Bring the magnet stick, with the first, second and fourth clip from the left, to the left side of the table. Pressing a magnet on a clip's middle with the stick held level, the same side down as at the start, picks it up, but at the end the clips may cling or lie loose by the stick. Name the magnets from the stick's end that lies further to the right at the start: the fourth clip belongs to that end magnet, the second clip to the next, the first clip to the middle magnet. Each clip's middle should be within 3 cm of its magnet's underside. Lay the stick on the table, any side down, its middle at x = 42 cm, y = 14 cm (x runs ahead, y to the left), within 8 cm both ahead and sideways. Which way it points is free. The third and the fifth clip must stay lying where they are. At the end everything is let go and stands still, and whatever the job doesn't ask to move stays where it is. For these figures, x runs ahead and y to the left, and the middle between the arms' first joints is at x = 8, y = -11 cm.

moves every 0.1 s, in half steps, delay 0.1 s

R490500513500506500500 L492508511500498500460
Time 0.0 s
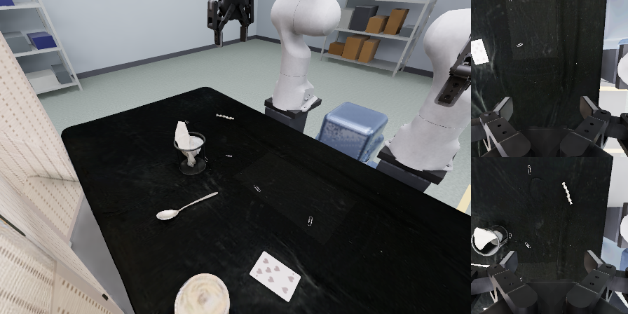C540 R497540420499600502573500569085e584455499 L581538328498600499575502566085e670456408

R477500526500512500500 L482514524500498500460
R458500554500524500500 L463530551500494500460
R441500577500532500500 L447544574500492500467
R430500605501542501500 L428564604501488501483
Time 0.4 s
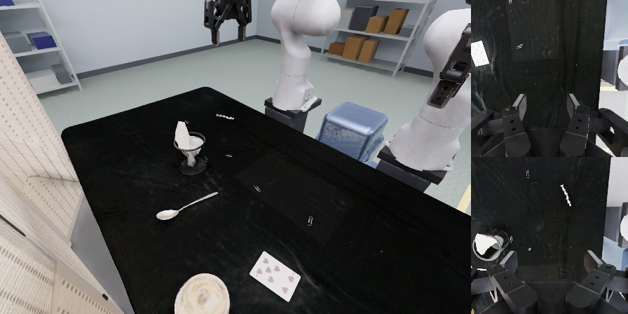C540 R494540423500600501576500565085e585455498 L578539330498600498575502566048e670456408

R423500623501550501500 L416578622503484500492
R430500636501554501500 L410586630503482500500
R435500642501554501500 L407590633503482497500
R448498646504554501500 L406590632503482497500
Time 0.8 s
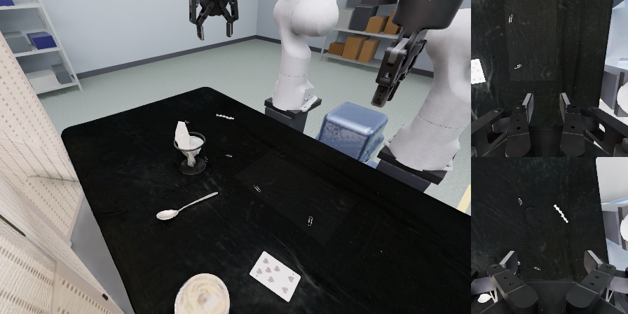C540 R483541441500600500589500545085e587455495 L566547347497600498571504570035e669455407

R458498647504556501500 L404590630504482499500
R472498650504556501500 L404592630506482497500
R482498651503556500500 L404592630507482499500
R495496653503554500500 L401588633508482497500
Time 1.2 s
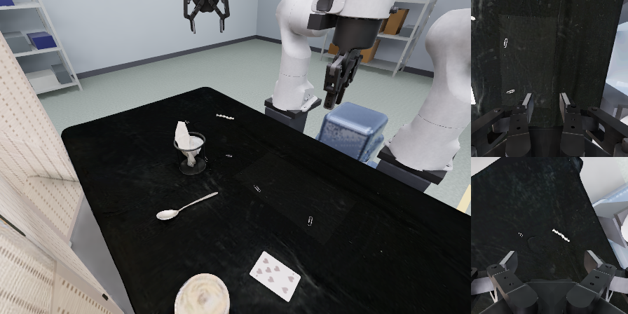C540 R475541465500600501599500515085e590455492 L552560369497600496565505576035e658451403

R505496654503554500500 L397586635508482497500
R519494654503554500500 L394586638508482497500
R530494651503556500500 L393586639510482496500
R540494644503554500500 L393588633507484496500
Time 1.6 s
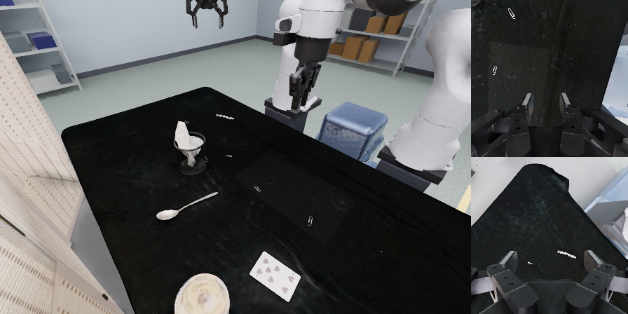C540 R475541489500600501599500488085e593456488 L539571389497600497559505580035e641449396

R549494636503552500500 L392588629507484496500
R550494614501544499500 L389590629507482496500
R548494596501538499500 L387592631510482496500
R540496568501528499500 L389594635511482494500
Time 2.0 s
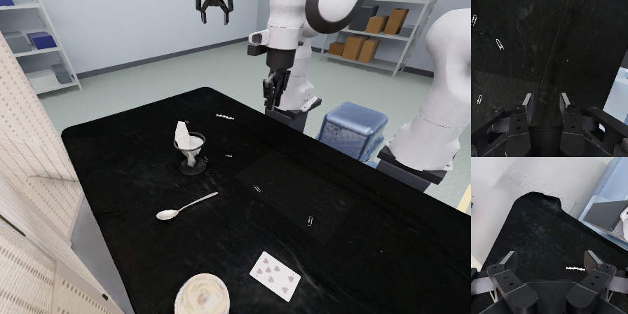C540 R479541506500600500594500467085e596457485 L527580405497600495555506584035e622450388

R533496549504522499500 L390596639511482494500
R524496530504514499500 L392598638508482494500
R521496518503510497500 L393598633504482496500
R517496511503506497500 L400590621500484494500
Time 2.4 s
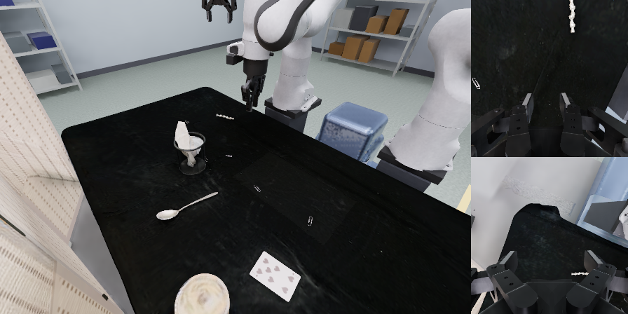C540 R483541513500600500591500458085e597457483 L512592426498600500548501588035e598461381

R516496507 L407584611499486496500
R513496507 L418570588497488497500
R513496507 L430560571497488497500
R513496507 L445546547496490499500
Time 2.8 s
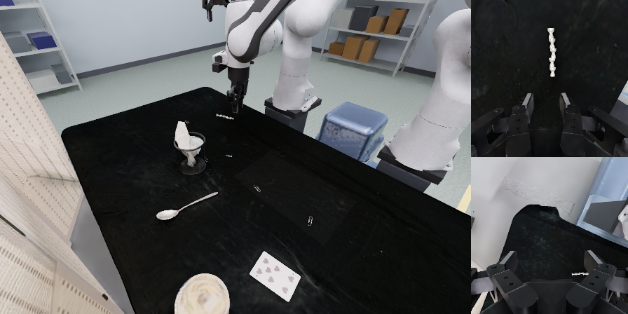C540 R483541514501600501590499456085e597457483 L499603444499600502543498590035e582475386

R511496506 L455536531494492497500
R507498501 L469526517494494500500
R504498499 L477520509494494500500
R501500496 L486514503494496500500
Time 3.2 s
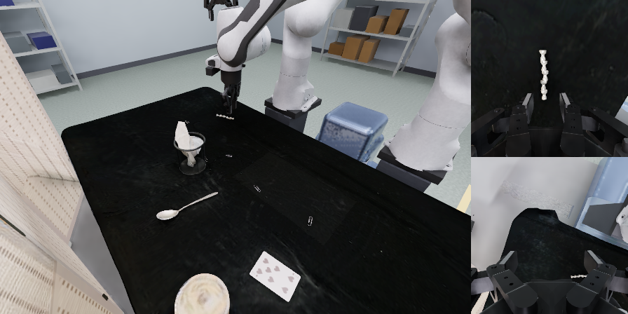C540 R485540515502600501589499455085e598458483 L495606449500600502541498591035e577481389

R500502494 L492512497494496500500
R499504496 L493512496494496500500
R499506496 L496512496494496500500
R499506496 L496512496494498500500
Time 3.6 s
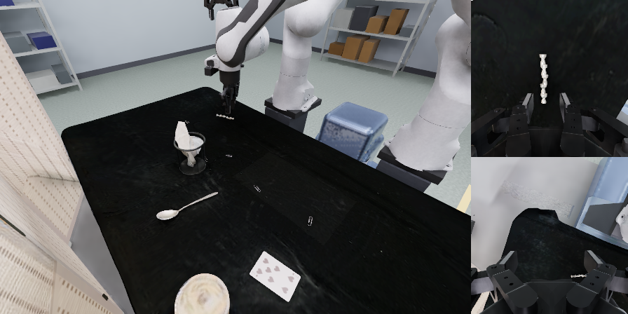C540 R485540515501600502589499455085e599458483 L494607449500600502540498592035e576482390

R500504497 L496512499
L496508501
L499506501
L499502501
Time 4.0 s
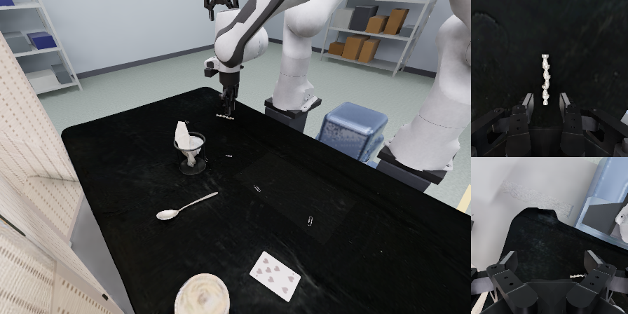C540 R485540514502600501590499456085e599458484 L494608449500600500539500592035e576483390

hold
L500496497
L500496497
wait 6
L501506499
L500514497
L500522497
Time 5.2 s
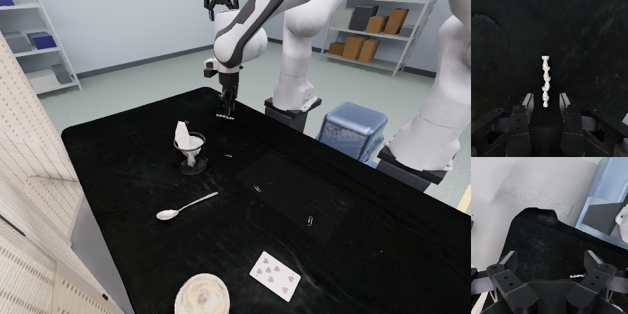C540 R485540514502600501590499455085e599458484 L493608449500600500539500592035e575483390

L501532499500502500500
L501536501
L501536507
L499532510503502500491
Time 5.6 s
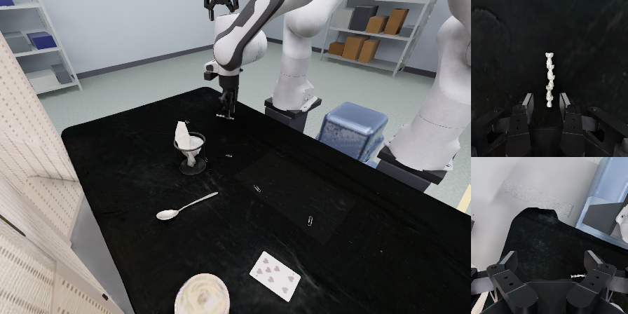C540 R485540514502600501590499455085e599458484 L494611447500600499540501592035e575484390

L494526511504502501491
L492520511503502503492
L489514511
L489512511
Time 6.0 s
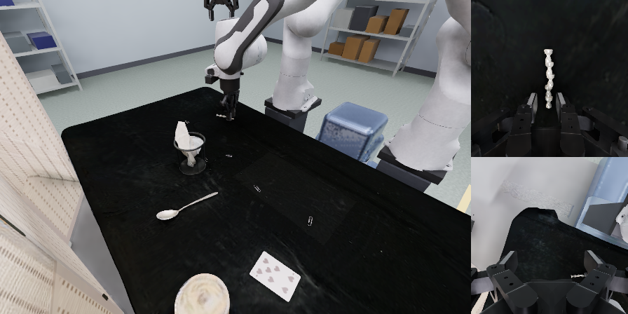C540 R485540514502600501590499455085e599458484 L495614447501600498540501592026e574486391

L489510511
L489510511
L492510509
L494508506
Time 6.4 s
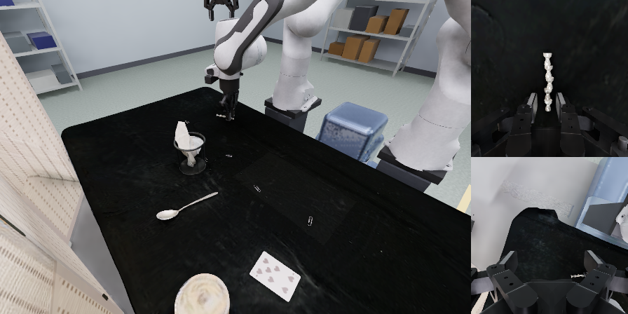C540 R485540514502600501590499455085e599458484 L494614448500600499540501592026e574486391

L497506503
hold
hold
hold
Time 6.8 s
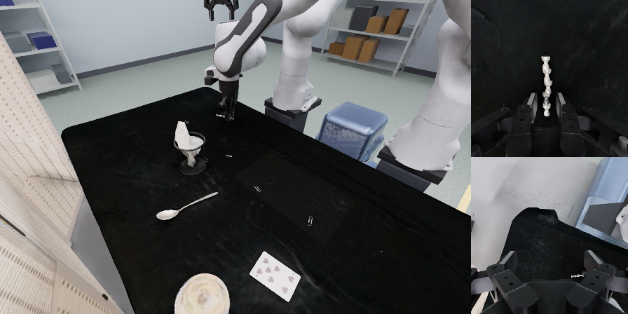C540 R485540514502600501590499455085e599458484 L493615449500600500540500592026e573487391

hold
L500498500500500500474
L501498499500500500474
L501498499500500500476
L503498500500500500490
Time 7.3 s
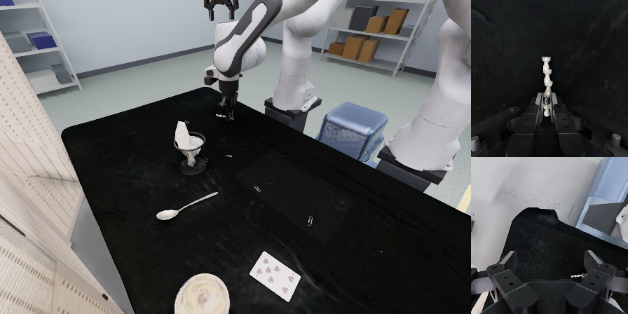C540 R485540514502600501590499455085e599458484 L493615449500600500540500592010e573487391

L503498500501500499490
L503498500501500499490
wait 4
L501480499
L501462496501498499490
L500438480501486499490
L498416465501476499490
L501418431500454497490
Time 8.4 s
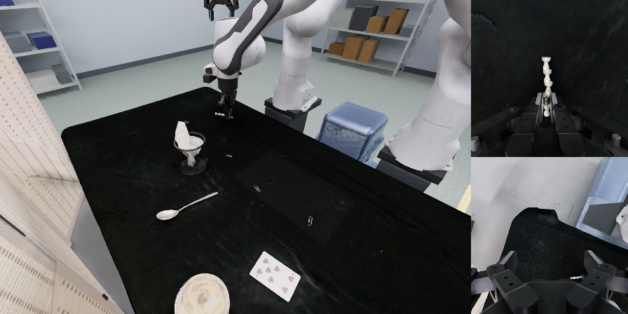C540 R485540514502600501590499455085e599458484 L491612448499600500538500592010e574486391

L507428405499436496490
L511454376499416496490
L511476356499404496490
L509494346499396496490
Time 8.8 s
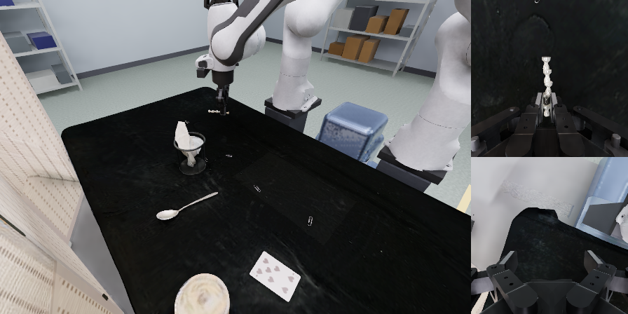C540 R485540514502600501590499455085e599458484 L488603435498600500509500600010e578479387

L505502347500392497490
L504508363501396499490
L504508377503404500490
L504508402503418500490
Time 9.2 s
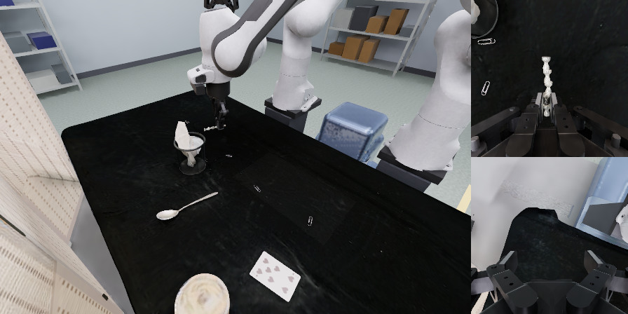C540 R485540514502600501590499455085e599458484 L486604411500600498459501591010e580477383

L507506422503430500490
L508502446503446500490
L510500465503458500490
L510498482503470500490
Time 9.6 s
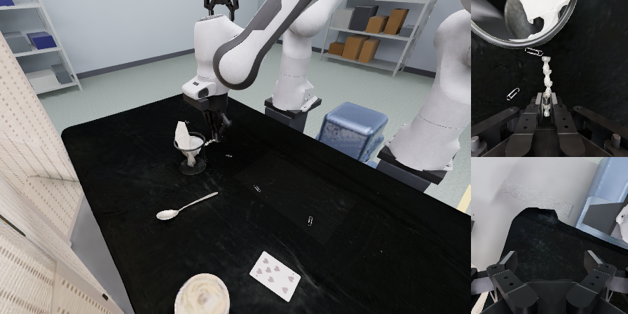C540 R485540514502600501590499455085e599458484 L485606397500600498432501574010e580477380

L511496491503478500490
L510496499503484500490
L511496503503488500490
L511496503503490500490
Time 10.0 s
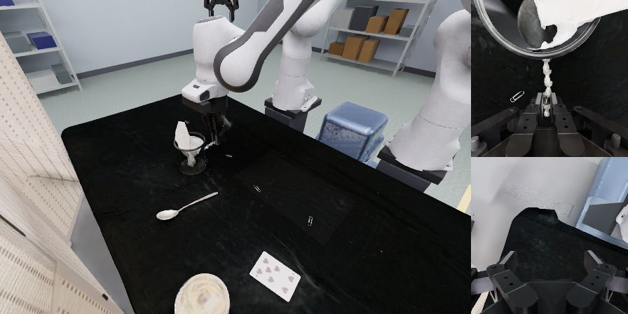C540 R485540514502600501590499455085e599458484 L484606395500600498427501568010e580477380

L511496503503492500490
L511496503503492500490
L511496503503494500490
L510494501
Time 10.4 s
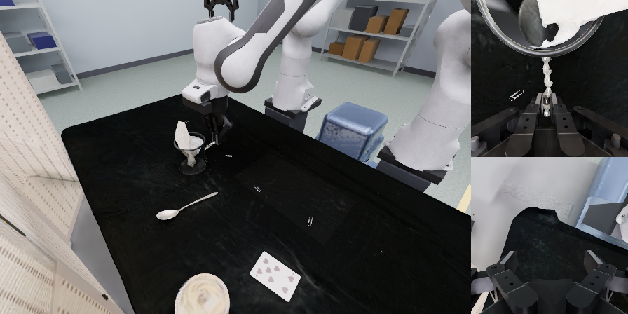C540 R485540514502600501590499455085e599458484 L485607396500600499425501567010e580477380

L507492499
L504494499
L501496499
hold
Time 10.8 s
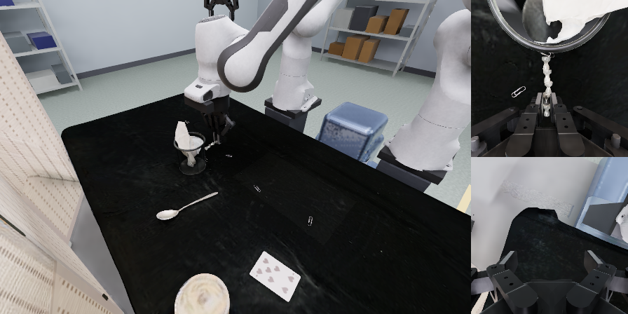C540 R485540514502600501590499455085e599458484 L486606396500600500424500566010e581476380

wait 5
L499502501
L499502501
L499502501
L496512499
L493522496
L490534493
L487544493
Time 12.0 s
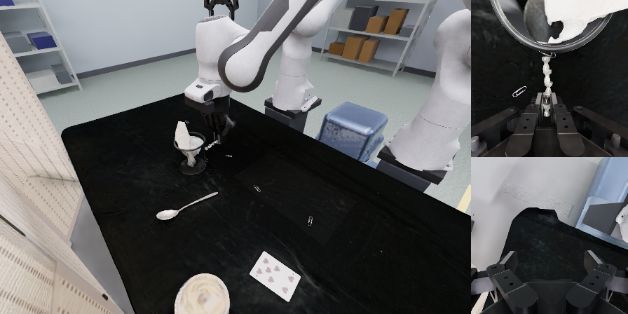C540 R485540514502600501589499455085e599458484 L486606395500600500424500565010e581476380

L487542493
L486536494
L484526496
L483518497
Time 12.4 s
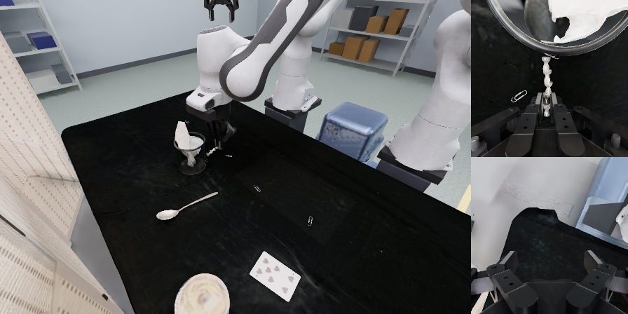C540 R485540514502600501589499455085e599458484 L487611395501600501424500565010e579478379

L482512499
L482512499
L483512497
L483512497
L483514497
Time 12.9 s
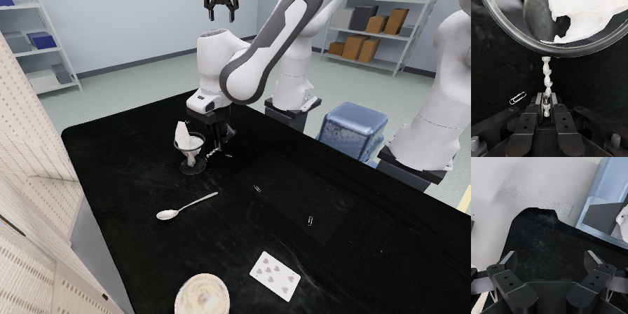C540 R485540514502600501589499455085e599458484 L487613395501600501424500565010e578479379

L483514497
L483514497
L483514497
L483512497
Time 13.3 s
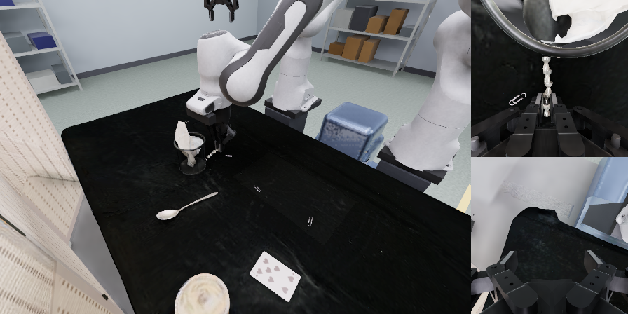C540 R485540514502600501589499455085e599458484 L487614395501600501424500565010e578479379

L482510499
L482508499
L482508499
L484508499
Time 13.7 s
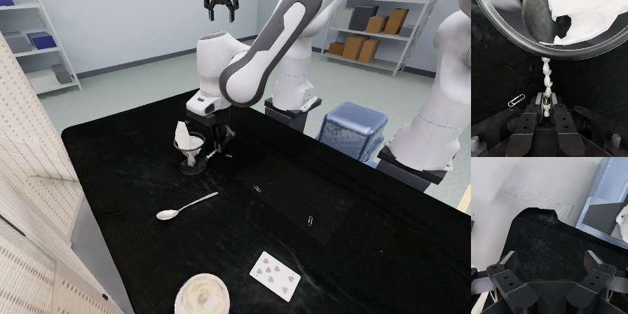C540 R485540514502600501590499455085e599458484 L486614394500600501424500564010e578480379

L490506499
L496504499
hold
L504502499
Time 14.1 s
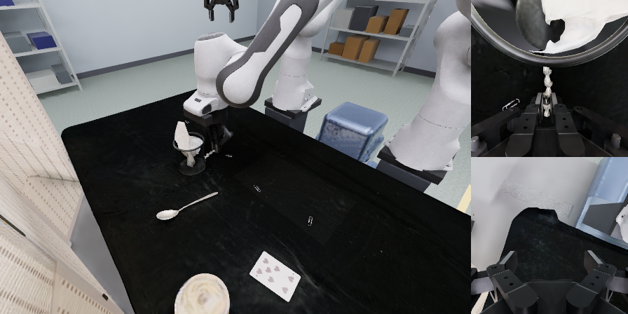C540 R485540514502600501590499455085e599458484 L484615395499600501424499565010e577481380

L506502497
L506502497
L506502497
L506502497
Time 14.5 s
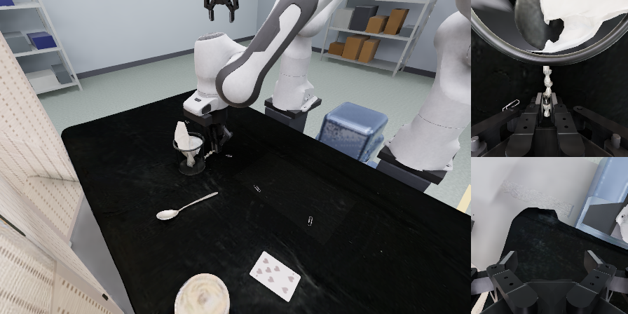C540 R485540514502600501590499455085e599458484 L484615395500600500425500566010e577481380

L504502499
L504502499
L504502499
hold
hold
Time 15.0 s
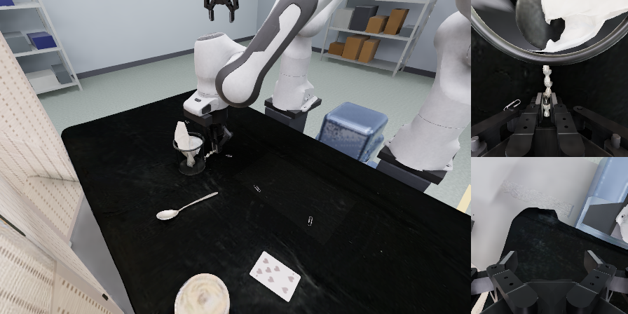C540 R485540514502600501590499455085e599458484 L484615394500600500425500566010e577481380

hold
L503482500
L501464499
L507440496
L511416491
L531408477501504501490
L552410464503508503490
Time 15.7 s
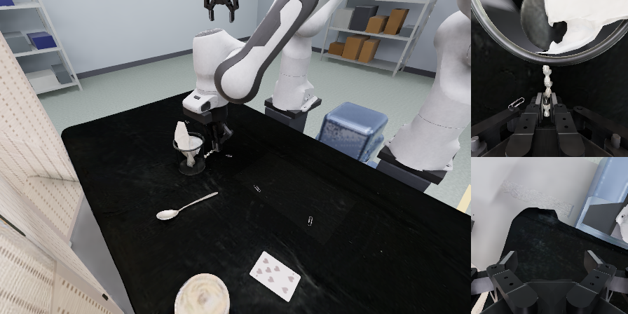C540 R485540514502600501590499455085e599458484 L485611393501600499425502566010e578479380

L587432443503514503490
L616454426504518501490
L633470409506522503490
L641480398507524504490
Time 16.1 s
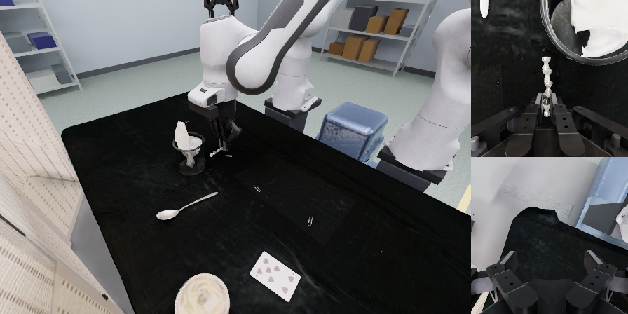C540 R485540514502600501590499455085e599458484 L494605383503600497431504572010e585471377

L633484401507522507490
L621486406507520507490
L600486425506516508490
L580486442504514507490
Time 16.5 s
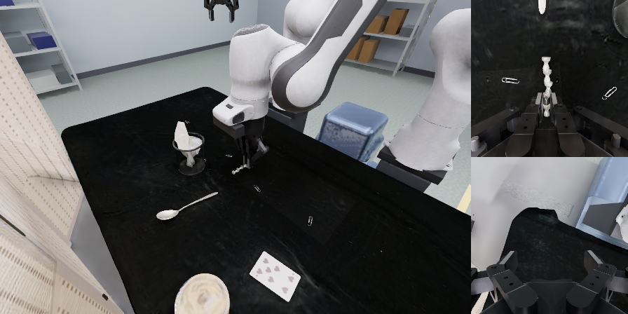C540 R485540514502600501590499455085e599458484 L512607366504600498440504580010e594465371

L556484460504510507490
L540484474504506507490
L524482487503504508490
L516480496503500508490
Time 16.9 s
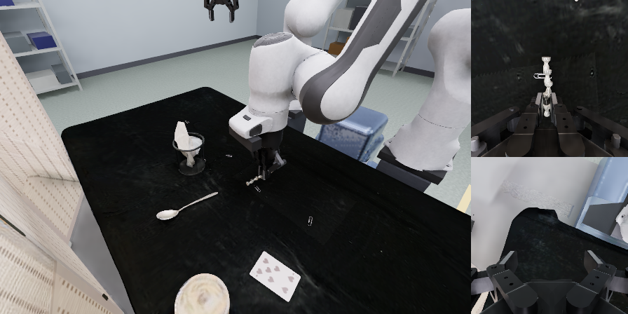C540 R485540514502600501590499455085e599458484 L520609357504600499445503584010e598463368

L510478501503500508490
L506476503503498508490
L506474503503498508490
L506474503503498508490
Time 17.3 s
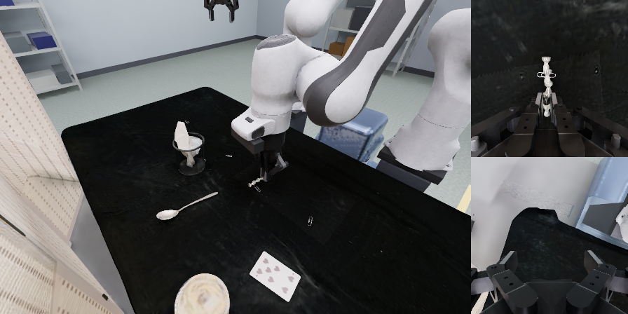C540 R485540514502600501590499455085e599458484 L521609357504600499446503584010e598462368

L506474503503498508490
L507476501501498507490
L506482503
L504490504
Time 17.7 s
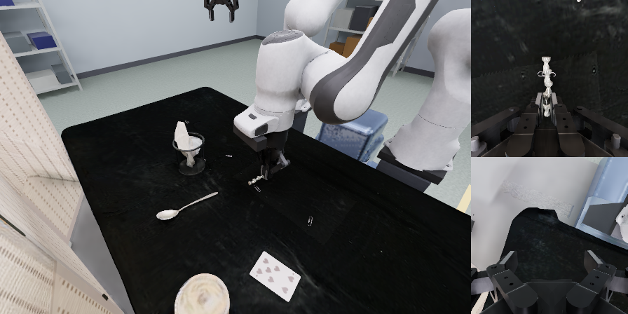C540 R485540514502600501590499455085e599458484 L522607357501600500446501584010e600461368

L500498506
L496504504
L494508503
L494508500
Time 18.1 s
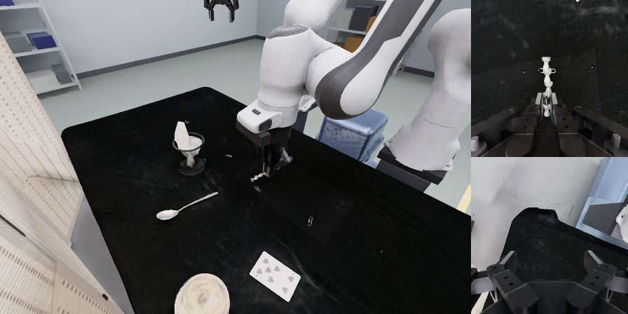C540 R485540514502600501590499455085e599458484 L522605357500600500445500584010e602460369

L496508499
L496508499
L494508500
L494508500
L494506500
L494504500
L493502499
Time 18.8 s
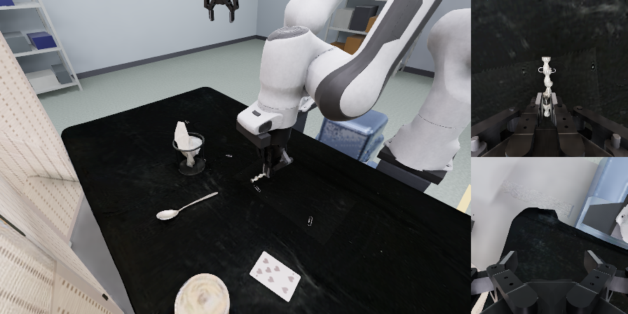C540 R485540514502600501590499455085e599458484 L523606357500600500445500584010e601460369

L493500499
L496498499
hold
hold
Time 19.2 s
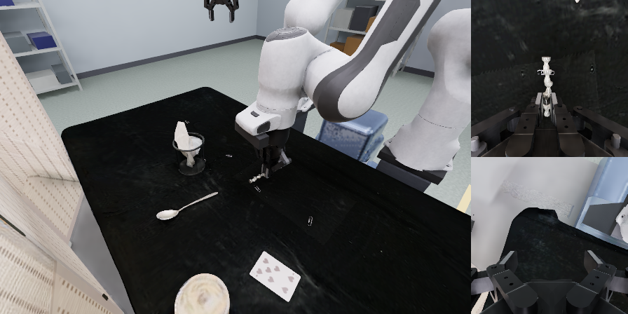C540 R485540514502600501590499455085e599458484 L522606357500600500445500584010e601460369

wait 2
L492498511500498500490
L483498523500496500490
L463498548500490500490
L448500569500486497490
L430500599500478497490
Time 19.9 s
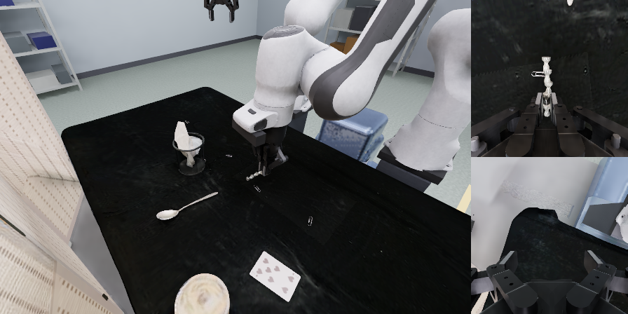C540 R485540514502600501590499455085e599458484 L519605360499600500445499583010e600461370

L414502621500476497490
L404502628500472497490
L400504629500472497490
L401504611499472496490
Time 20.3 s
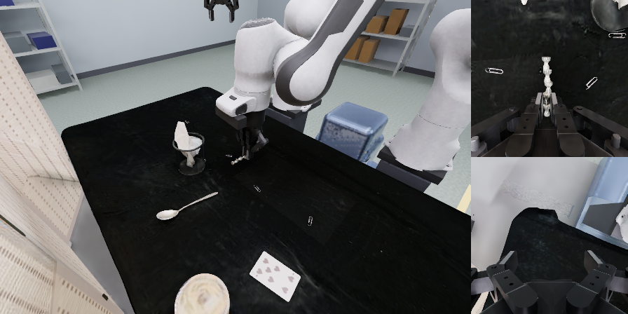C540 R485540514502600501590499455085e599458484 L505604380499600501436498577010e593465375

L404506594497474497490
L413506568497476497490
L422506550497478497490
L441512531497482497490
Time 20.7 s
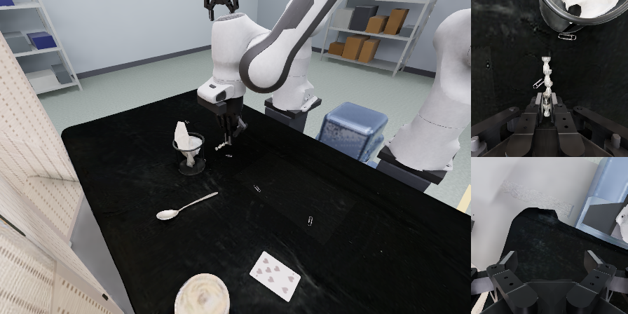C540 R485540514502600501590499455085e599458484 L493605394499600502429498571010e586471380

L452516520496484499490
L469524511496488499490
L480528506496490499490
L490528501494492497490
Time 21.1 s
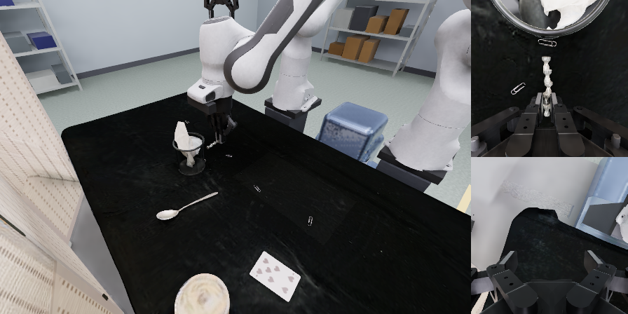C540 R485540514502600501590499455085e599458484 L487608397499600502427498568010e581475382

L493528499496492499490
L493520499496492499490
L493514499494492500490
L493508499496494501490
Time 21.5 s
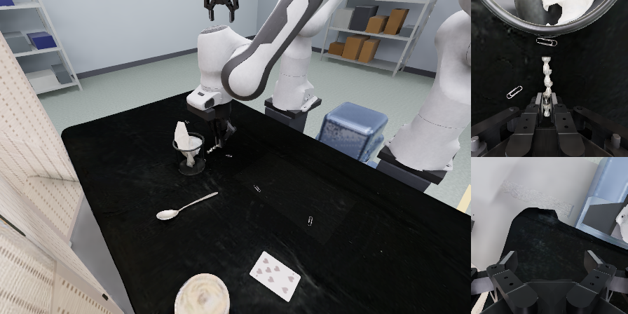C540 R485540514502600501590499455085e599458484 L487612397501600502427499568010e579478382

L493504499496494501490
L493504499496494501490
L490504496496494501490
L489504494494494503490
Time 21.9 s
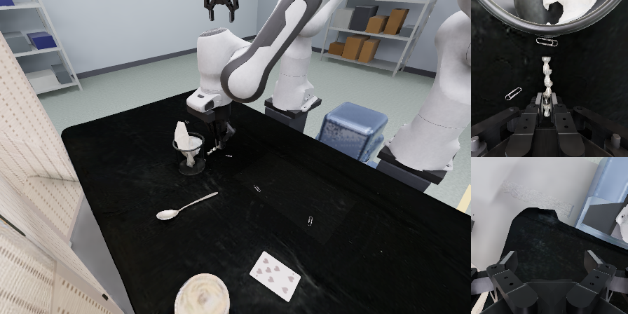C540 R485540514502600501590499455085e599458484 L487613397501600502426500568010e578479382

L487504493494494503490
L487504493494494503490
L486504494496494501490
L486502494496496501490
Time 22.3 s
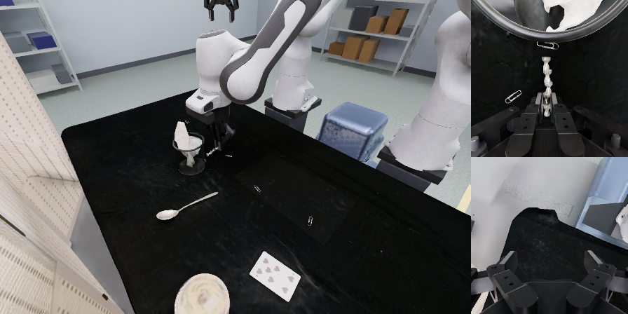C540 R485540514502600501590499455085e599458484 L486613396501600502426500567010e578479382

L486502494496496501490
L489500494496496501490
L491500494496496501490
L493498496496496501490
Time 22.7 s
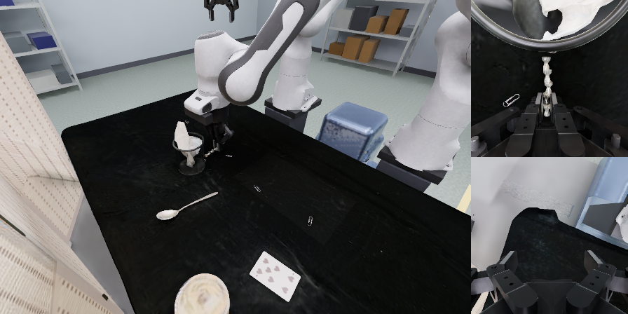C540 R485540514502600501590499455085e599458484 L485614396501600502426500567010e577480382

L494498497496496501490
L494498497
L494498497
L494498497
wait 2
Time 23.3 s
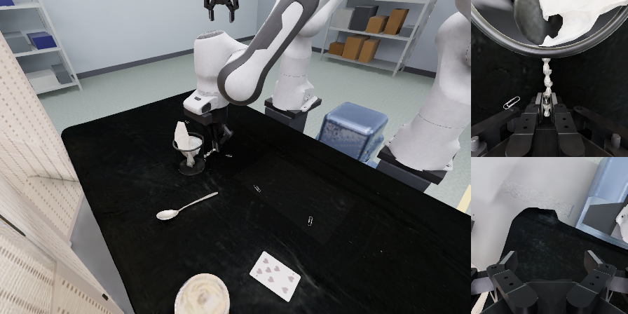C540 R485540514502600501590499455085e599458484 L484614395500600500425500566010e577480382

hold
hold
hold
hold
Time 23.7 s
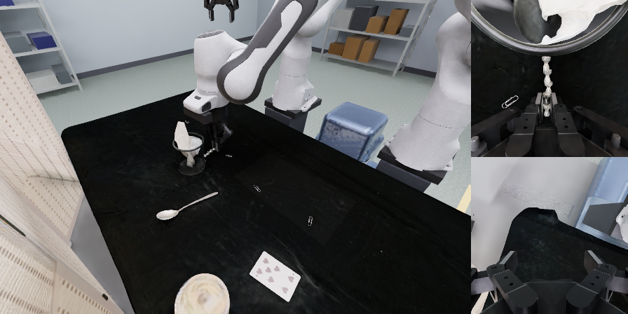C540 R485540514502600501590499455085e599458484 L484614395500600500424500566010e577480383

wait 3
L503494500
L503486500
L503476500
L504466501
L506460500
L507458499
L508462497
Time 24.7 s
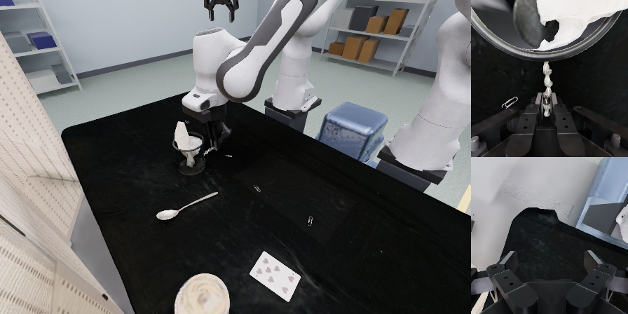C540 R485540514502600501590499455085e599458484 L483612395499600500424500565010e578480383

L510468496
L508476494
L506484491
L504486490
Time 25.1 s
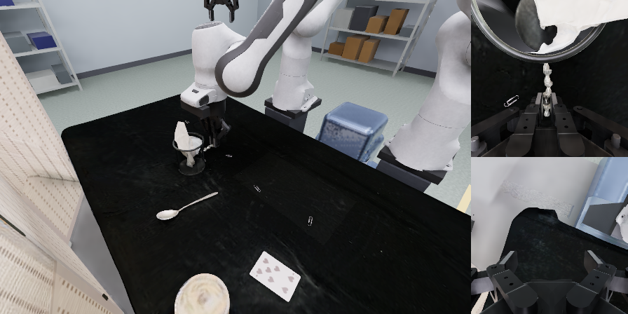C540 R485540514502600501590499455085e599458484 L483609395499600499424500565010e579478383

L503488489
L503490489
L503492492
L504492493
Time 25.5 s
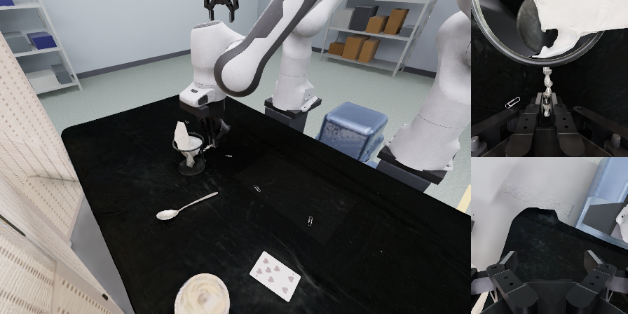C540 R485540514502600501590499455085e599458484 L482609394499600499424500565010e579478383

L503494494
L504494496
L504494496
L504494496
L504494496
L504494496
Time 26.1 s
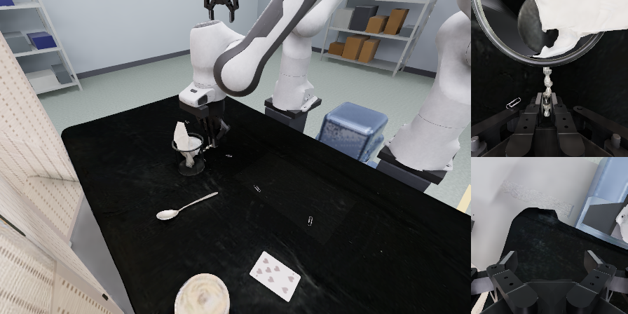C540 R485540514502600501590499455085e599458484 L482608394499600499424500565010e579478383

L503494497
L503496500
L503496503
L503496506
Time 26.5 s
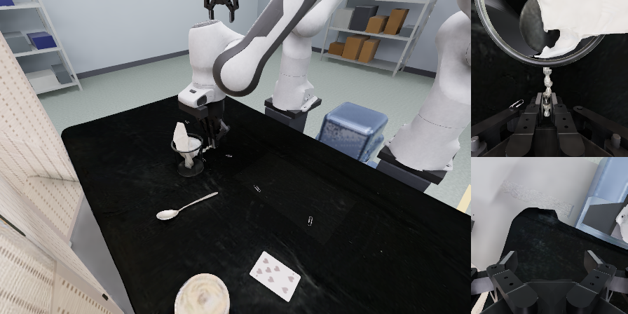C540 R485540514502600501590499455085e599458484 L482608392500600499424501565010e579478382

L503496506
L503496506
L503498503
hold
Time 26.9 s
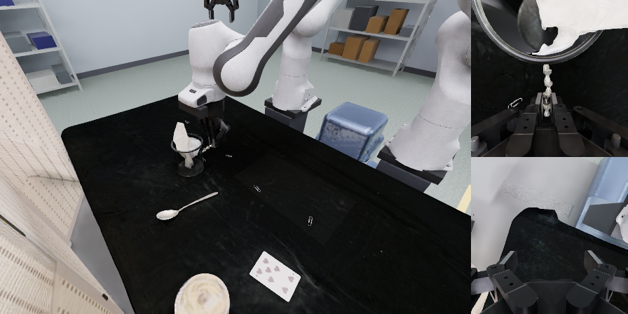C540 R485540514502600501590499455085e599458484 L482608393500600500425500566010e579478382

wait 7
L503502500
L503506500
L503510500
L503514500
L500518500
L499520499
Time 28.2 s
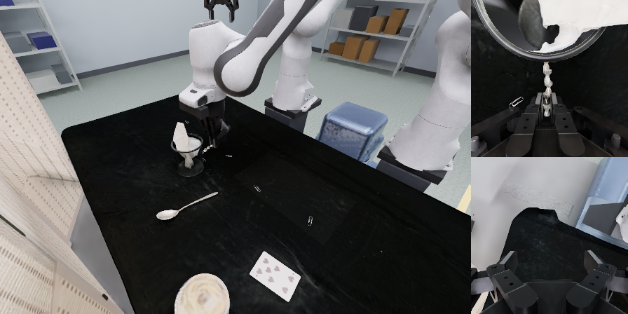C540 R485540514502600501590499456085e599458484 L483608393501600500425501566010e579478382

L496522499
L493526499
L490526499
L489528500
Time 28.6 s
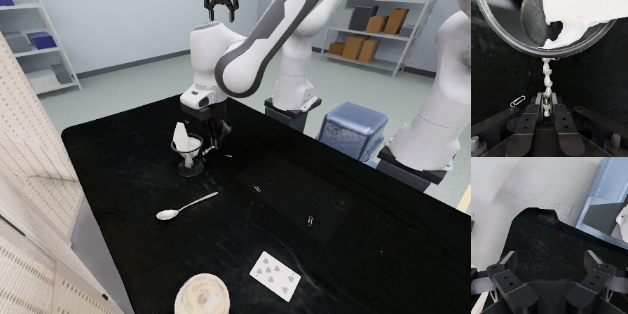C540 R485540514502600501590499456085e599458484 L484609393502600500425501566010e579478382

L487528499
L484528499
L484528499
L484526499
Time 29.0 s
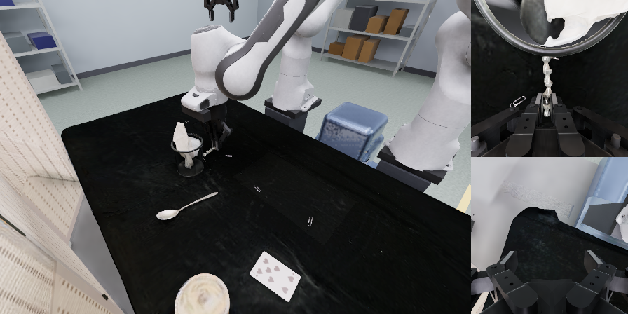C540 R485540514502600501590499456085e599458484 L485611393502600500425502566010e578479382

L484524499
L483524497
L483522497
L483522497
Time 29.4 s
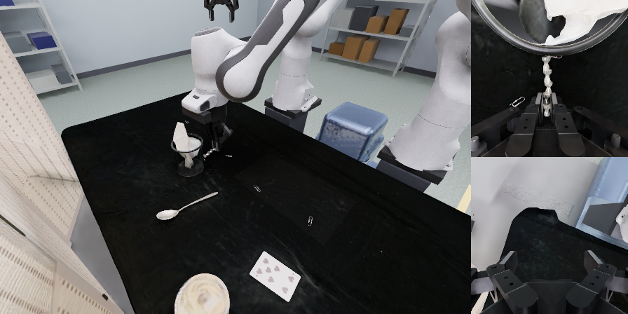C540 R485540514502600501590499456085e599458484 L485612394502600500425502566010e578480382

L483522497
L483520497
L483520497
L483518497
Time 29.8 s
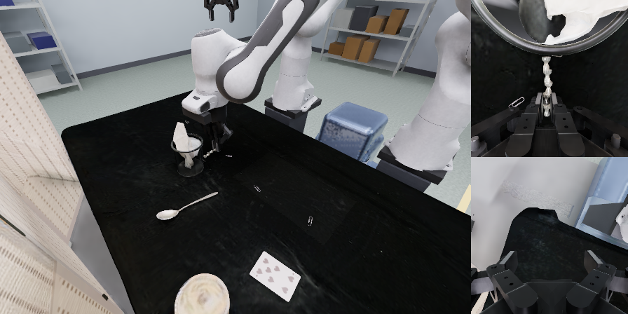C540 R485540514502600501590499456085e599458484 L485613394502600500425502566010e577480382

L482518496
L484518496
L487514499
L489506500
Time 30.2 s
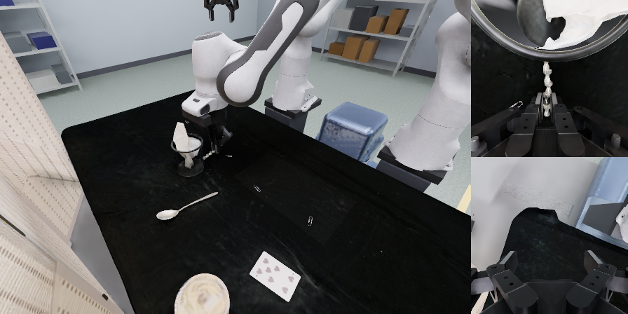C540 R485540514502600501590499456085e599458484 L484614393501600501424500565010e577481382

L490500501
L496502501
hold
hold
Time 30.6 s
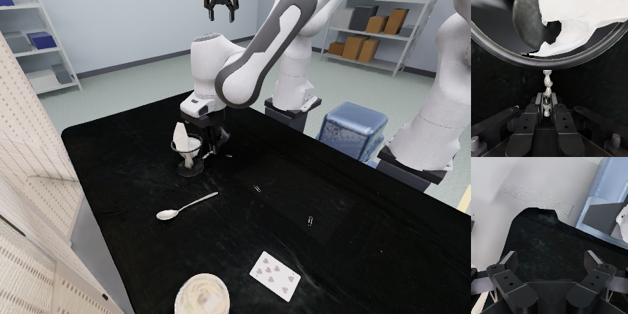C540 R485540514502600501590499456085e599458484 L482615393500600500424500566010e576482382

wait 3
L503500500
L501502501
hold
hold
L503502503
L504502504
L507502507
L511502508
L514502511
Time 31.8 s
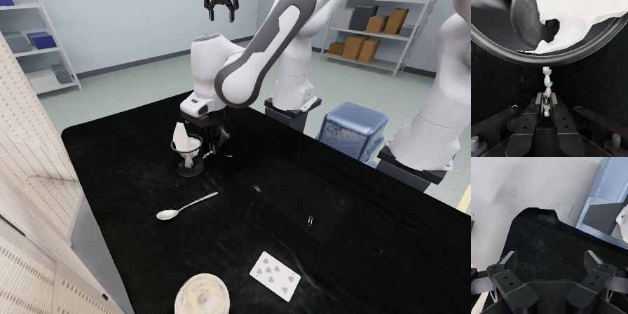C540 R485540514502600501590499456085e599458484 L482615394500600500425500566010e576482383

L518502513
L521502513
L524502513
L525500511
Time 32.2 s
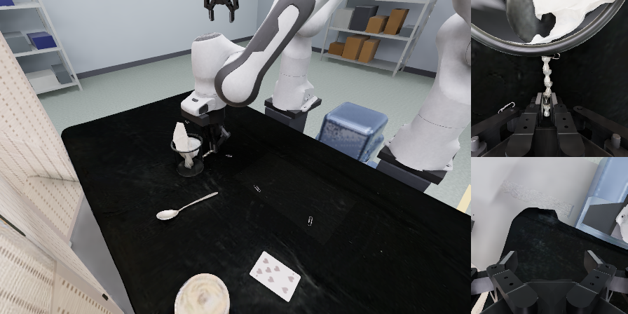C540 R485540514502600501590499456085e599458484 L483615395500600500425500567010e576482383

L527500510
L525500508
L527500507
L525500506
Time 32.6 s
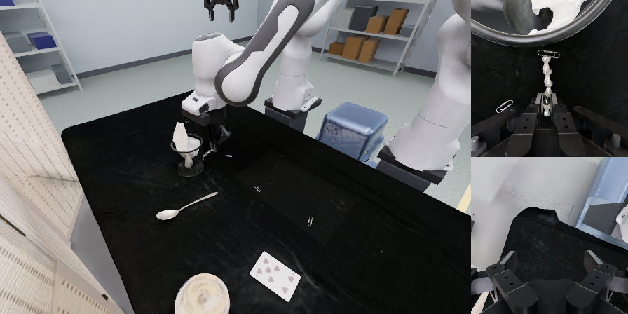C540 R485540514502600501590499456085e599458484 L483615396500600500426500567010e576482384

L525500506
L527500504
L527500504
L524500504
L500500500500500500490
hold
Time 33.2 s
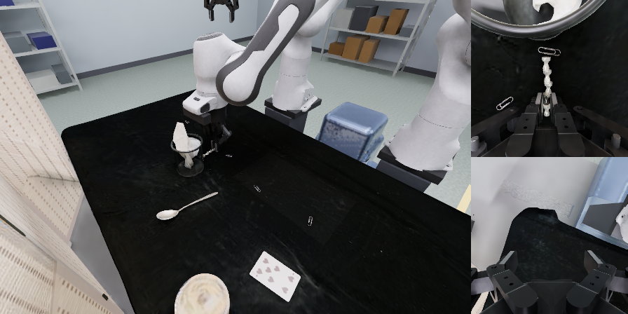C540 R485540514502600501590499456085e599458484 L484615397500600500426500567010e576482384

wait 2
L499490499
L499480499
L499468499
L499454499
L497446497
L496442496
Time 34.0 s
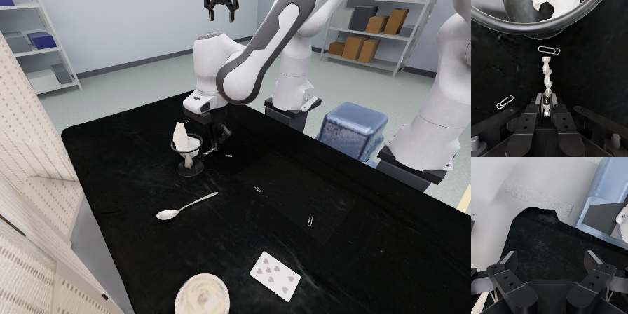C540 R485540514502600501590499456085e599458484 L484614397500600500426500567010e577481384

L494448494500502500490
L494456492500504500490
L491468489500506500490
L489476486501508499490
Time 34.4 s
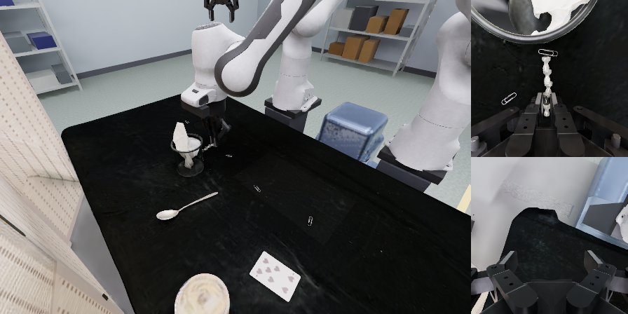C540 R485540514502600501590499456085e599458484 L483610397500600499426501567010e578479384

L487482484501508499490
L484482485501508499490
L483484486501508501490
L483484489501506501490
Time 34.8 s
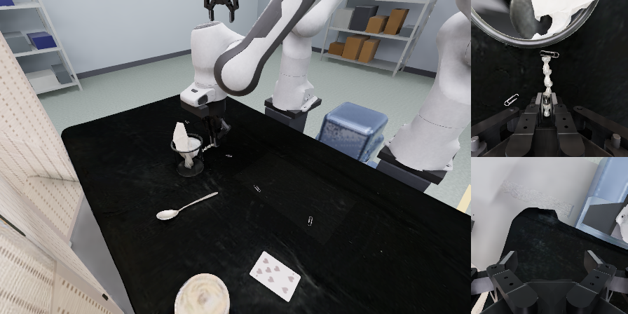C540 R485540514502600501590499456085e599458484 L483609396501600499427501569010e578479384

L483486492
L483486492
L483486492
L483486492
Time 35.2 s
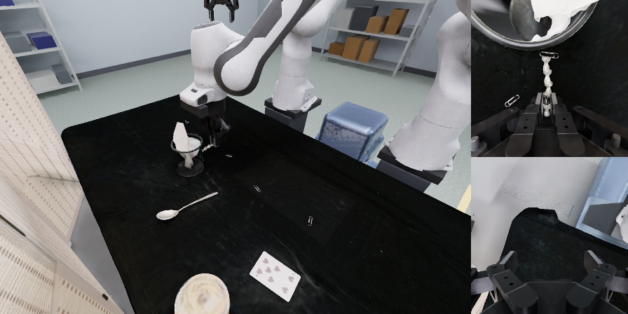C540 R485540514502600501590499456085e599458484 L483609396501600499428501569010e578479384

L486486492
L491490494
L497496500
L500500506
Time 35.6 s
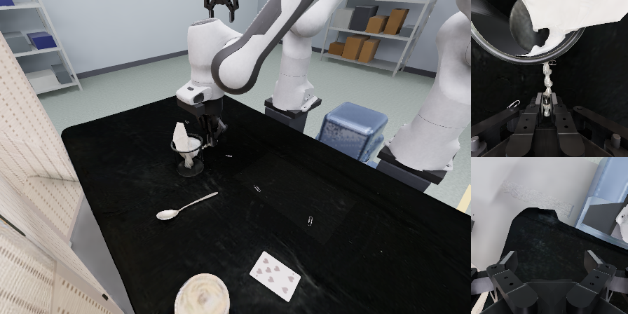C540 R485540514502600501590499456085e599458484 L481607394500600499429501570010e578479383

L503502508
L501502507
L501502504
hold
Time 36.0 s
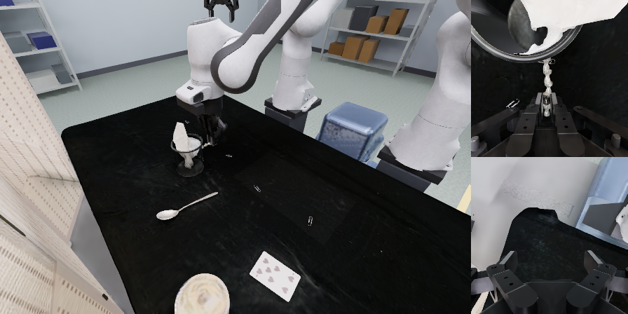C540 R485540514502600501590499456085e599458484 L481607395500600499429501571010e578479383

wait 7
L500504500
L500510500
L500514500
L497518500
L497518500
L494518500
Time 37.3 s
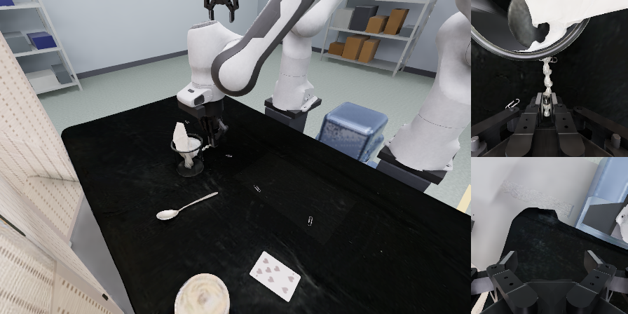C540 R485540514502600501590499456085e599458484 L482609395501600500429501570010e578480383

L492514500
L489512500
L489508500
L487506499
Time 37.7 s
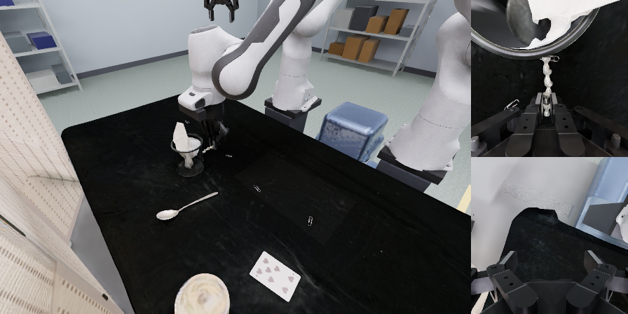C540 R485540514502600501590499456085e599458484 L482611395502600500429501570010e577481383

L487504499
L490502499
L490502499
L490502499
L492502497
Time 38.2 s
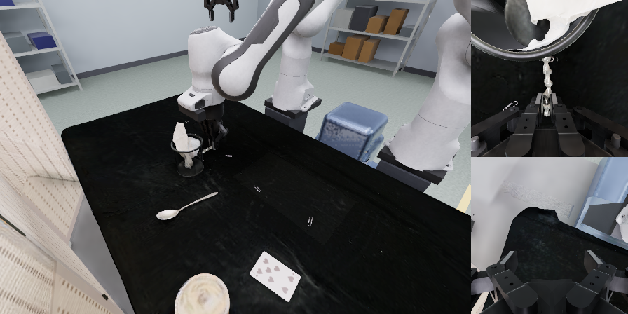C540 R485540514502600501590499456085e599458484 L482612395501600500429501570010e577481383

L494502497
L497502497
hold
hold
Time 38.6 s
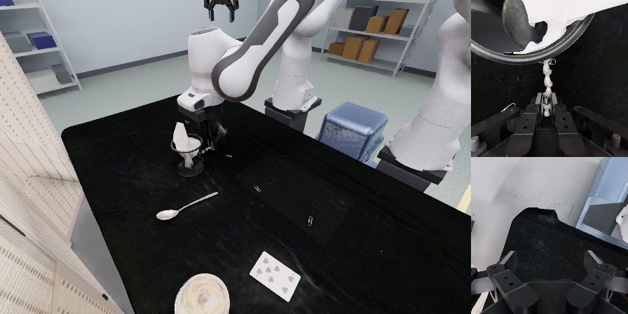C540 R485540514502600501590499456085e599458484 L481612395500600500429500570010e576481383

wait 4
L500502503
L500504503
L500506500
L500508500
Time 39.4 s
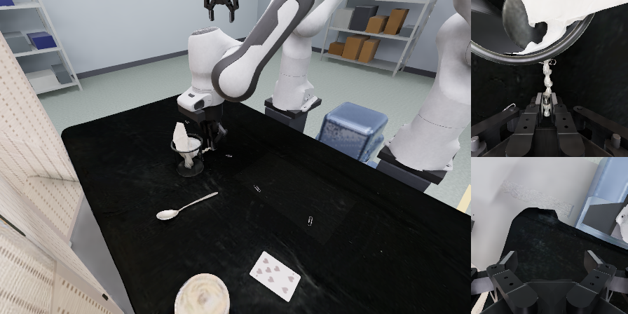C540 R485540514502600501590499456085e599458484 L481612395500600500429500571010e576481383

L499508499
L499508499
L499506499
L500504500
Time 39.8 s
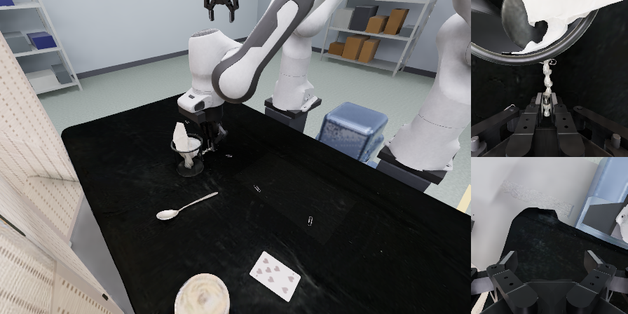C540 R485540514502600501590499455085e599458484 L481613395500600500429500571010e576482383

L500504500
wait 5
L497500500
L497502500
hold
L499504499
L500504500
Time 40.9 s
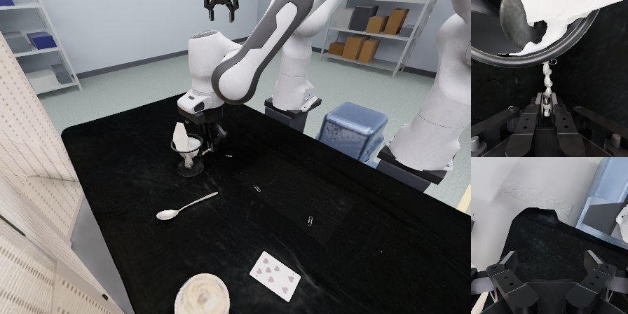C540 R485540514502600501590499455085e599458484 L481614395500600500429500571010e576482383

L500504500
L500504500
L500504500
L500504500
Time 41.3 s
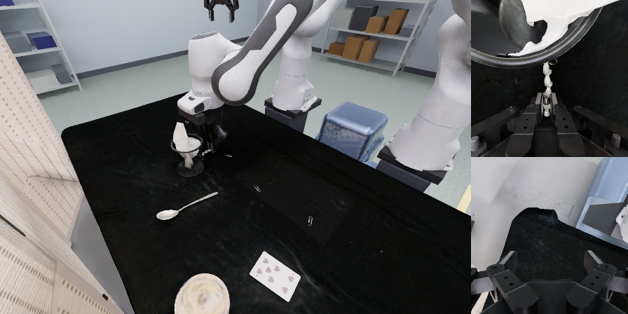C540 R485540514502600501590499455085e599458484 L481614395500600500429500570010e575483383

hold
hold
hold
hold
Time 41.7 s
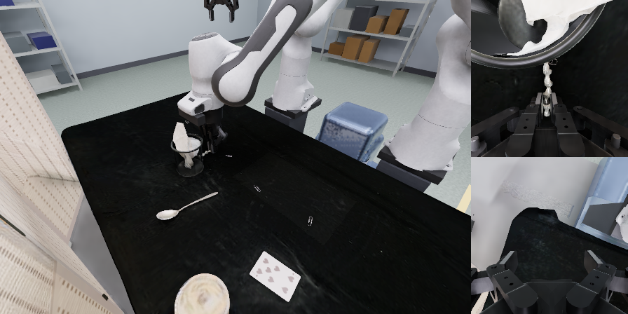C540 R485540514501600501590499455085e599458484 L481615395500600500429500570010e575483384

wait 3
L500492500
L503482500
L507468504
L513452507
L524442510
L535434510
L545440508
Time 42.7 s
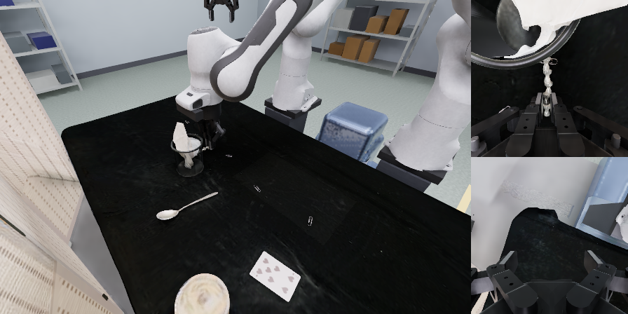C540 R485540514501600501590499455085e599458484 L479610396498600499429499571010e577481384

L554450508
L551464505
L547476504503498494490
L540484503503498494490
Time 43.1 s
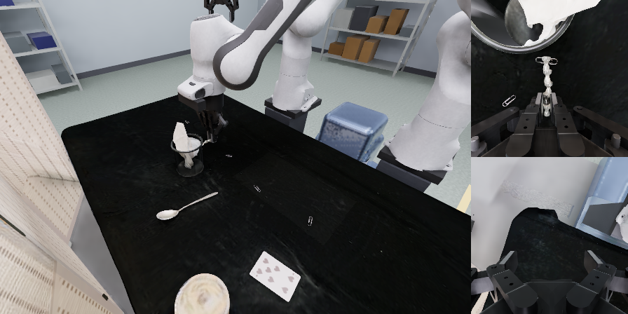C540 R485540514501600501590499455085e599458484 L481605397498600499429499571010e580477385

L534486503503498494490
L531488503
L528486503
L525486503
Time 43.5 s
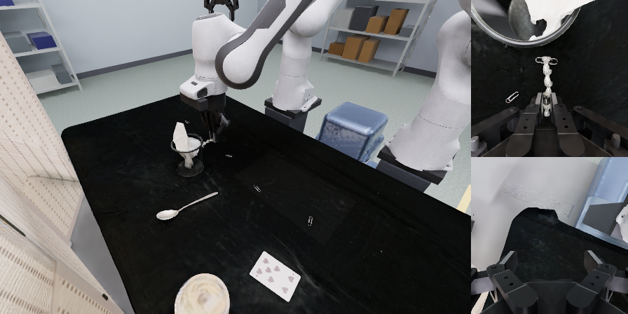C540 R485540514501600501590499455085e599458484 L483605397499600499429500571010e581476385

L520488503
L511492503
L504496501
hold
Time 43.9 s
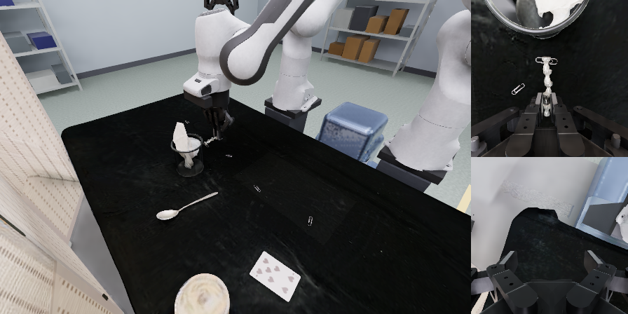C540 R485540514501600501590499455085e599458484 L486603397500600500429501570010e582474385

L496506499
L496506499
L496506499
L494506500
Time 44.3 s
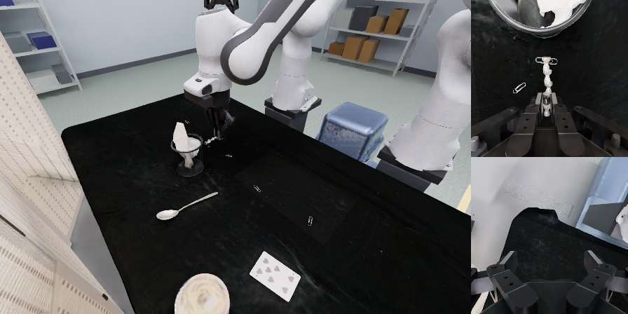C540 R485540514501600501590499455085e599458484 L487603397500600500428500570010e583473384

L496506501
L496506501
L496506501
L494504500
L494504500
L493502499
L492500500
L492500500
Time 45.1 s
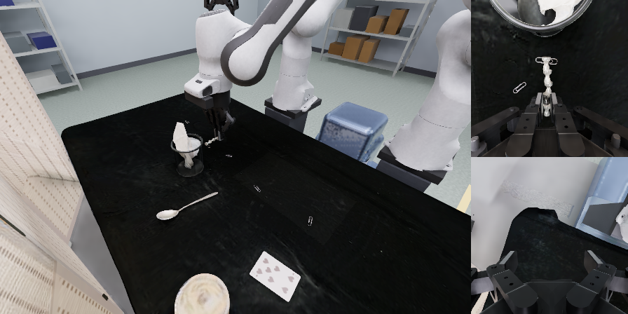C540 R485540514501600501590499455085e599458484 L487603397501600500428501570010e583474384

L492500500
L494500500
hold
hold
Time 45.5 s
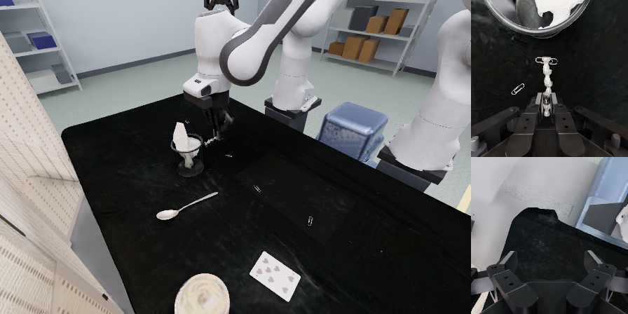C540 R485540514501600501590499455085e599458484 L486603397500600500429500570010e582474384

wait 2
L514500491500502500490
L527500482500504500490
L552502462500508500490
L575502445500510500490
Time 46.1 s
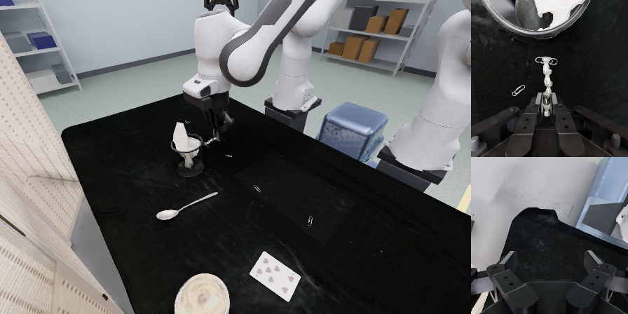C540 R485540514501600501590499455085e599458484 L486604396501600500430500572010e583474383

L602500418499512501490
L620492396499514501490
L630486381499516501490
L632482372499516501490
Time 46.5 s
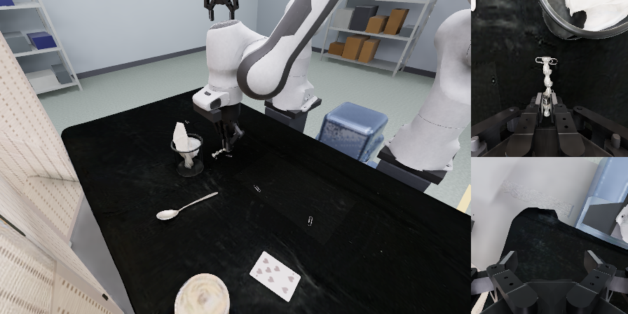C540 R485540514501600501590499455085e599458484 L497608382501600500436500577010e587470378

L624482381499514501490
L616484392499514501490
L599484418499512501490
L585486435499510501490
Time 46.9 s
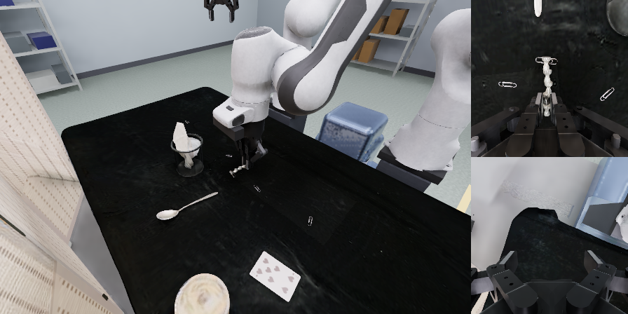C540 R485540514501600501590499455085e599458484 L510607365501600500441500581010e593465373

L568486457499506501490
L554486472499506501490
L541486484
L533486493
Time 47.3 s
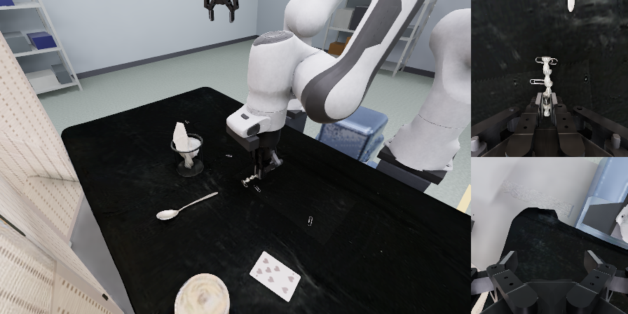C540 R485540514501600501590499455085e599458484 L517608357501600500445501583010e597463371

L528486497
L525486500
L523486500
L523486500
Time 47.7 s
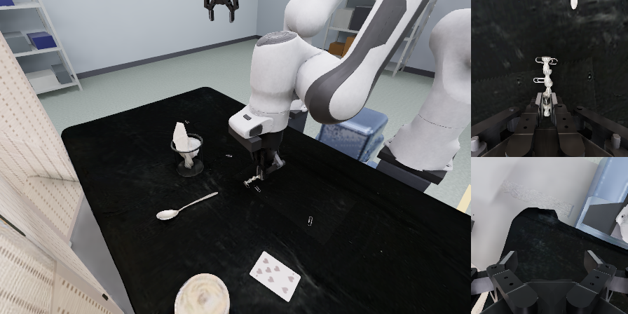C540 R485540514501600501590499455085e599458484 L518608357501600500446501584010e598462370

L523486500
L521486499
L516488499
L508492500
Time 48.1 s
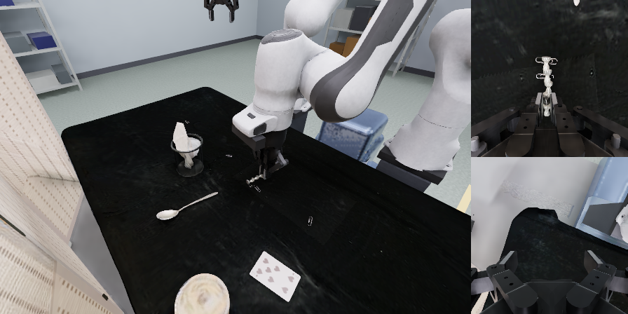C540 R485540514501600501590499455085e599458484 L521606357500600500445501584010e599461371

hold
L497502503
L496506501
L494506503
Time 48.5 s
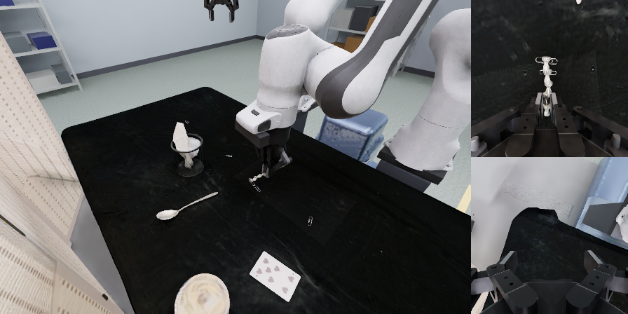C540 R485540514501600501590499455085e599458484 L522605357500600499445501584010e601460371

L494506503
L494506503
L496506501
L494506500
L496506499
L496506499
L496506499
L494504497
L494502497
L494500497
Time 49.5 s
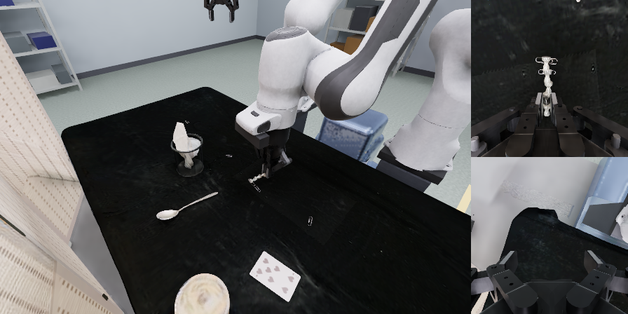C540 R485540514501600501590499455085e599458484 L522606357500600499445501584010e600460371

hold
hold
hold
hold
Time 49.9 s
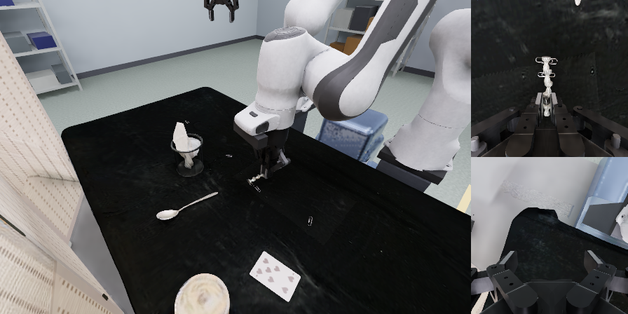C540 R485540514501600501590499455085e599458484 L521606357500600499445500584010e599461371

hold
L506510503
L507520504
L509532506
L507540504
L506536503
L504528501
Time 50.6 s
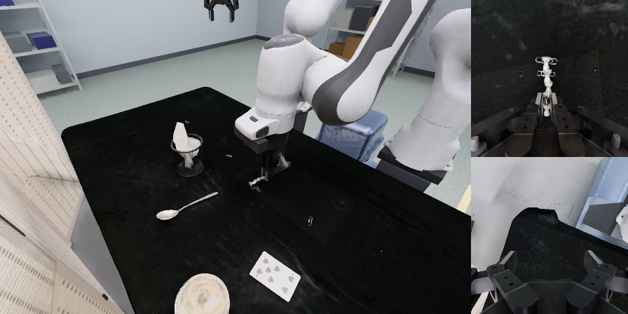C540 R485540514501600501590499455085e599458484 L522610357501600500446501584010e598462371

L501518501
L500510500
L497504500
L497502500
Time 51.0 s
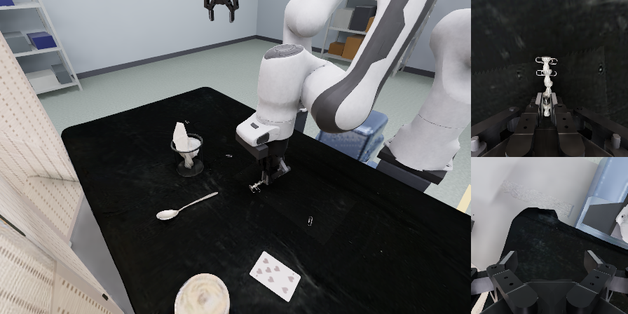C540 R485540514501600501590499455085e599458484 L523613358501600500446500584010e595464370

L497502500
L499504499
L499506499
L499506499
L499506499
L497506500
L497506500
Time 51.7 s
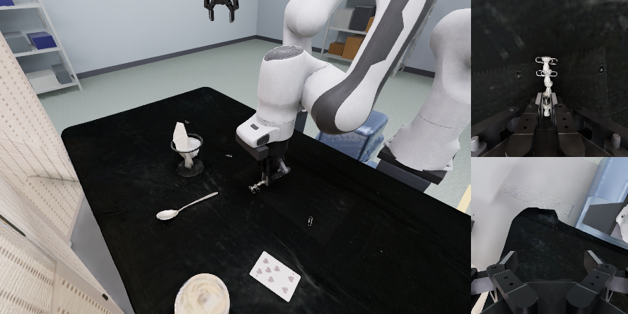C540 R485540514501600501590499455085e599458484 L523614358501600500446500584010e595464370

L497506500
L496506499
L496504499
L496504499
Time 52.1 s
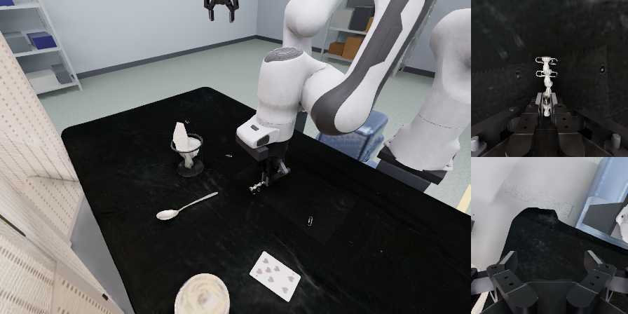C540 R485540514501600501590499455085e599458484 L523614358501600500446500584010e595464370

L496502499
hold
hold
hold
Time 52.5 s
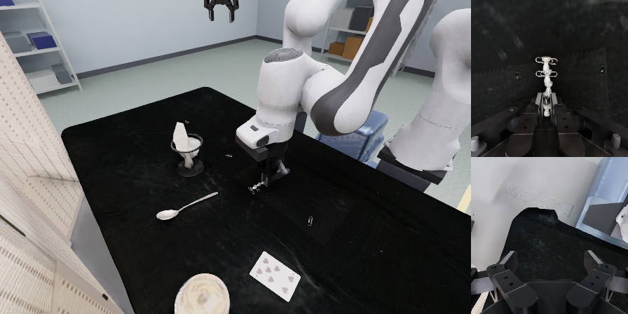C540 R485540514501600501590499455085e599458484 L522615358500600500446500584010e594464370

hold
hold
L503482497
L503464497
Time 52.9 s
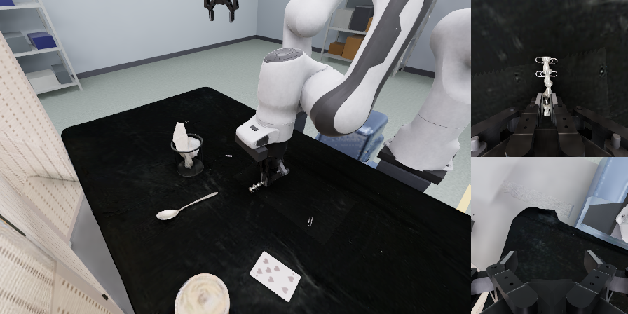C540 R485540514501600501590499455085e599458484 L522615358500600500446500584010e594464370

L514440486500504500490
L527416473500508500490
L552414450500516497490
L576418432501522499490
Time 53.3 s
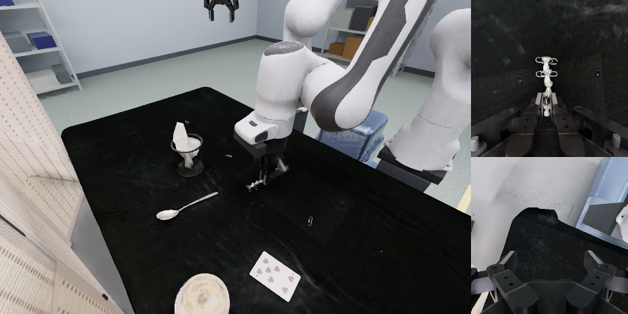C540 R485540514501600501590499455085e599458484 L521610355499600499447500585010e597463370

L603444413503530497490
L620468405503534497490
L621488409504534496490
L613500418504532499490
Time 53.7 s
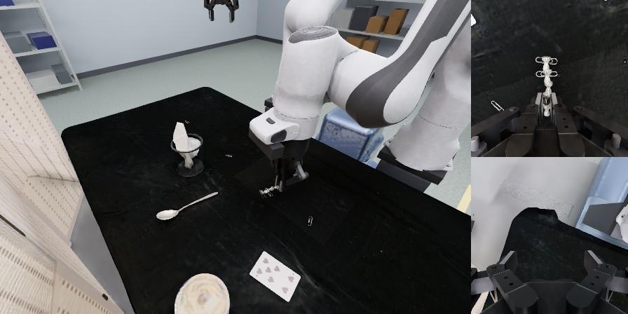C540 R485540514501600501590499455085e599458484 L531604341500600498459502591010e606458368

L590504435504528501490
L575504450504524501490
L556500469504518501490
L544498481504514501490
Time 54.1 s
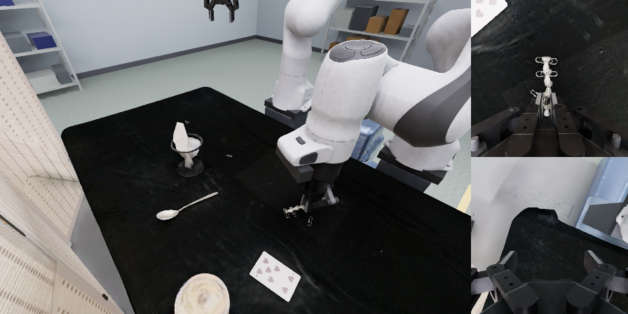C540 R485540514501600501590499455085e599458484 L543606329501600498472502596010e609457364

L531496491503510503490
L524494498503508503490
L520494503503506503490
L517494506503504503490
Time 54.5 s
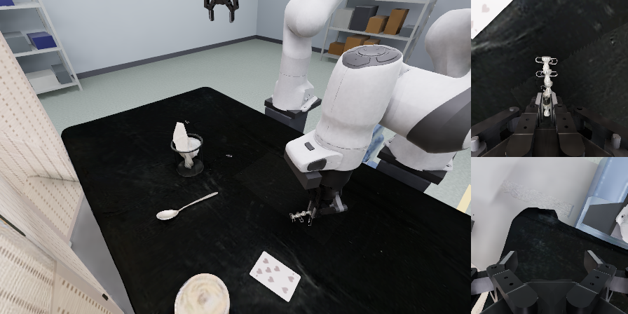C540 R485540514501600501590499455085e599458484 L546607326501600498476502597010e610457363

L517492506
L517492506
L517492506
L517492506
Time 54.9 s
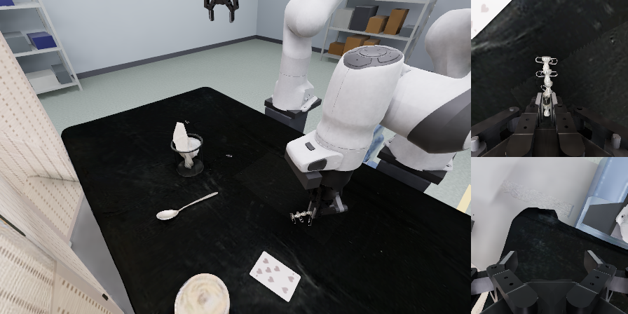C540 R485540514501600501590499455085e599458484 L546607326501600498477502597010e610457363

L511490506
L506490506
L500490506
L497494506
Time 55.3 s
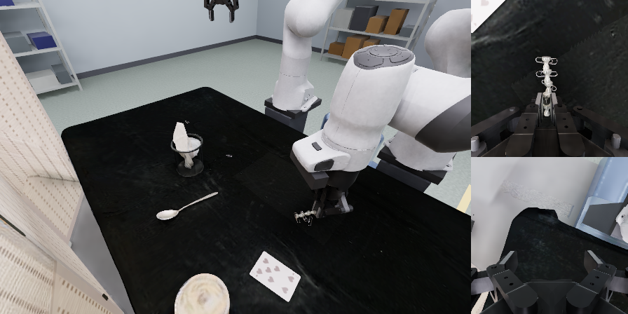C540 R485540514501600501590499455085e599458484 L548606326500600499477501597010e612456363

L497498503
hold
L500504500
L501504499
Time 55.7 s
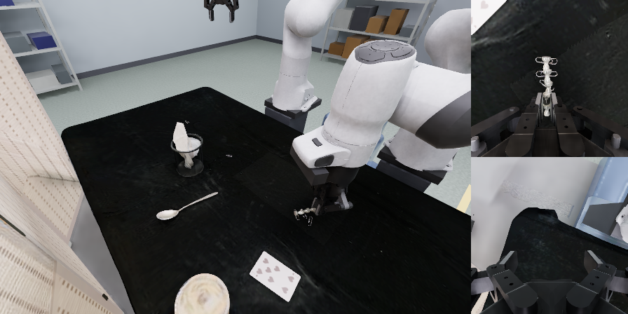C540 R485540514501600501590499455085e599458484 L548605327500600499477501597010e612456364

L501504499
L500504500
L500504500
L500504500
L500504500
L500504500
L499504499
L499504499
L499504499
L500514500
L504524501
L506534503
L506542500
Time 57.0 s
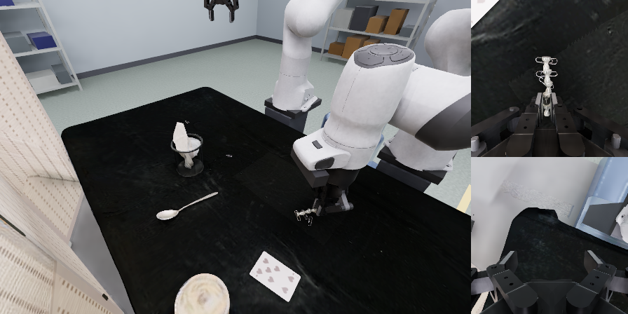C540 R485540514501600501590499455085e599458484 L549607327501600500477500597010e611456363

L503536497
L501530496
L499520493
L497512492
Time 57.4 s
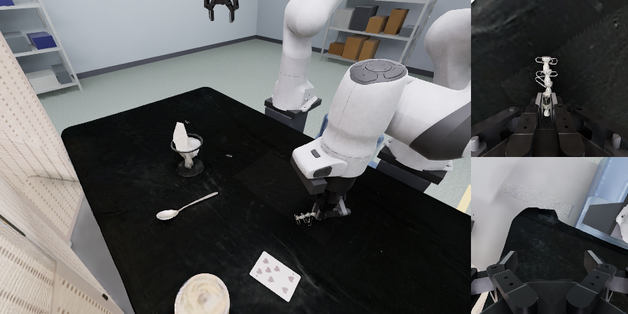C540 R485540514501600501590499455085e599458484 L550612328501600501477499597010e609458361

L496506490
L496504490
L496504490
L496506490
L494506492
L494508492
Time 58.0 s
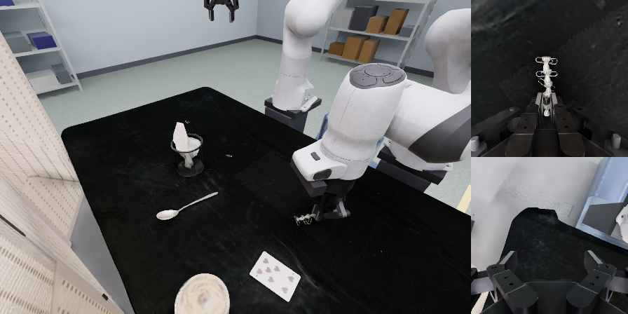C540 R485540514501600501590499455085e599458484 L550613328501600501477499597010e608459360

L494508492
L494508492
L494506492
L493506490
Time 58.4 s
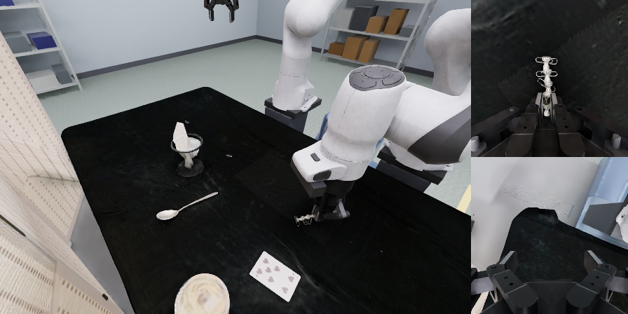C540 R485540514501600501590499455085e599458484 L551614329501600501477499597010e607459360

L493506490
L493506490
L494504492
L496504493
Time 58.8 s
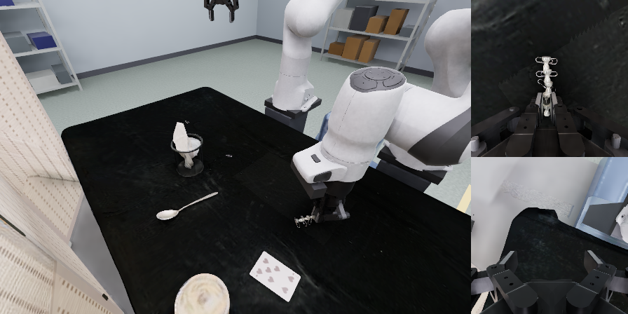C540 R485540514501600501590499455085e599458484 L550614328501600501477499597010e607459360

L494502494
L494502494
L496502496
L497502497
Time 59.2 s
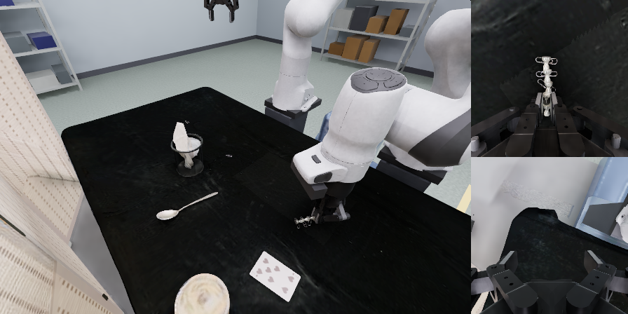C540 R485540514501600501590499455085e599458484 L550614327500600500477500597010e606460359

hold
hold
hold
hold
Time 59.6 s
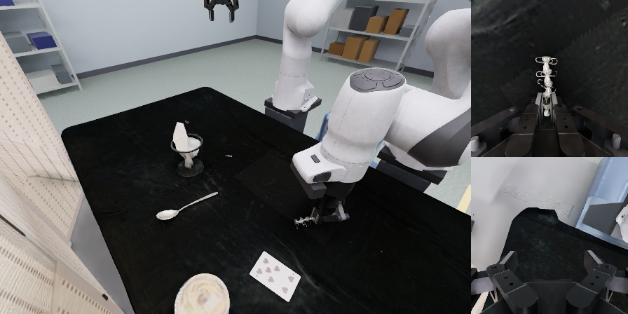C540 R485540514501600501590499455085e599458484 L550615327500600500478500598010e606460360

hold
hold
hold
L501488501
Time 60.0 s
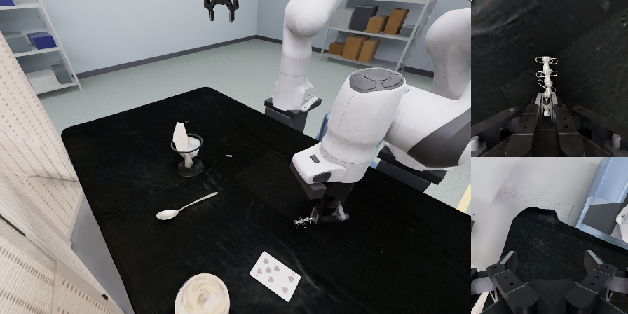C540 R485540514501600501590499455085e599458484 L550615327500600499478501597010e606460360

L503474500
L521456499
L541440498
L582436497
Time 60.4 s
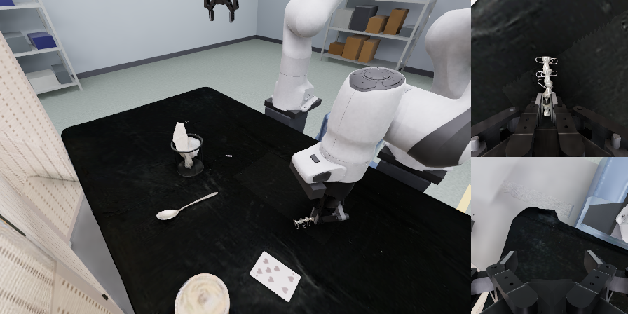C540 R485540514501600501590499455085e599458484 L550614327500600499477501597010e607459360

L620436495
L650452497
L665470498
L650484502
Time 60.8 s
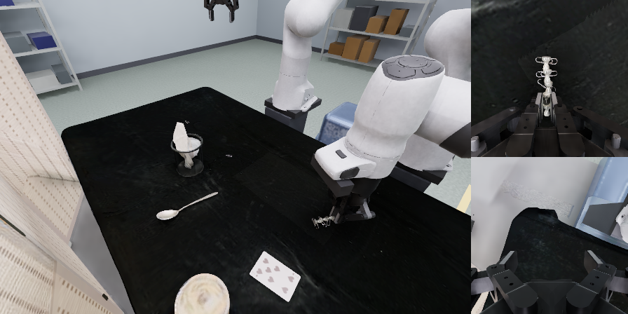C540 R485540514501600501590499455085e599458484 L562609324501600499476501597010e615455362

L629494507
L596502508
L571506508
L548508508
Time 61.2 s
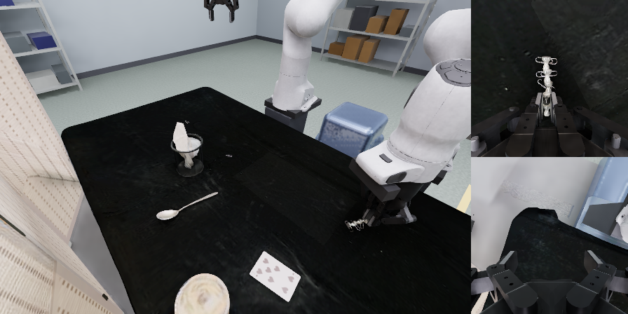C540 R485540514501600501590499455085e599458484 L579611323501600499476501597010e621453363

L533510507
L523512506
L518516504
L517516503
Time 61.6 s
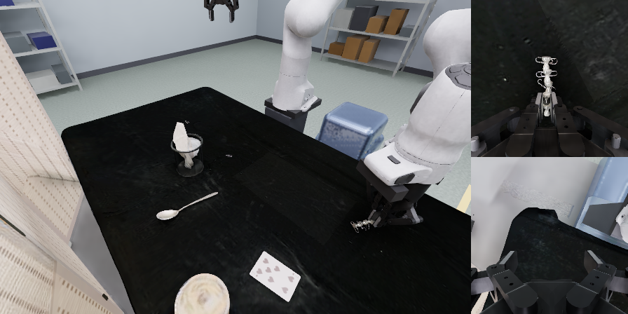C540 R485540514501600501590499455085e599458484 L583612324501600499476501597010e621453362

L517514503
L516510501
L514506500
L513502499
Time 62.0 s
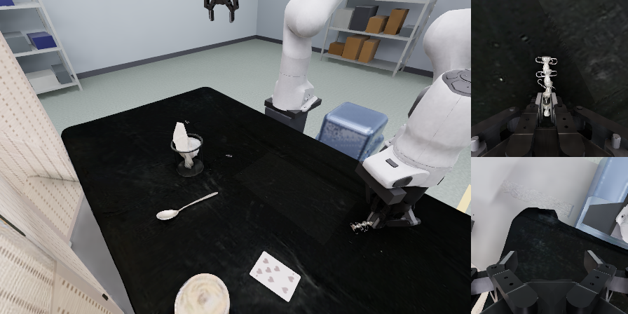C540 R485540514501600501590499455085e599458484 L583614324501600499476501597010e619454360

L513500499
L513500499
L513500499
L511500500
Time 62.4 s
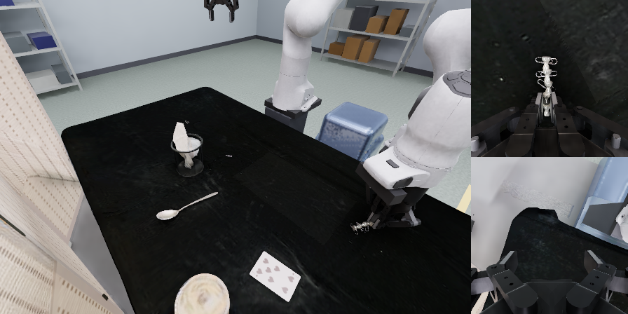C540 R485540514501600501590499455085e599458484 L583614324500600499476501597010e619454360

L507500504
L504500507
L503500508
L501500507
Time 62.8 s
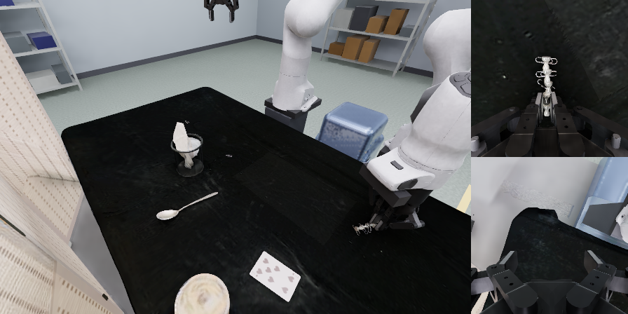C540 R485540514501600501590499455085e599458484 L584614323500600499477501597010e619454360

L501498507
L503498506
L503498506
L501498504
L501498504
L501498504
L501498504
L501498504
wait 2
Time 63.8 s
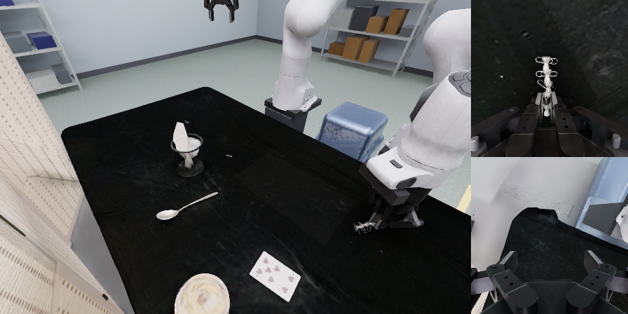C540 R485540514501600501590499455085e599458484 L584614324500600499477501597010e619454360

hold
hold
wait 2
L499498499501500499518
L499498499500500500518
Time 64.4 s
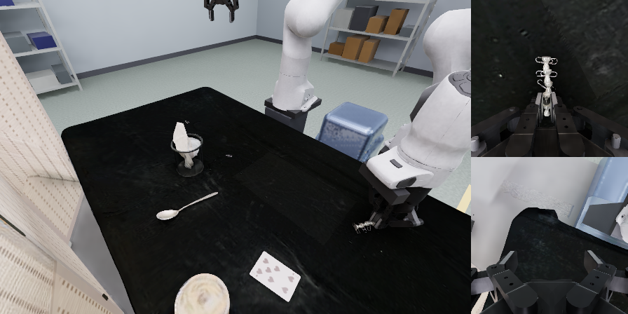C540 R485540514501600501590499455085e599458484 L585614324500600500477500597010e620454360

L499498499500500500518
L496498496500500500508
L496498496
L494498494
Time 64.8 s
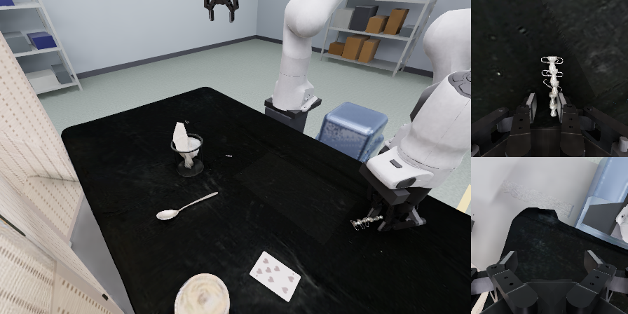C540 R485540514501600501590499455085e599458484 L585615325501600500477500597028e620454360

L494498494
L494498494
L494498494
L494498494
L496498496
L497486497499500501512
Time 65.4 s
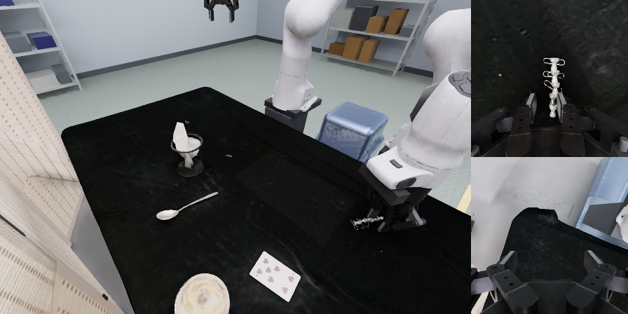C540 R485540514501600501590499455085e599458484 L585614324500600500477500597028e620454361

L500472500500500500512
L501446501500500500512
L501422501
L501408501
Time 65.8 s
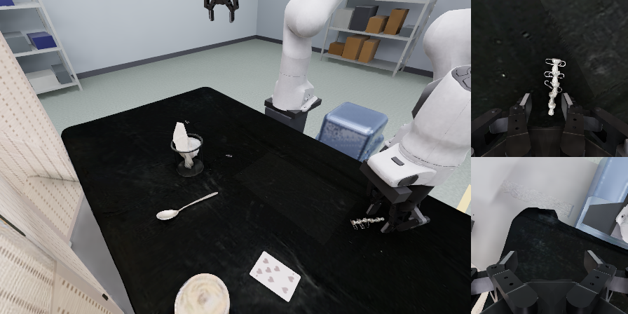C540 R485540514501600501590499455085e599458484 L584611324501600501477500597040e623452363

L504404501
L509420506
L511438508
L516464510
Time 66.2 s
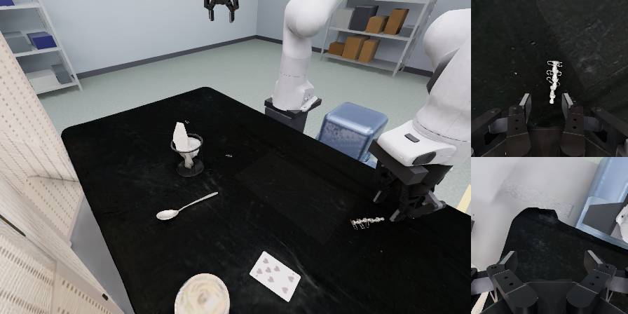C540 R485540514501600501590499455085e599458484 L583598323500600500477500597040e634448374

L516482510
L514496508
L513504507
L513506507
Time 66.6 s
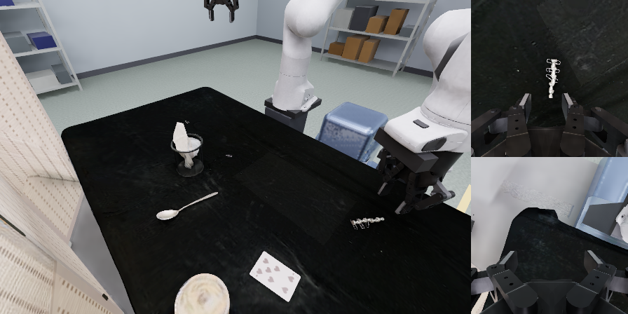C540 R485540514501600501590499455085e599458484 L583593323500600500477500597040e639447379

L511506506
L510506504
L507502501
hold
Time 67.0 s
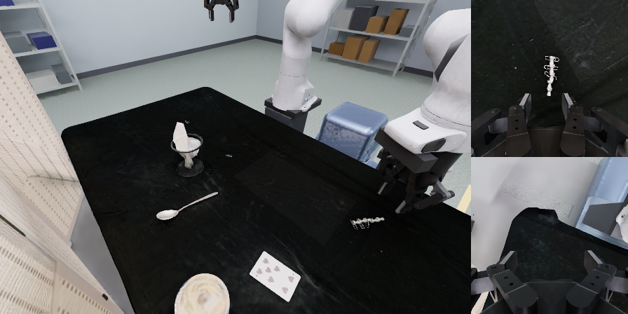C540 R485540514501600501590499455085e599458484 L585594325501600501477499597040e639447379

hold
L499498496
L499498496
hold
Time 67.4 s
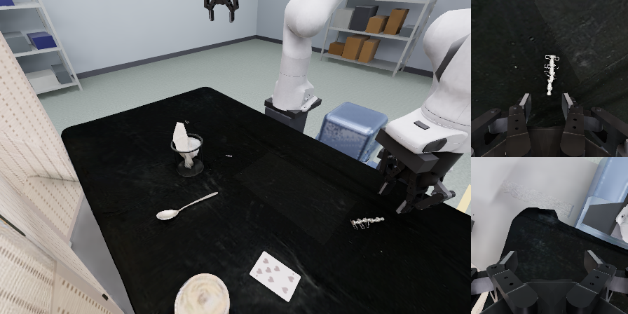C540 R485540514501600501590499455085e599458484 L585594324500600500478500597040e639447379

hold
hold
hold
hold
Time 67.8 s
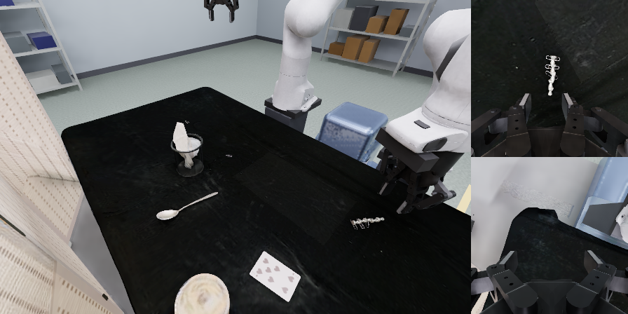C540 R485540514501600501590499455085e599458484 L585594324500600500478500598040e640447379

hold
hold
hold
hold
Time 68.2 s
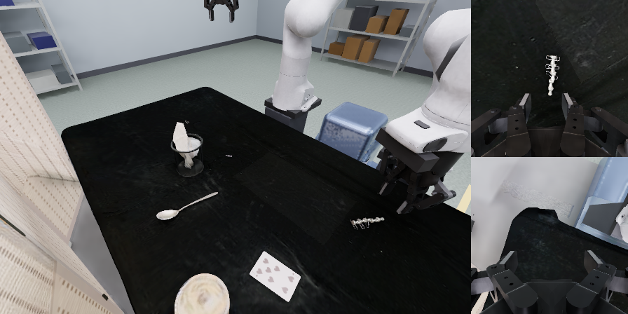C540 R485540514501600501590499455085e599458484 L585594324500600500477500597040e640447379

hold
hold
hold
hold
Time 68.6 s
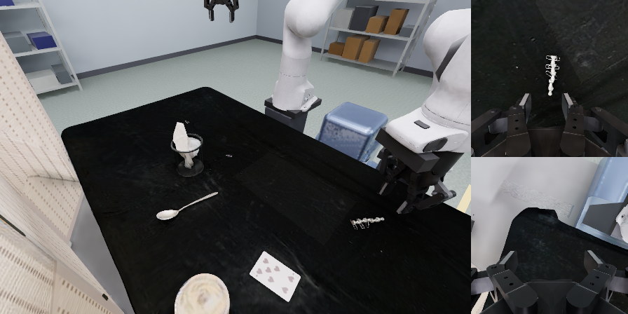C540 R485540514501600501590499455085e599458484 L585594324500600500477500597040e640447379

hold
hold
hold
hold
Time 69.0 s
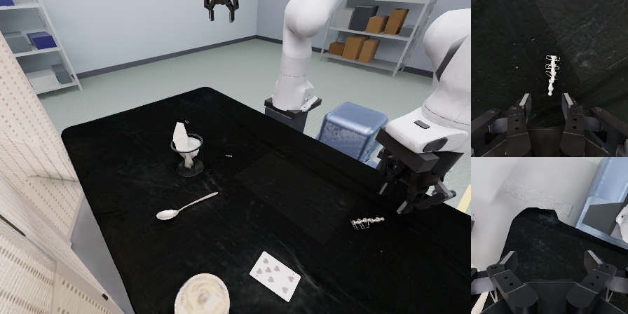C540 R485540514501600501590499455085e599458484 L585594324500600500477500597040e640447379

done
